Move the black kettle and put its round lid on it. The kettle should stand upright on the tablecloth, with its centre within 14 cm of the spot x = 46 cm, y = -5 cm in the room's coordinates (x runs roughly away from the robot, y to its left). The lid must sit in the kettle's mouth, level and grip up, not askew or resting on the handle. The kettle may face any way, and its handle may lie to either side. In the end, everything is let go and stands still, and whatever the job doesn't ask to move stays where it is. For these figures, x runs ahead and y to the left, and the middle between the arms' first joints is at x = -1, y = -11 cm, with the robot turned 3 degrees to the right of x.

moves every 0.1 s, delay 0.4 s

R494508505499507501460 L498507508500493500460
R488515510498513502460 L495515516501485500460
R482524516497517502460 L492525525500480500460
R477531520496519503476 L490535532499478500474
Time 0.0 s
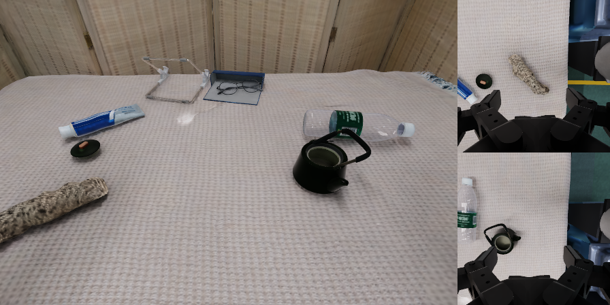C541 R561514308503600500498500400085e555429189 L434516312499600496497496400085e431428196

R478531519496516503491 L491537530498481500488
R479532520495516503500 L492539533497481500500
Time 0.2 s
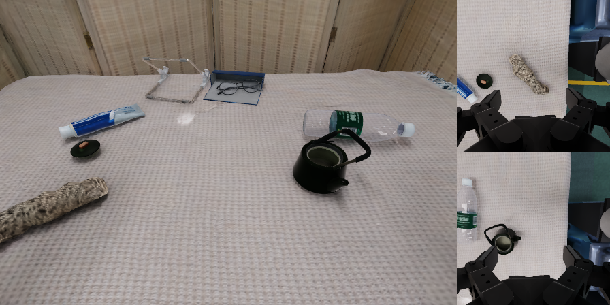C541 R561514308502600501494501400069e555428190 L433516313499600498502498400070e431428197

R479530521495517503500 L492538535497480499500
R481526520496516503500 L494532533498482499500
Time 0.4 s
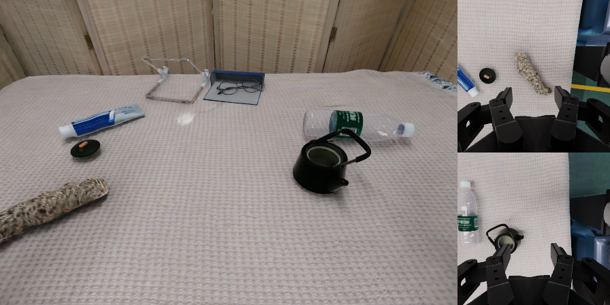C541 R558517310502600500485500401044e555427193 L431519317499600499512500401044e432426201

R480526521496517503500 L493532535498481499500
R480528521496517503500 L492534537499480499500
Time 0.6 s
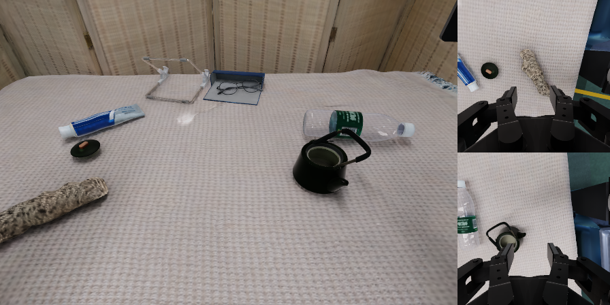C541 R555522313501600499478499402044e555425198 L430525321499600499520499402044e433424207

R482526519496516503500 L493531534499482499500
R482529519496516503500 L493534535499482499500
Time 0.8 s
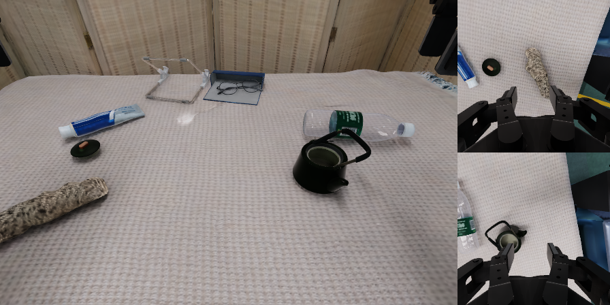C541 R552525315499600497470497405044e554424203 L428529325499600499529499404044e433423214

R481531520496517503500 L493536535498481499500
R483529519496516503500 L494534533499482499500
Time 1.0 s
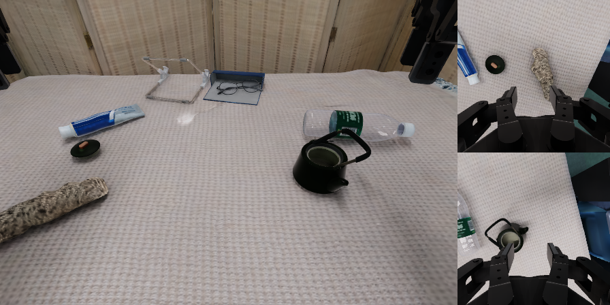C541 R549529317498600496463496407044e554423208 L427533330499600499538500407044e433421221

R483531518496517503500 L494537533499481498500
R483533518496518504500 L494540533499480499500
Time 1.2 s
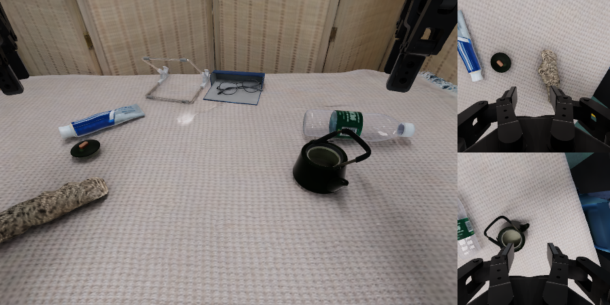C541 R547532319497600495457494410044e554422212 L425537334499600499545500411044e433421228

R484531516496516503500 L494537529499482499500
R485534516496516503500 L495541528499482499500
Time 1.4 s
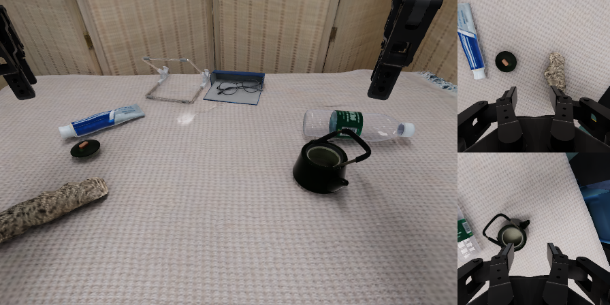C541 R544536322496600494450493414044e554421217 L424542338499600499553500415044e433421235

R485536515496517504500 L494544528499481499500
R486533514497516504500 L495541525499482499500
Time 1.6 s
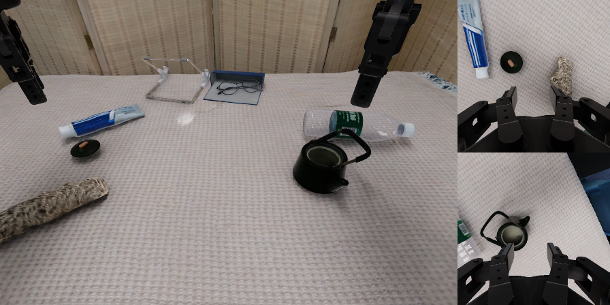C541 R542540324494600494443492418044e554421222 L422546342499600500560500420044e432422242

R489533512497516503500 L496541521499483499500
R491530510497514503500 L497538517499484499500
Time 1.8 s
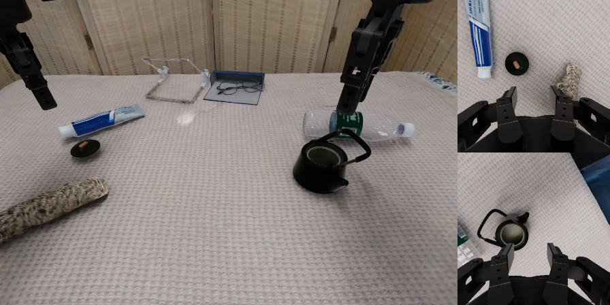C541 R540544325493600493437490423044e554421227 L421551346499600500567500426044e431423248

R492527508497513503500 L497534514500486499500
R493524507497511503500 L497529512500487499500
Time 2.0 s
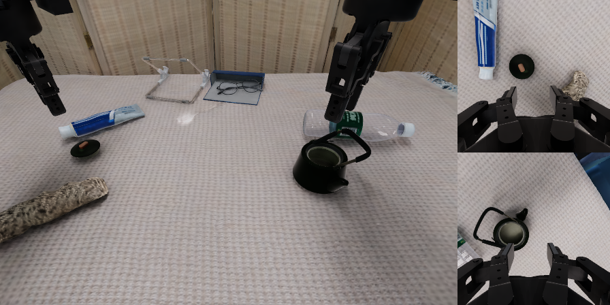C541 R538549327491599493432488428044e554421232 L421557349500600500573500432044e430424254

R494520506497510502500 L497524510500489500500
R494518506498510502500 L497521508500489500500
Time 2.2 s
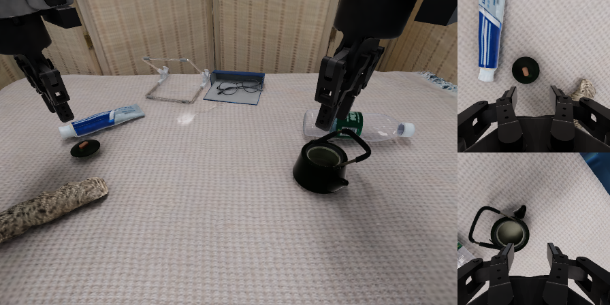C541 R537553328490599492427487433044e554422237 L420562351500600500578500437044e430426260

R494516505498510503500 L498518506500489500500
R495515504498510503500 L499517505500489500500
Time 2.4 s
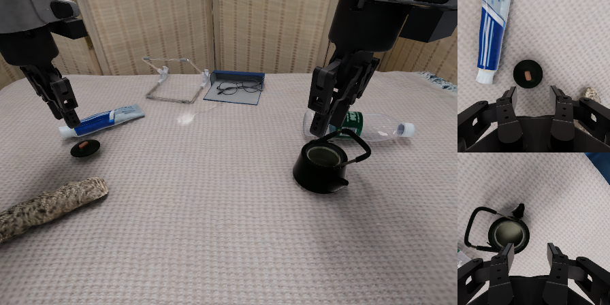C541 R537556329489599492424486436044e554423240 L420566352500600500581500442044e429428263

R496515503498510503500 L500516505500490500500
R496515503498510502500 L500516505500490500500
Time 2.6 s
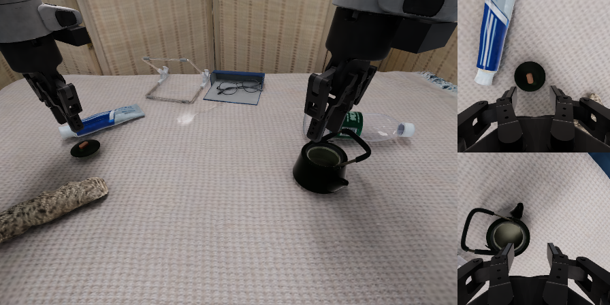C541 R537558329488599491422485440044e554423242 L420568353500600500584500446044e429429266

R496514503498509502500 L501516505500490500500
R496512503498507502500 L501513504500493500500
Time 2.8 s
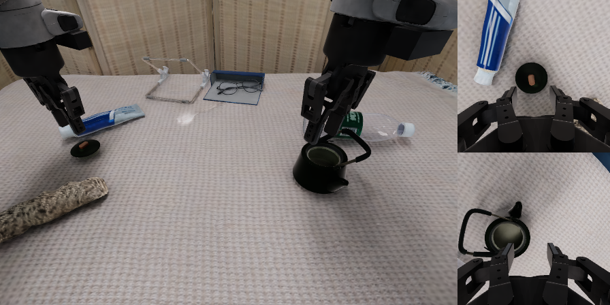C541 R536560329487599491420484443044e554423244 L419570353500600500586500450044e428430267

R497509503499505502500 L501511504500495500500
R497507503499503502500 L501508504500497499500
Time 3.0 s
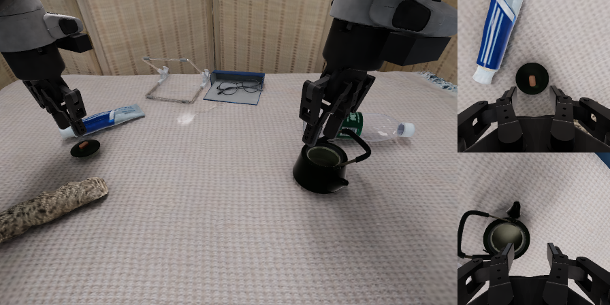C541 R536561329486599492417484446044e554424245 L419571353500600500588500453044e428430268

R497505503499503501500 L501507504500497499500
R497505502499503501500 L501506504
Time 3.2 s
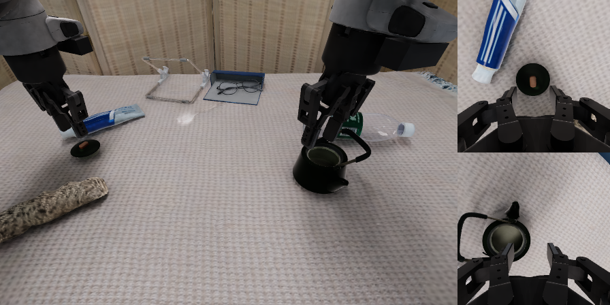C541 R536563329486599491416483449044e555424246 L419573353500600500590500456044e428431269

R497505502499503501500 L501507503
R497505502 L501506503
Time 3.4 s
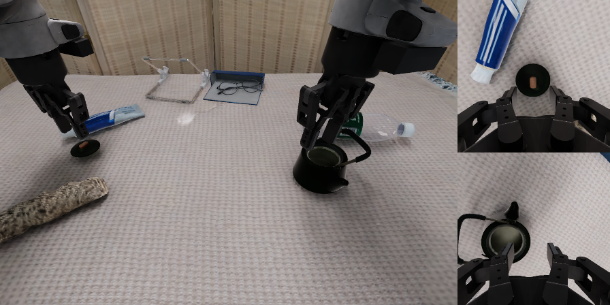C541 R536563329485599491416483449044e555424247 L419573354500600500590500457044e428431269

R498504502 L501505502
R499502502 L501503502
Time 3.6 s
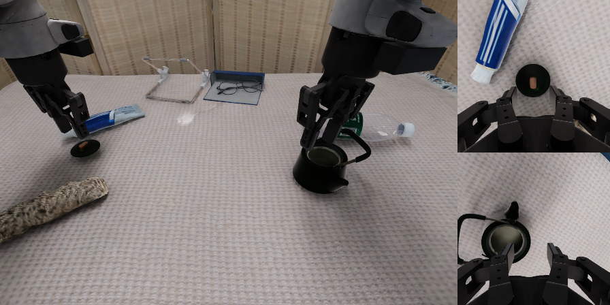C541 R536563330485599491415483450044e555424247 L419573354500600500591500458044e428431270

hold
hold
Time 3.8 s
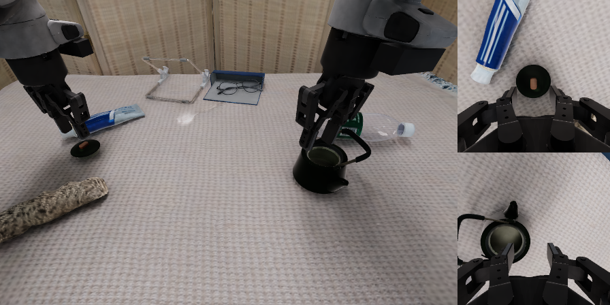C541 R535564330485598491415482451044e555424247 L419574354500600500591500458044e428431270

hold
hold
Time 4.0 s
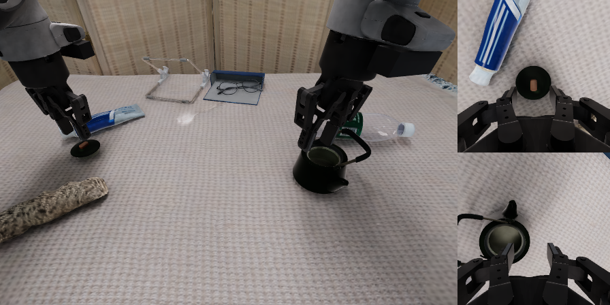C541 R535565330484598491414482452044e555425248 L419575354500600500591500459044e428432271

R500499498 L500499499
R500499498 L500499498
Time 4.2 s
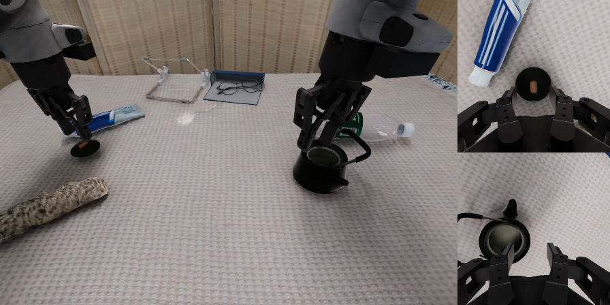C541 R535565330484598491414482452044e555425249 L419575355500600500591500459044e429432272

R500499498 L500499498
R500499498 L500499498
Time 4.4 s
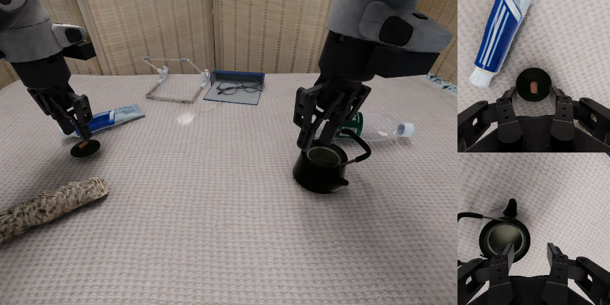C541 R535565330484598491414482452044e555425249 L419575355500600500591500459044e429432272

R501499498 L500499498
R501499498 L500499498
R501506498 L501504499500500500482
R501514498 L501510499500500500482
R501521498 L501514499500500500483
R501527498 L501517499
R500524498 L501515499
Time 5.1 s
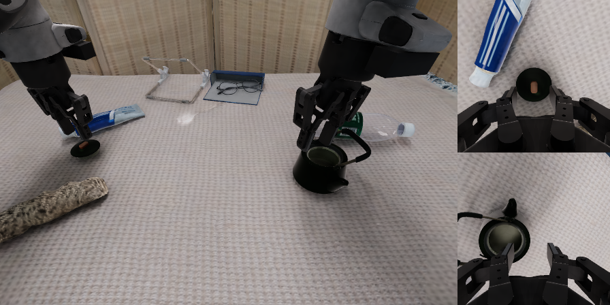C541 R535565330484598491414482452044e555425249 L419575355500600500591500459043e429432272

R499523498 L501513499
R499521499 L501510500
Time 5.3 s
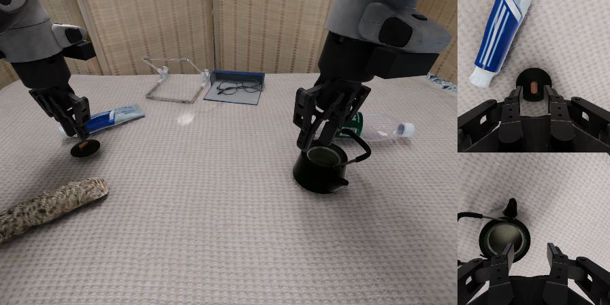C541 R535566331484598491414482452044e555425250 L419576355500600500591500459026e428432272

R499518500 L501507500
R499515500 L501506501
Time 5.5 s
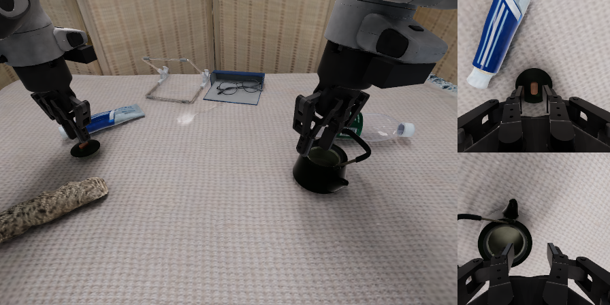C541 R535569330484598491414482452044e555426252 L419578355500600500591500459026e428433273

R499514500 L501505501
R499514500 L501506501
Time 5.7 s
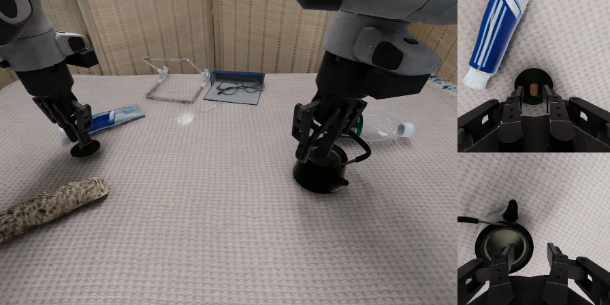C541 R535572330484598491414482453044e555427254 L419579354500600500591500459026e428434274

R499514500 L501506501
R499515500 L501506501
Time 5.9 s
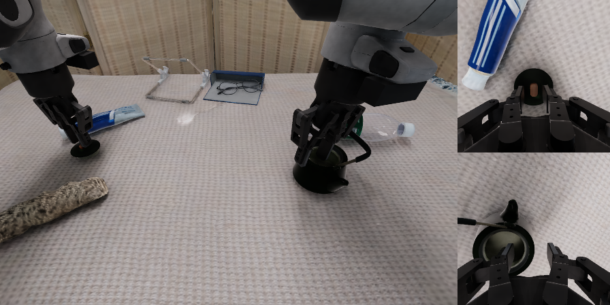C541 R535574330484598491414482453044e555428256 L419579354500600500591500459026e428434274

R499512500 L501506500
R499509500 L501505501
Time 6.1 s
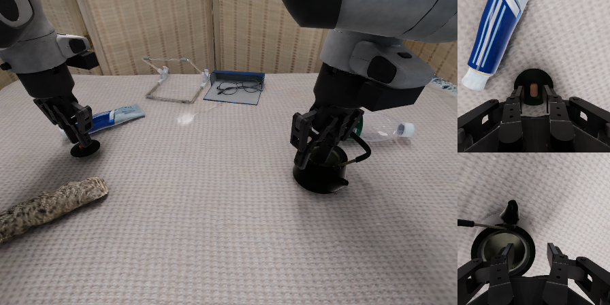C541 R535575330484598491414482453044e555428257 L419579354500600500591500459026e428434274

R499507501 L501504501
R499505501 L501503501
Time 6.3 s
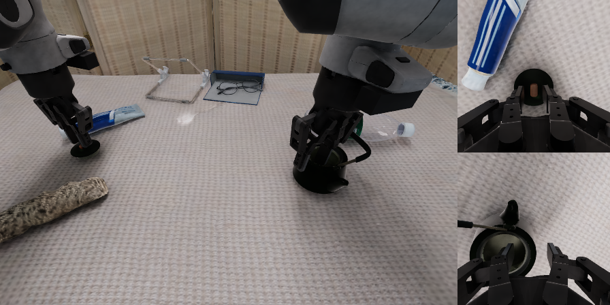C541 R535576330484598491413482453044e555429258 L419579354500600500591500459026e428434275

R499504501
R499504501
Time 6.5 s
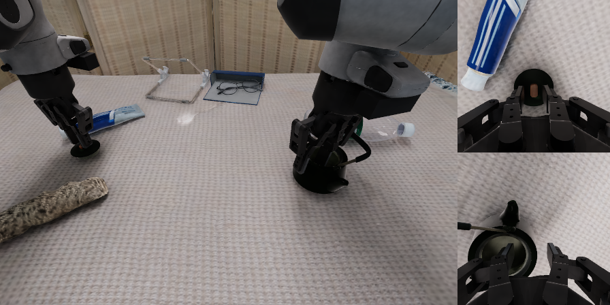C541 R535578330484598491413482453044e556429259 L419580354500600500591500459026e428434275

R499503501
R499502501
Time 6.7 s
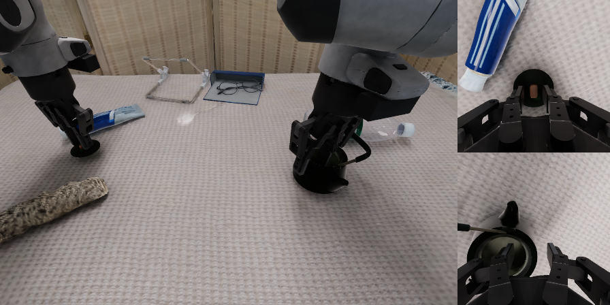C541 R535578330484598491413482453044e556429259 L419581354500600500591500459026e428434275

hold
hold
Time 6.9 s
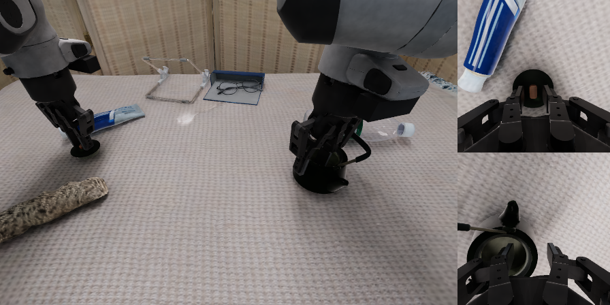C541 R535578330484598491414482453044e556429260 L419581354500600500591500459026e428435276

R501499502
R501499502
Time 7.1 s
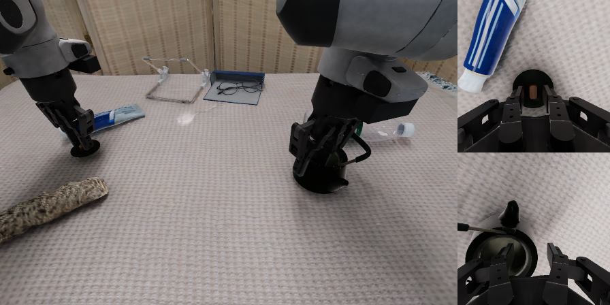C541 R535579330484598491414482452044e556429260 L419581354500600500591500459026e428435276

hold
hold
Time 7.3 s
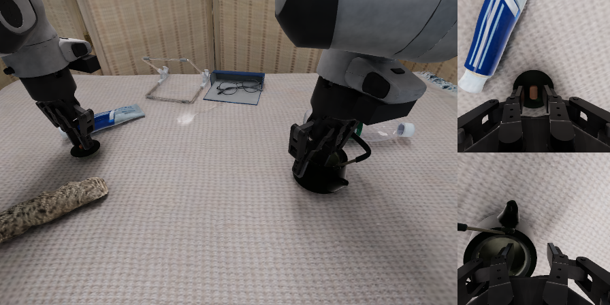C541 R535579330484598491414482451044e555430260 L419581355500600500591500459026e428435276

hold
hold
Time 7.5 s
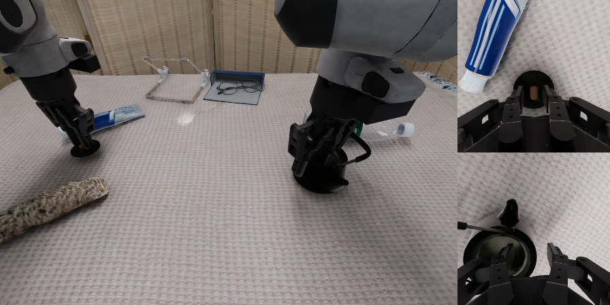C541 R535579330484598491414482451044e555430260 L419581355500600501591500459026e428435276

hold
hold
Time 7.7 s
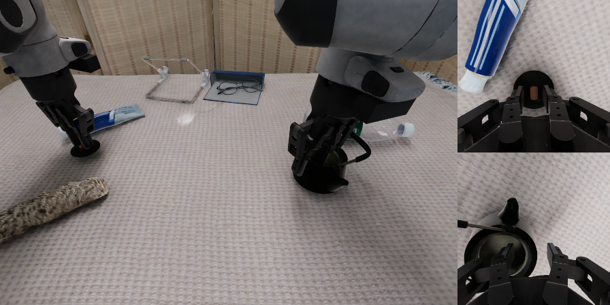C541 R535579330484598491414482451044e555430260 L419581355500600501591500459026e428435276

hold
R500500499500499500460 L501500499499500500474
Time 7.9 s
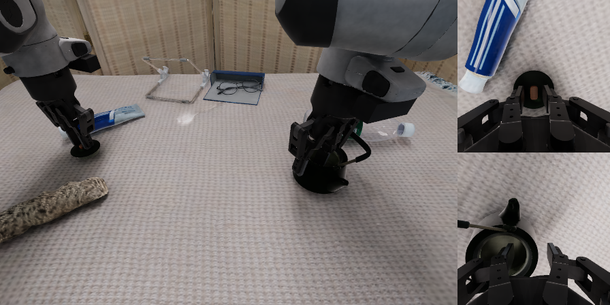C541 R535579330484598491414482452044e555430260 L419581355500600501591500459026e428435276

R500501499500499500460 L500500499499500500474
R500501499500500500460 L501501499499500500475
R500500499500500500472 L500500499499500500489
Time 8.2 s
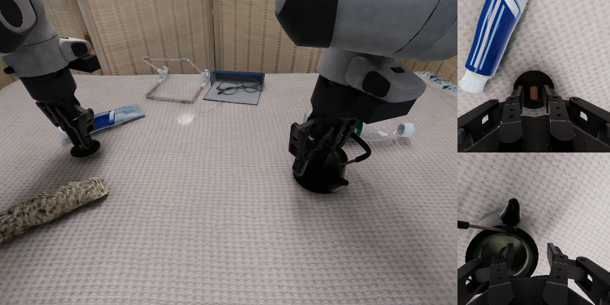C541 R535579330484598491414482452044e555430260 L419581355500600501591500459026e428435276

R500500499500500500485 L500501499499500500490
R500500499500500500485 L500501499499500500490
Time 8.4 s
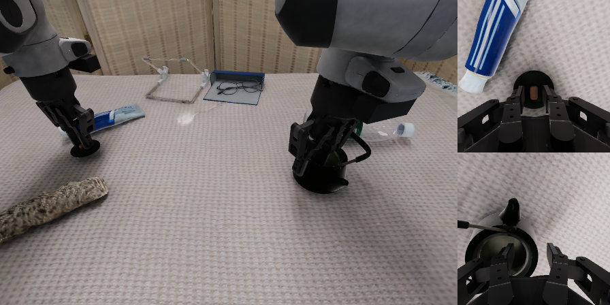C541 R535579330484598491415482451028e555430260 L419581355500600501591500459011e428435276

R500492499500500500485 L500495499500500500490
R500484499 L500489499
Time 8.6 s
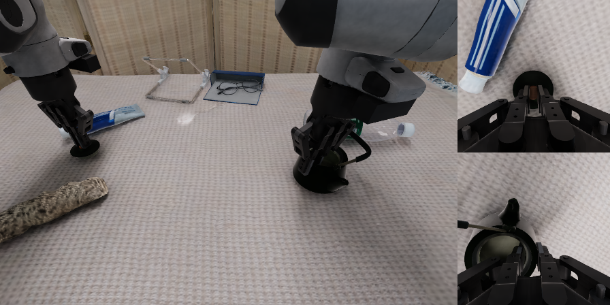C541 R535579330484598491415482451015e555430260 L419581355500600500591500459010e428435276

R493471500 L500484499
R487458502 L500478500
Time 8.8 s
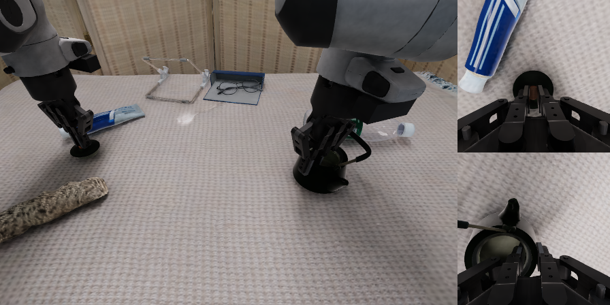C541 R535579330484598491415482451015e555430261 L419581355500600500591500459010e428435276

R487458502 L500478499
R476462503 L500476498
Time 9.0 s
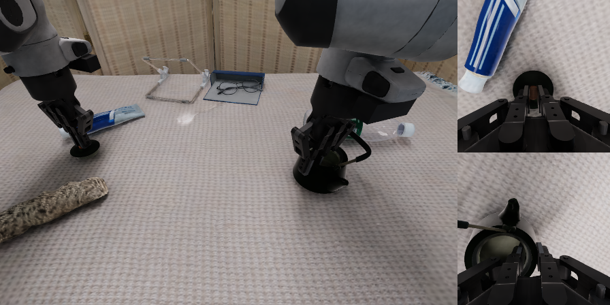C541 R535579330484598491415482451015e555430260 L419581355500600500591499459010e428435276

R466470502 L500476496
R458477502 L500476496
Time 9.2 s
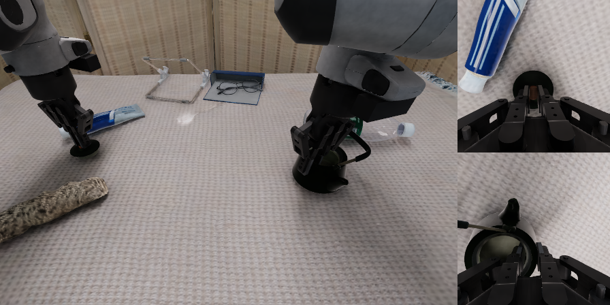C541 R534577330484598490415481451015e555429259 L419580355501600499591499459010e428434275

R452483503 L500475495
R451486505 L500475495
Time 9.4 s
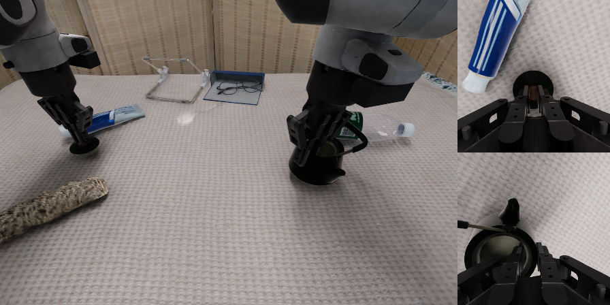C541 R532572332484598490416481450015e554428256 L419578356501600499591499459010e428434275

R453490506 L500475495
R454493508 L500475495
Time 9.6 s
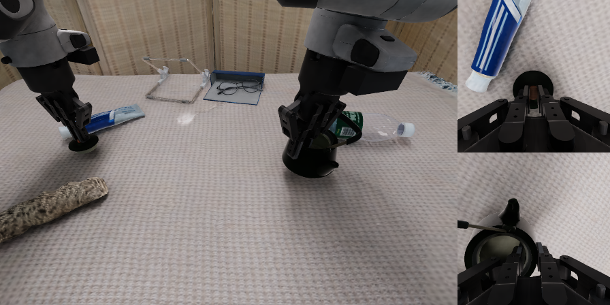C541 R526570332484598491416481450015e553427255 L419577356501600499591499459010e428433274

R454496510 L499475494
R455497511 L499475494
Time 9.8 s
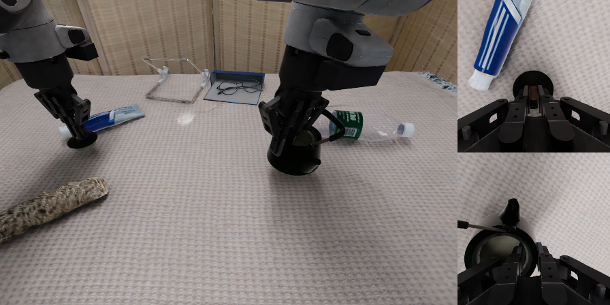C541 R518568332483598491416481450015e551427255 L420575356501600499591499459010e429432272

R455497512 L499475494
R455497512 L499475494
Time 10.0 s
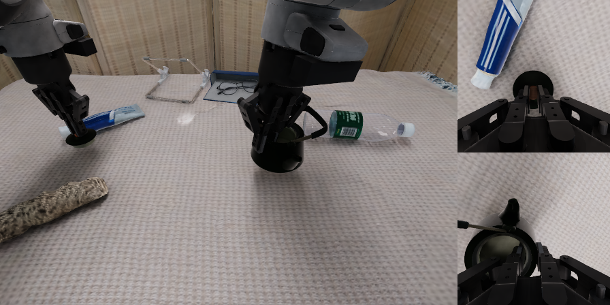C541 R511567333483598491416481450015e550428255 L420573356501600499591499459010e429432271

R455497512 L499476494
R457504512 L499475494
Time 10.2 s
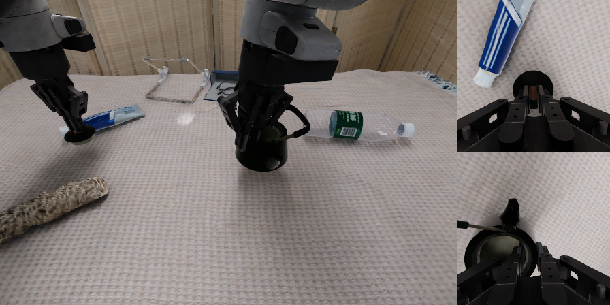C541 R503567333482598491415480451015e548429257 L420571356501600499591499459010e429431270

R458511512 L499473494
R469512511 L499476494
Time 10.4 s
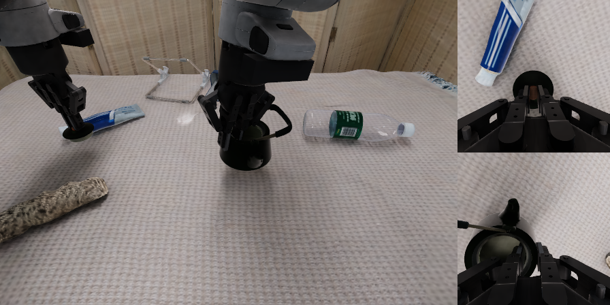C541 R496567334482598491415480451015e546430260 L420569356501600499591499459010e429430268

R479516510 L500475494
R488519510 L501474494
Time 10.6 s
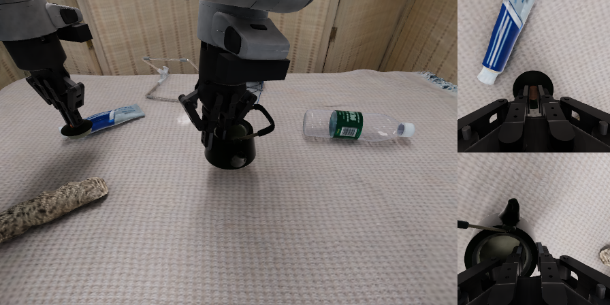C541 R489567335482598491415480451015e544432262 L420567356501600499591499459010e429429267

R496517511502501498490 L503472493
R499514510503501498490 L504471493
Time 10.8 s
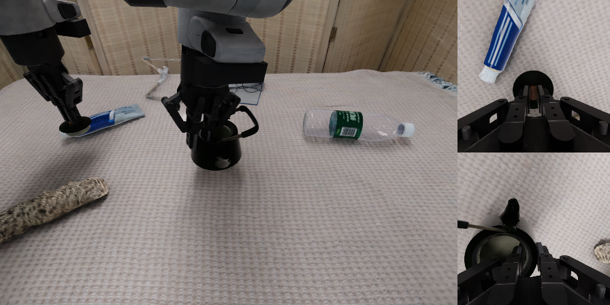C541 R483570335482598490415479451015e542434265 L420565356501600499591499459010e429429265

R500509510503501498490 L506471492
R501504509503501498490 L508472491
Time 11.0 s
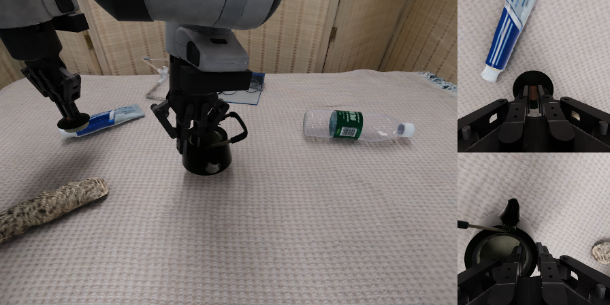C541 R480573335482598488416479451015e540436268 L420563356501600499591499459010e429428264

R501500509504501497490 L509476491
R502500509504501497490 L509479490
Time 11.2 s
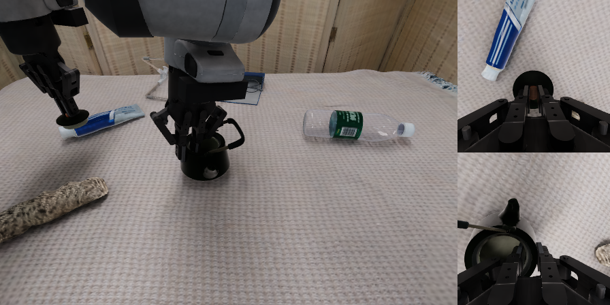C541 R480577336482598488415478451015e540438271 L421560356501600499591499459010e430427262

R502500508503501497490 L509483490
R502500508503501498490 L505486490
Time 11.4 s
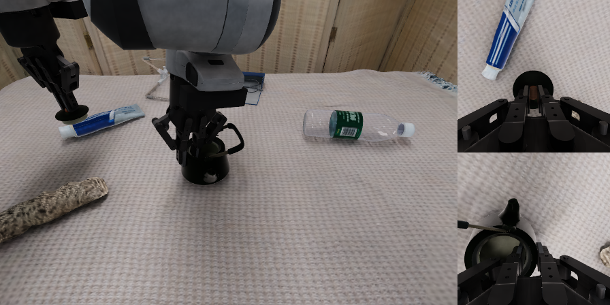C541 R480578336482598488415478451016e539439272 L422557356501600499591498459010e430426260

R502500508503501498490 L505489489
R502501508503501498490 L505490489
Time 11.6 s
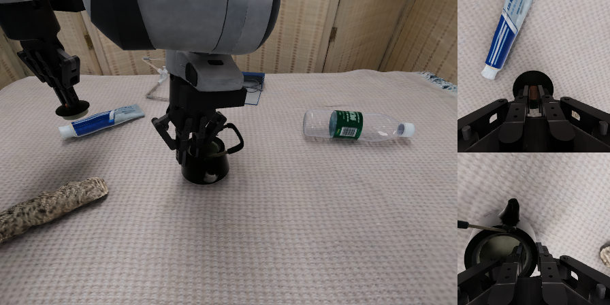C541 R480578336482598488415479451015e539439272 L424555356501600499591498459010e431426259

R502501508503501498490 L506490488
R501501507503501498490 L507489487
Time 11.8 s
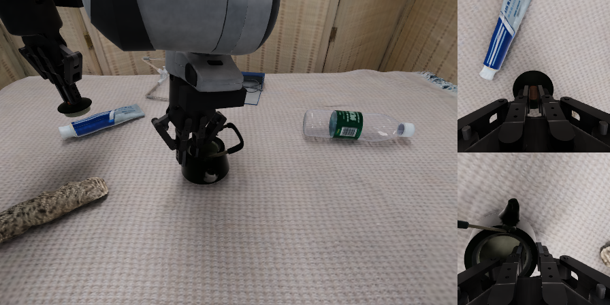C541 R480578336482598488415479451015e539439272 L426554355501600499591498459010e431426258

R501500505 L504489487
R501499503 L501489488
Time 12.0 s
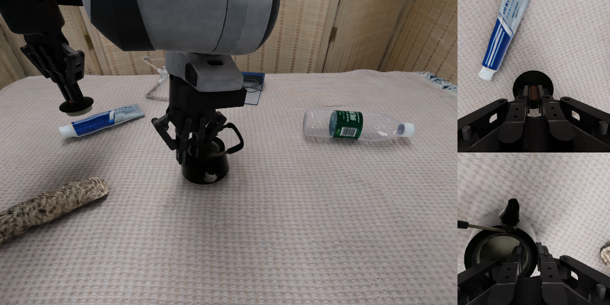C541 R480578336482598489415479451015e539439272 L426554355501600499591498459010e431426258

L499490488
L497491489
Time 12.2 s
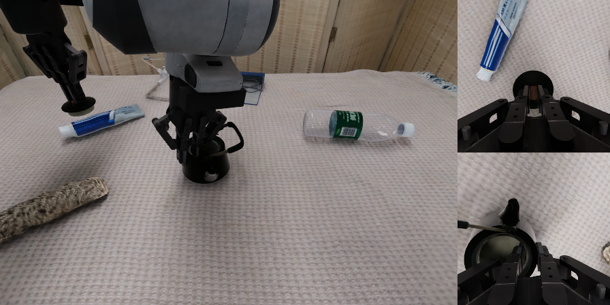C541 R480579337483598490415481451015e539439272 L428554355501600499591498459010e431425258

L497491489
L497491489
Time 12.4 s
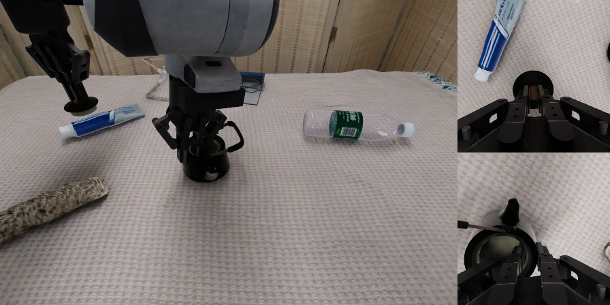C541 R480579338484598490415481452015e539439272 L429554355501600499591498459010e432425257

L497491490
L497492493
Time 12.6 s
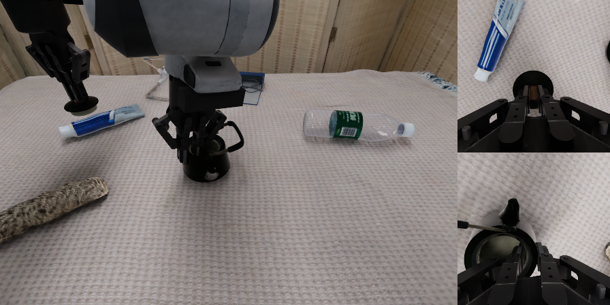C541 R480579338484598491415481452015e539439272 L429553355501600499591498459010e432425257

L497495496
L497499499
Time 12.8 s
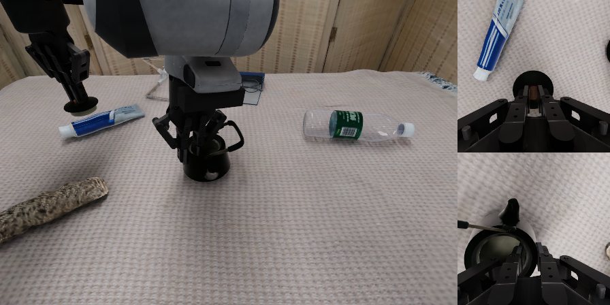C541 R480579338484598491414482452015e539439272 L429553354501600499591498459010e432425256

L497502501
L498504503
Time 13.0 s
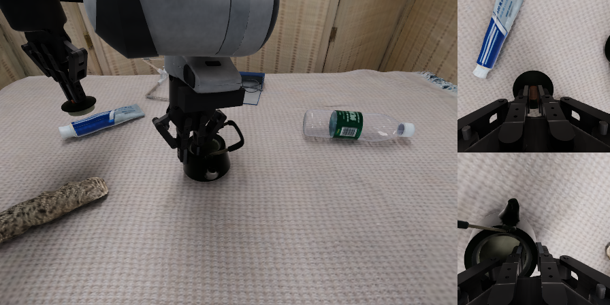C541 R480579338484598491414482452015e539439272 L429551352501600500591499459010e432424254

L498503504
L499503504
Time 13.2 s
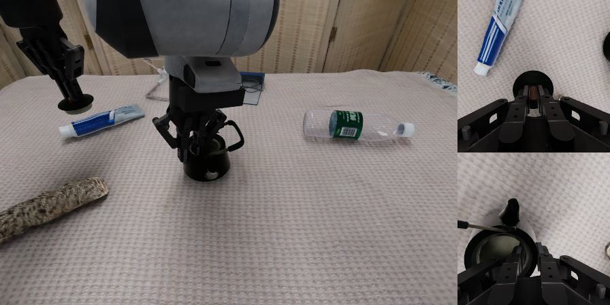C541 R480579338484598491414482451015e539439272 L429550352501600500591499459010e432424252

L499503504
L499503504
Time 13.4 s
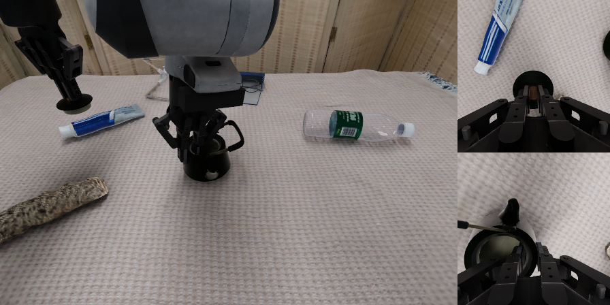C541 R480579338484598491414482451015e539439272 L428550351500600500591500459010e432424252

L500503504
L500503504
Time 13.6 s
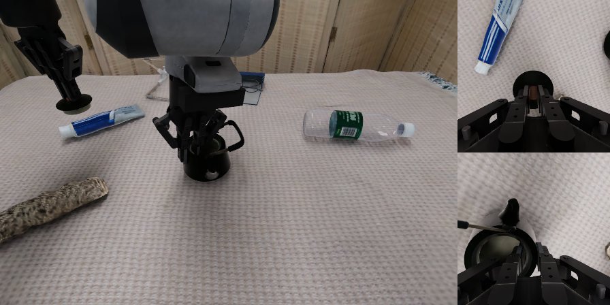C541 R480579338484598491414482452015e539439272 L428551351500600500591500459010e432424252

L500503504
L500502504
L500501504
L500500504
L500500502
hold
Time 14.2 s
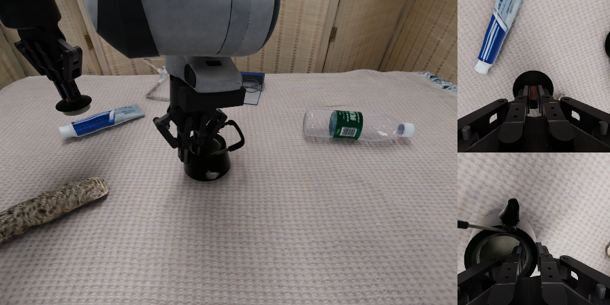C541 R480579338484598491414482452015e539439272 L428551351500600500591500459010e432424252

hold
hold
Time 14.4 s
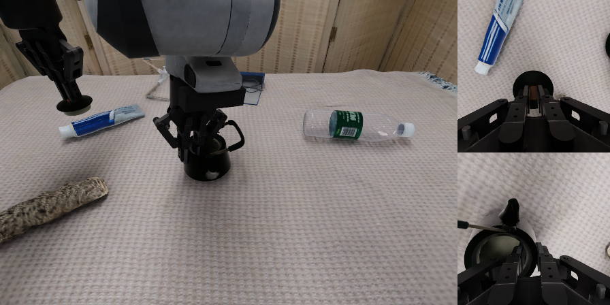C541 R480579338484598491414482452015e539439272 L428551352500600500591500459010e432424253

hold
R499499499499499500529
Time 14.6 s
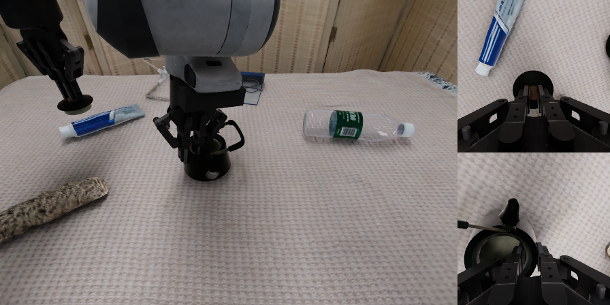C541 R480579338484598491414482452015e539439272 L428551352500600500591500459010e432424253

R499499499499499500529
R500492499499500500529
R501486498499500500519
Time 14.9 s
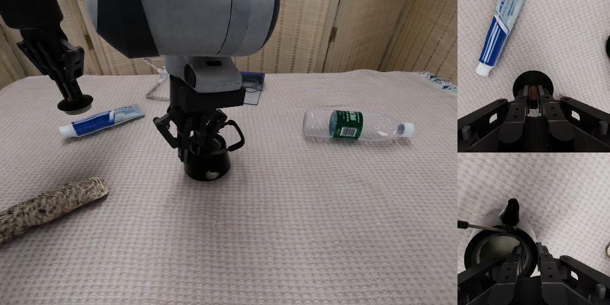C541 R480579338484598491414482452015e539439272 L428551352500600500591500459010e432424253

R503473497499500499506
R504460495
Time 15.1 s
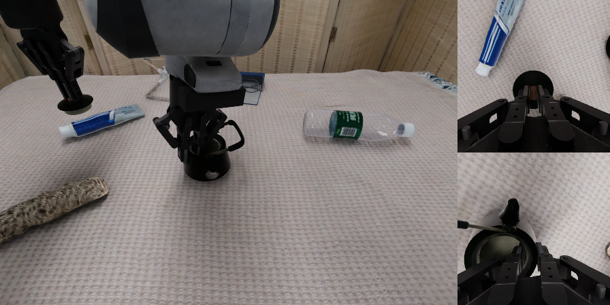C541 R480579338484598491414482451025e539439272 L428551353500600500591500459010e432424253

R504465495
R512463493 L508499498
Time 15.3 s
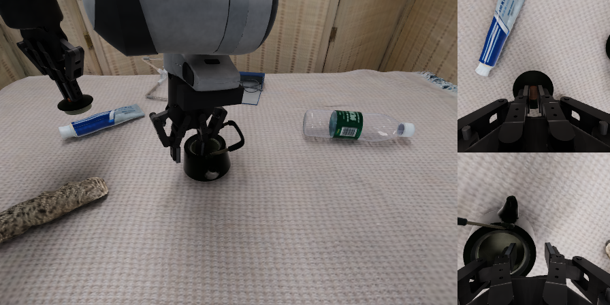C541 R479578339483598492415482451044e539439272 L428551353500600500591500459010e432424253

R519464490 L516499496
R531471487 L530499494
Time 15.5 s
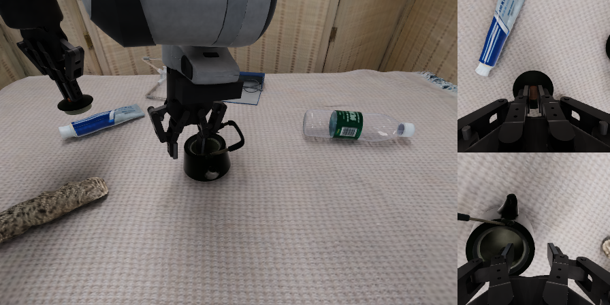C541 R479574340484598492415482451044e540437270 L428551353500600500591500459010e432424253

R540478484 L543498491
R536487482 L539498491
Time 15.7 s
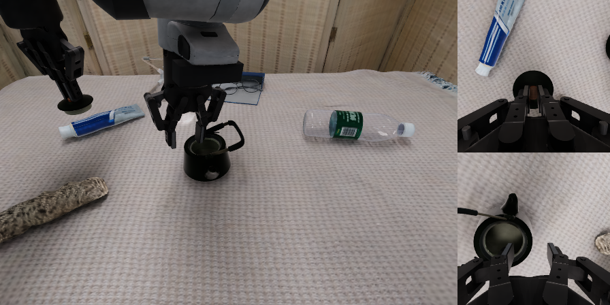C541 R479567340485599493415483450044e541435267 L428551353500600500591500459010e432424253

R535492480498499502500 L541497490
R534494480498499503500 L541495489
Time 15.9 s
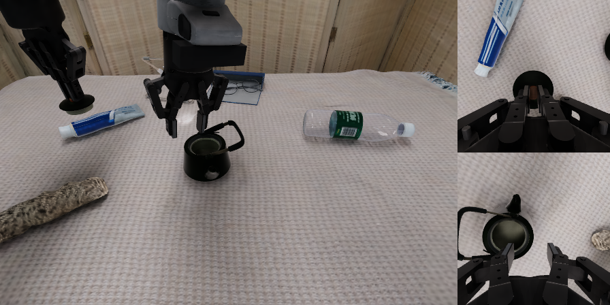C541 R482562341486599493414484451044e542433264 L430551352500600500591500459010e432424253

R532495480498499503500 L540494488
R534494481498500503500 L544494487
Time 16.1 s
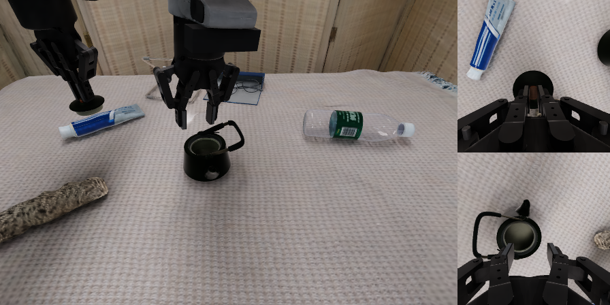C541 R488559341486599493414485451044e544431261 L437552352500600500591499459010e433424253

R536493482498500503500 L546493486
R535493482498500503500 L543493486
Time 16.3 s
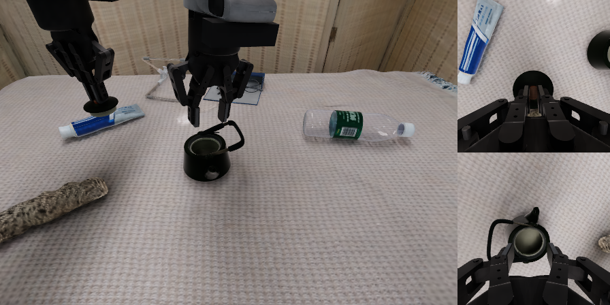C541 R493559340486599493414485451044e546429258 L443552351500600499591499459010e434424253

R536492482498500503500 L543492486
R536492482498500503500 L544492486
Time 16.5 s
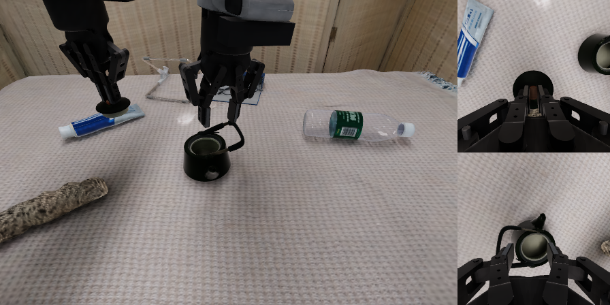C541 R497558339486599493414484451044e547428256 L449552350501600499591499459010e436424253

R533493482499500503500 L541492487
R534492482499500503500 L543491488
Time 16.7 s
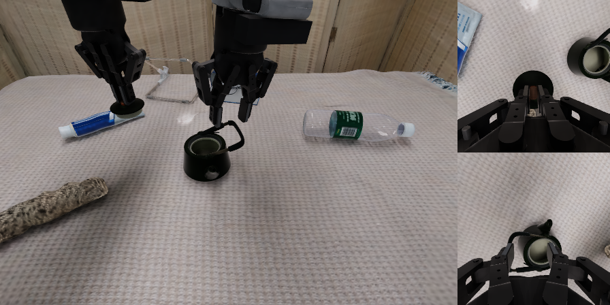C541 R503557338486599492414484451044e548427254 L457552349501600499591499459010e437424253

R535492482499500503500 L544491489
R532492482499500503500 L542492491
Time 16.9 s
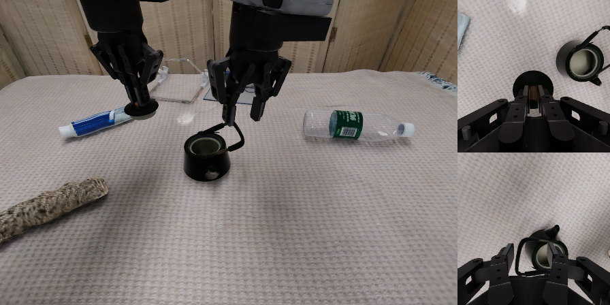C541 R508557338486599492414484451044e550426252 L463552348501600499591499459010e438424253

R533492482499500503500 L539500493
R531493483499500504500 L534508494
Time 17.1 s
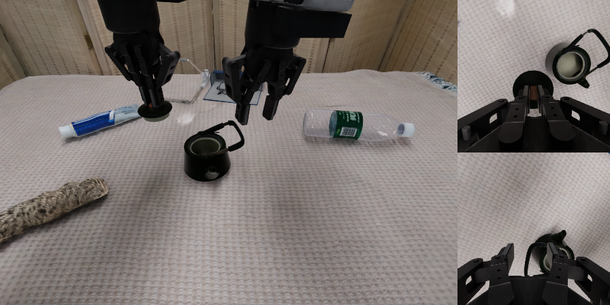C541 R513556337487599492414485451044e551425250 L470552346501600499591499459010e439424252

R528493483499500504500 L529514496
R521495484499500504500 L522516499
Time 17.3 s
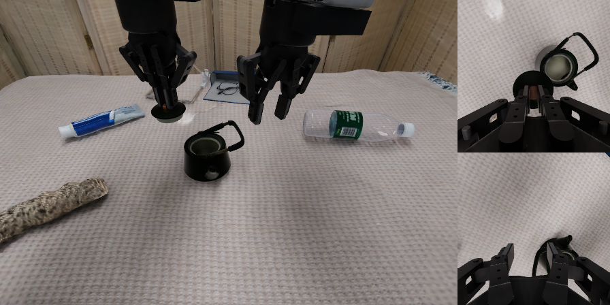C541 R518555336487599492414485451044e551425248 L476551344501600500591499459010e440424252

R517495485499500504500 L515516501
R514496485499499504500 L509514503
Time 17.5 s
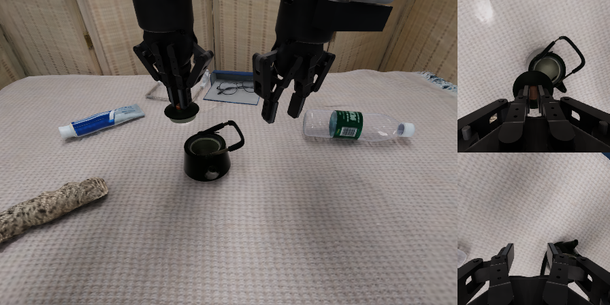C541 R523554336488599492414485451044e552424246 L481551343500600501591500459010e441424252

R512496486499499504500 L507511503
R511496486499499504500 L506509503
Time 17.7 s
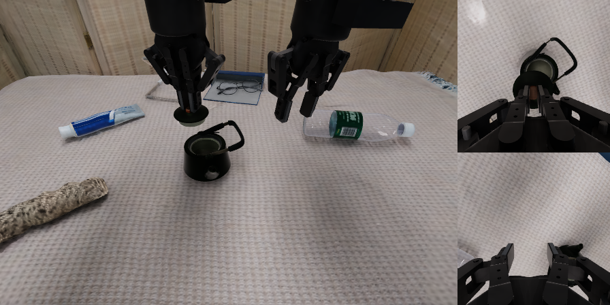C541 R528553335488599492414485452044e553424244 L485553342500600501591500459010e442425253

R510496487499500504500 L506507503
R509496487499500504500 L506507503
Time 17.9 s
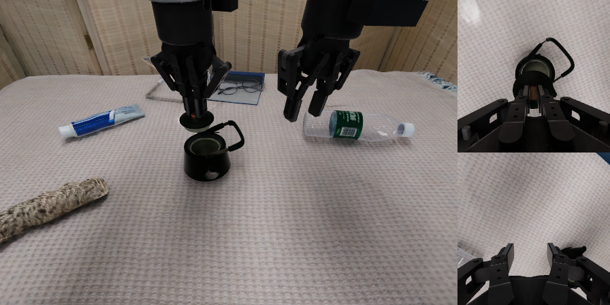C541 R530553334488599492414485452044e553423243 L486555342500600501591500459010e443425255

R509497487500500504500 L506507503
R509497487500499504500 L506507502
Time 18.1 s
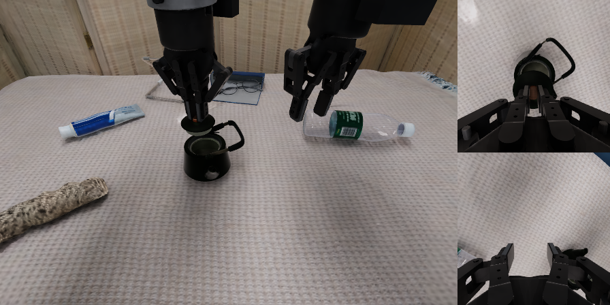C541 R532553334488599491414485451044e554423243 L486557342500600500591500459010e443426256

R507497487500499504500 L506506502
R504498488499500504500 L506504502
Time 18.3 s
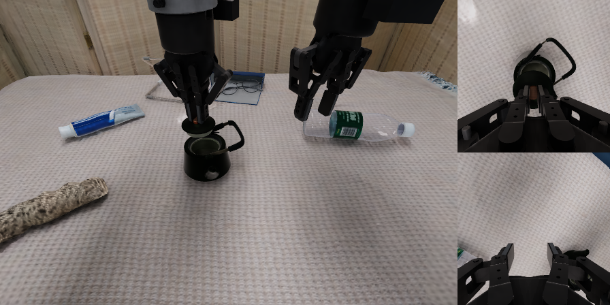C541 R534552334488599491414485452044e554423242 L486558342500600500591500459010e443426257

R501498488499500504500 L505502502
R499499488499500504500 L505501502
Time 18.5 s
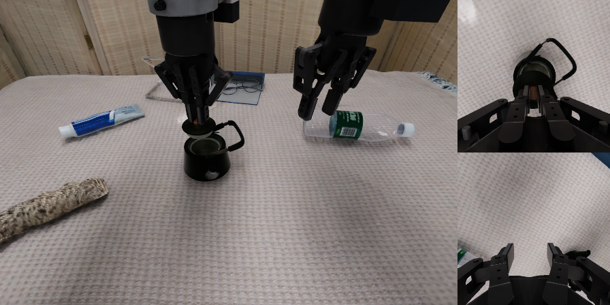C541 R535552334488599491414485451044e554423242 L486558342500600501591500459010e443426257

R499499489500500504500 L505501502
R499499489500500504500 L505501502
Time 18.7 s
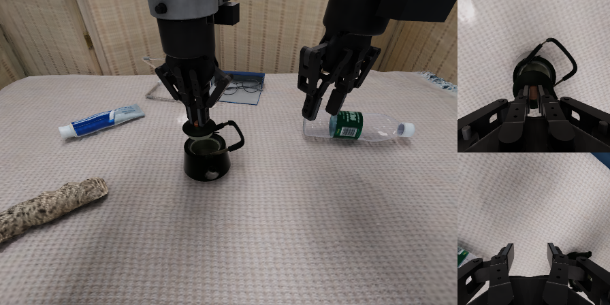C541 R536552334488599492414485451044e554423241 L486559342500600500591500459010e443426258

R499498490500500504500 L503501502
R499498493 L501501501
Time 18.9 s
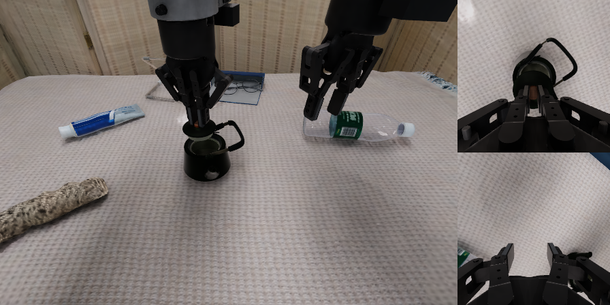C541 R536552333488599491414485452044e554423241 L486559342500600500591500459010e443426258

R498498496
R497499499 L498500500
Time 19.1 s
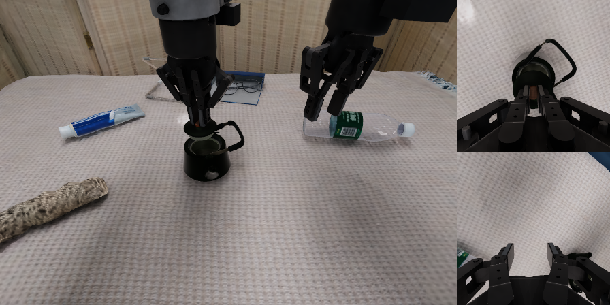C541 R536552332486599491414484452044e555423240 L487559342501600501591500459010e443426258

R497500501
R497501501
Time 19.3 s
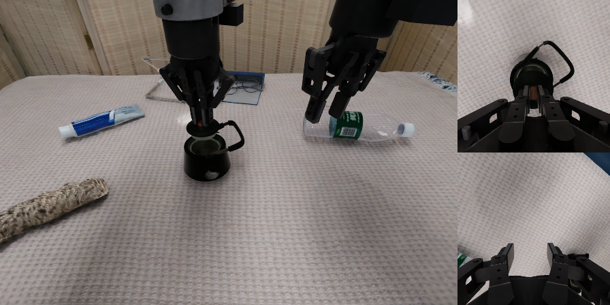C541 R537552331484598491414482452044e555422239 L488559343501600501591500459010e444427259

R498501502
R499501502
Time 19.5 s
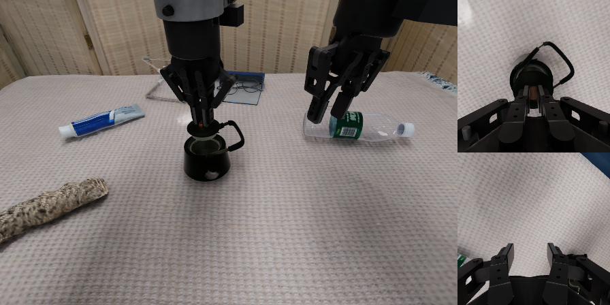C541 R537551330484598491414482452044e555422238 L488560343501600500591500459010e444427259

R500501502
R500501502
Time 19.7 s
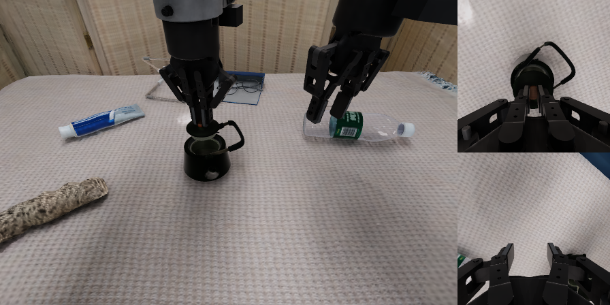C541 R536551330484598491415482451044e555422238 L487560343501600500591500459010e444427259

R500501502
R500501502
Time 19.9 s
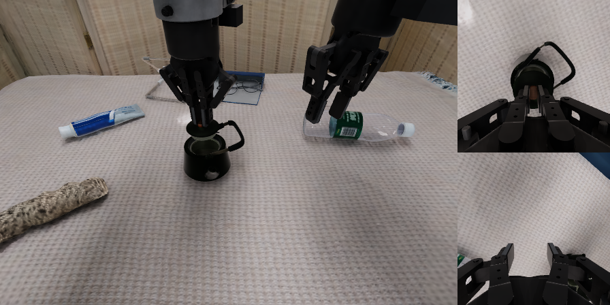C541 R536551330484598491415482451044e555422238 L488560343501600500591500459010e444427259

R500501502
R500501502 L499507501
R500501502 L500514502
R500501502 L500519502
R500501502 L502523502
R500501502 L503521503
R500501502 L504518504
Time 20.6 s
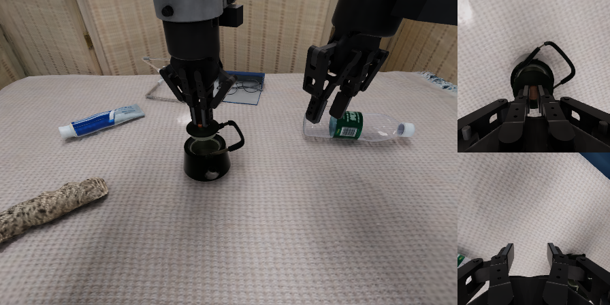C541 R536551330484598491415482451044e555422238 L487560343500600500591500459010e444427259

R500501502 L504513504
R499501502 L504510505
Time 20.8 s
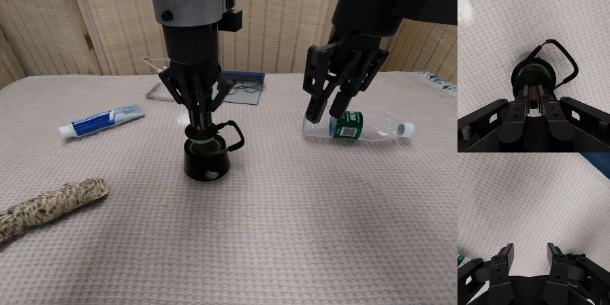C541 R536551330484598491415482451044e555422238 L487562342499600499591500459010e444428261

L504508505
L504507505
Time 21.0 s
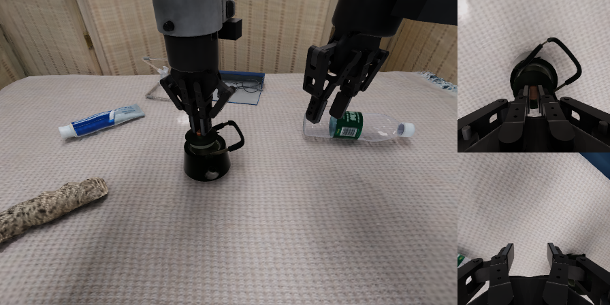C541 R536551330484598491415482451044e555422238 L487565342499600499591500459010e445428263

L504507504
L504508504
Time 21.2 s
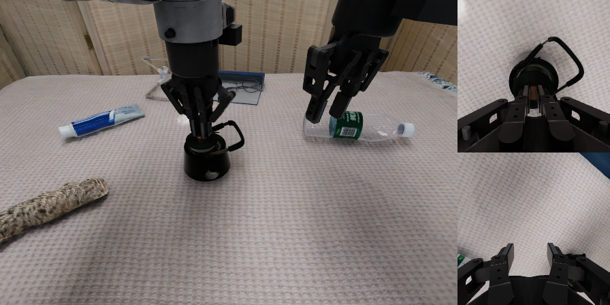C541 R536551330484598491415482451044e555422238 L487566342499600499591500459010e445429264

L503508504
L503508504
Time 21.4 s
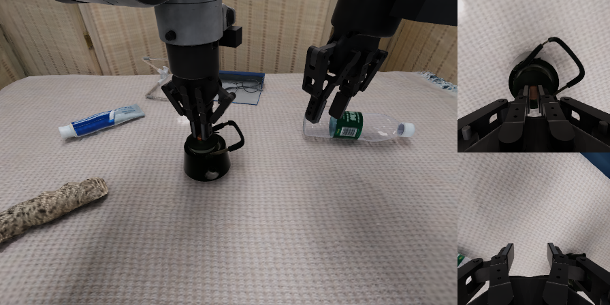C541 R536551331484598491415481451044e555422239 L487567342499600499591500459010e445429264

L503509504
L503508504
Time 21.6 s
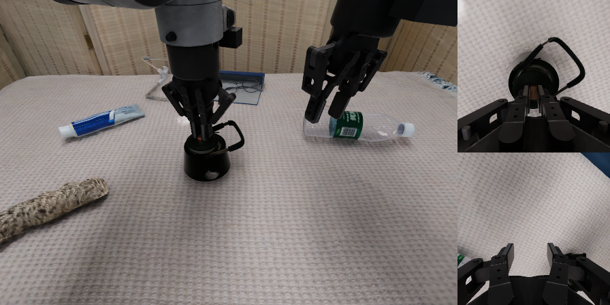C541 R536551331484598491415481451044e555422239 L487567342499600499591500459010e445429264

L504508504
L504508504
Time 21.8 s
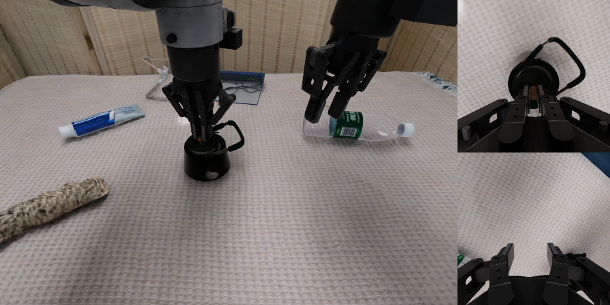C541 R536551331484598491415481451044e555422239 L487568342499600499591500459010e445429265

L504508503
L503508503
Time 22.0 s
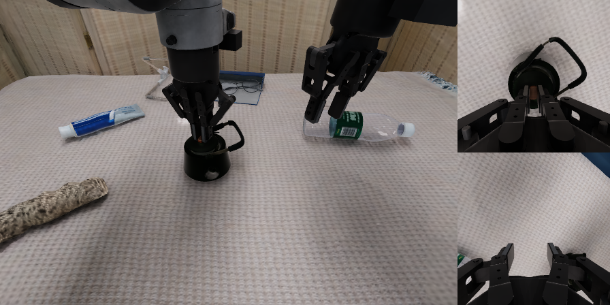C541 R536551331484598491415481451044e555422239 L487568342499600499591500459010e445430265

L503508503
L502508503
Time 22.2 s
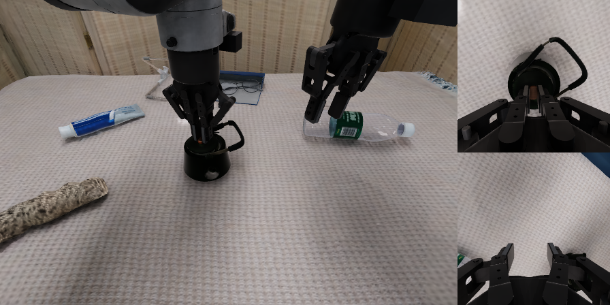C541 R536551331484598491415481451044e555422239 L487569342499600499591500459010e445430265

L502507503
L503506503
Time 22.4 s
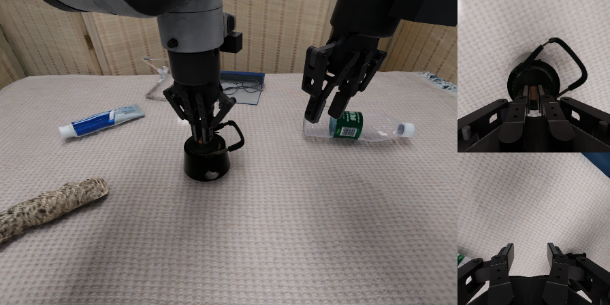C541 R536551331484598491415481451044e555422239 L487569342499600499591500459010e445430266

L503505503
L503505503
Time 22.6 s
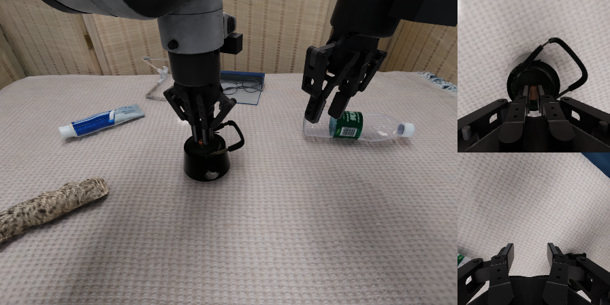C541 R536551331484598491415481451044e555422239 L487570342499600499591500459010e445430266

L502505503
L502504502
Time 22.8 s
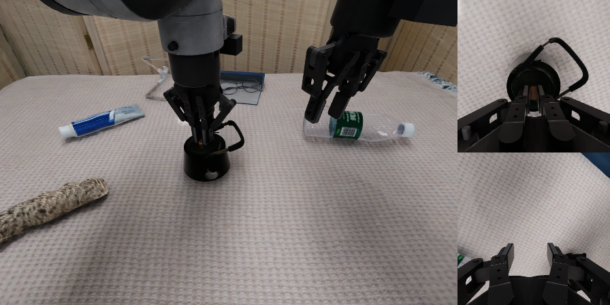C541 R536551331484598491415481451044e555422239 L487570342499600499591500459010e445430266

L501502501
hold
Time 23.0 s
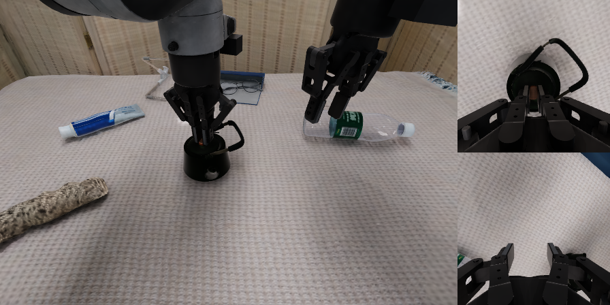C541 R536551331484598491415481451044e555422239 L487570343500600500591500459010e446430267

hold
hold
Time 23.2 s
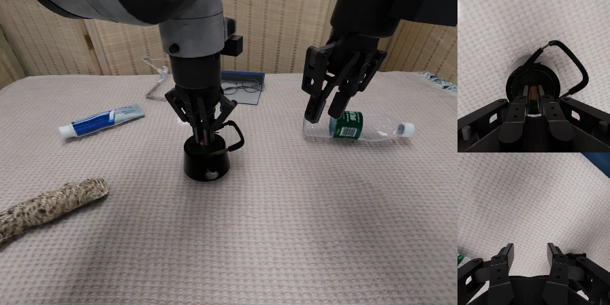C541 R536551331484598491415481451044e555422239 L487571343500600500591500459010e446431267

L500498500500500500530
L500497500500500500530
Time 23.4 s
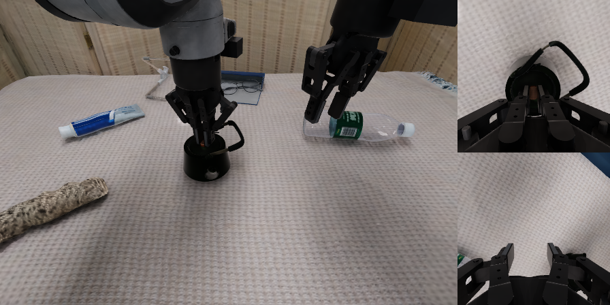C541 R536551331484598491415481452044e555422239 L487571343500600500591500459010e446431267

L500491500500500500530
L500486500500500500520
L500473499500500500509
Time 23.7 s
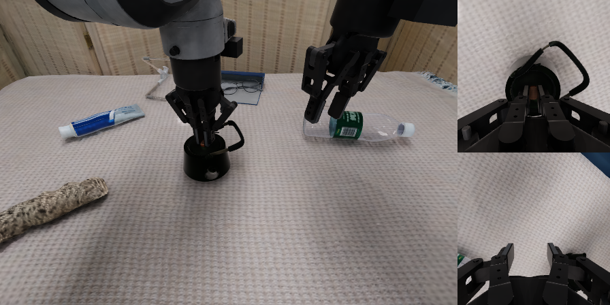C541 R536551331484598491415481452044e555422239 L488571343500600500591500459010e446431267

L499461497
L497450494
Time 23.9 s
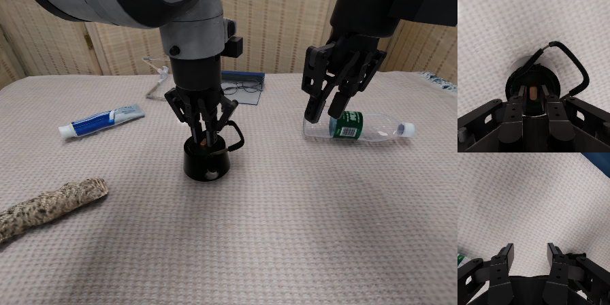C541 R536551331484598491415481452044e555422239 L488571344500600500591500459031e446431267

L497442491
L498440488
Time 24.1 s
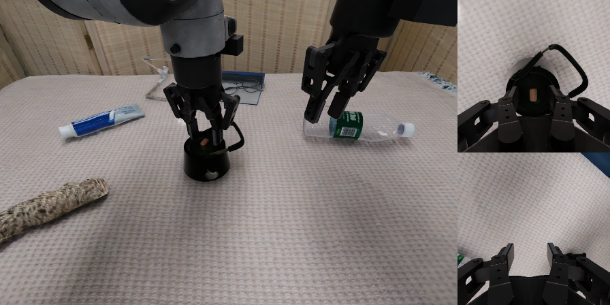C541 R536551331484598491415481452044e555422239 L488570345501600501591500459040e446431267

L498441487
L498457486497502499500
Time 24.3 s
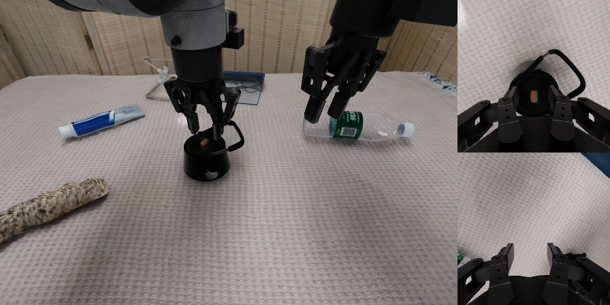C541 R536551331484598491415481452044e555422239 L488566346500600502591501459040e445429265

L498473486497502499500
L498487487497502499500
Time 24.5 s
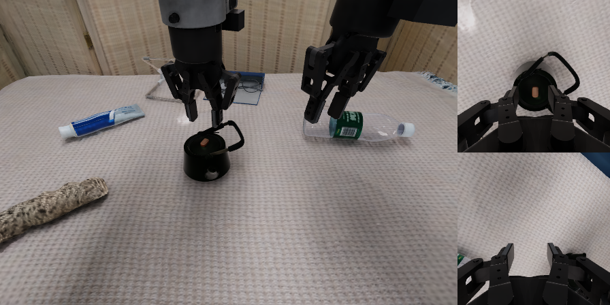C541 R536551331484598491415481452044e555422239 L488558347499600502592501461040e444427260

L499494487496502499500
L499496487496502499500
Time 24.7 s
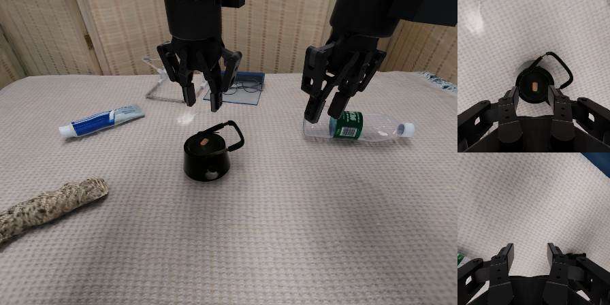C541 R536551331484598491415481452044e555422239 L488551347499600503592502461040e443426256

L499496487496502499500
L499495490498502499500
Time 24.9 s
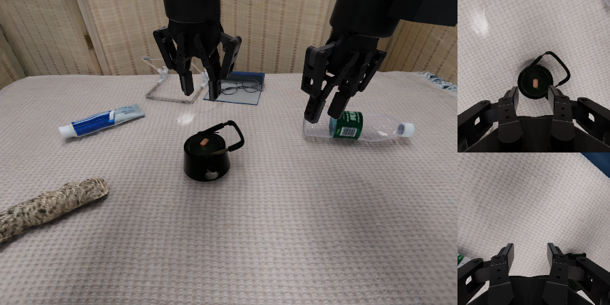C541 R536551331484598491415481452044e555422239 L488548347499600503592502461040e443425254

L498494493
L497494496
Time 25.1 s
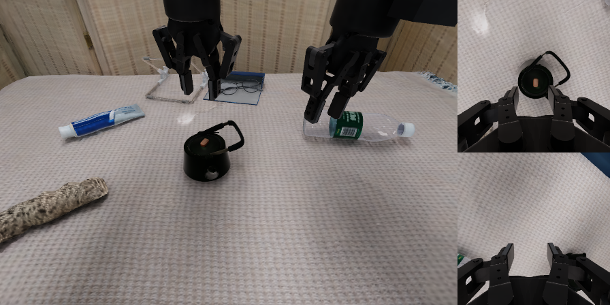C541 R536551331484598491415481452044e555422239 L488548346499600502592502461040e443425254

L496496497
L496499497
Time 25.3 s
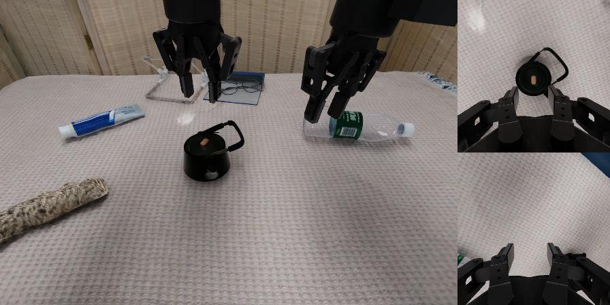C541 R536551331484598491415481452044e555422239 L488549344500600500591500460040e443425254

L497501498
L499502499
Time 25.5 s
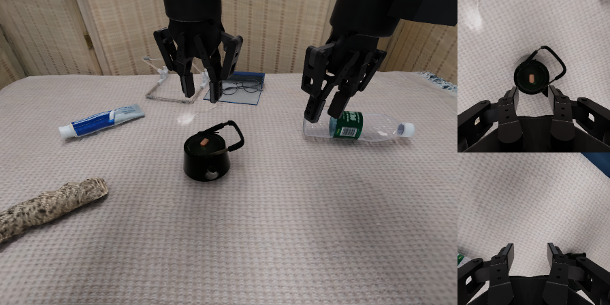C541 R536551331484598491415481452044e555422239 L488548344500600500591500459040e443425253

L501502501
L502501502
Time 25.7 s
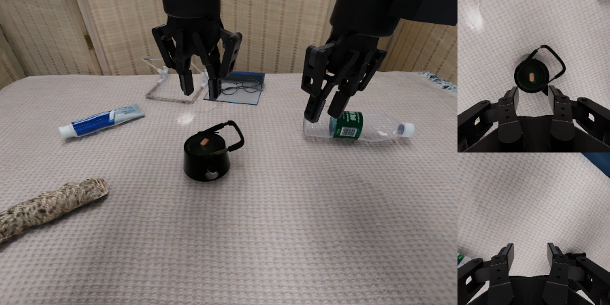C541 R536551331484598491415481452044e555422239 L488547343500600500591500459040e442424252

L502501503
L502501503
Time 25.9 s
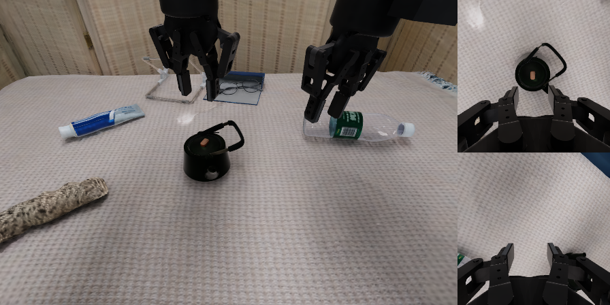C541 R536551331484598491415481452044e555422239 L487547343500600500591500459040e442424251

L502501503
L502501503
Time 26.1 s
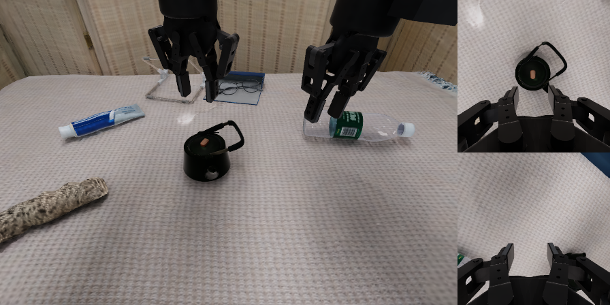C541 R536551331484598491415481452044e555422239 L487547343500600500591500459040e442424251

L502501503
L501501502
L501501502
L501501501
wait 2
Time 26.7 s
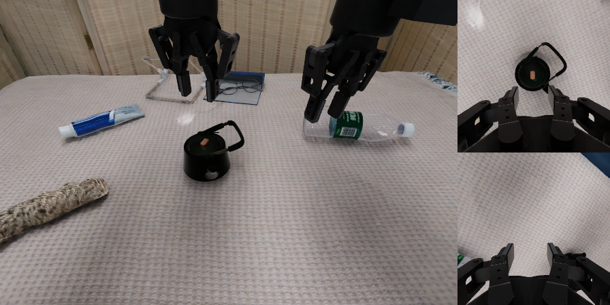C541 R536551331484598491415481452044e555422239 L487547343500600500591500459040e442424251

hold
hold
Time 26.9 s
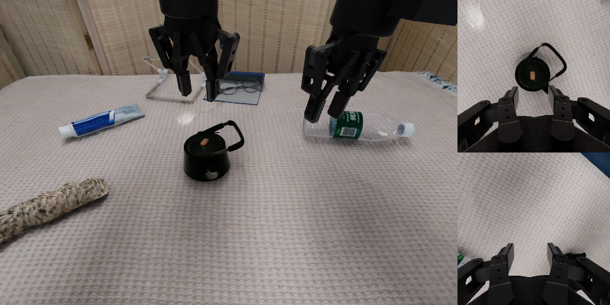C541 R536551331484598491415481452044e555422239 L487547343500600500591500459040e442424251

hold
hold
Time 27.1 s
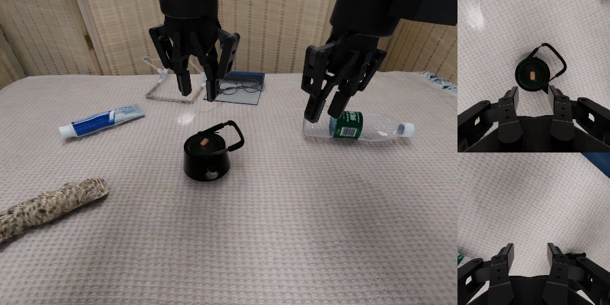C541 R536551331484598491415481452044e555422239 L487547343500600500591500459040e442424251

hold
hold
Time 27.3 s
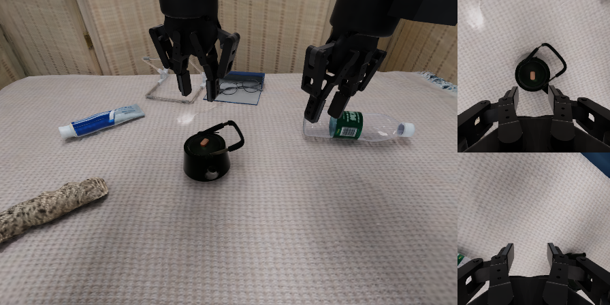C541 R536551331484598491415481452044e555422239 L487547343500600500591500459040e442424251

hold
hold
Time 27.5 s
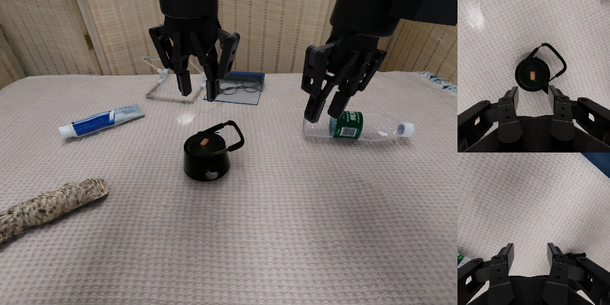C541 R536551331484598491415481452044e555422239 L487547343500600500591500459040e442424251

hold
hold
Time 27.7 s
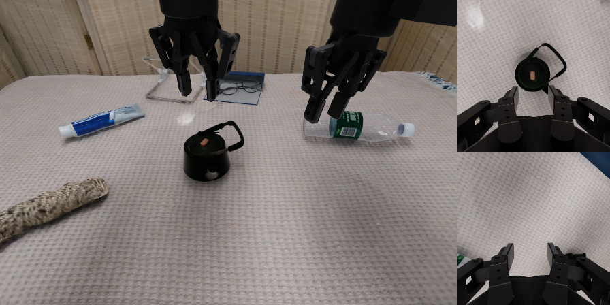C541 R536551331484598491415481452044e555422239 L487547343500600500591500459040e442424251

done
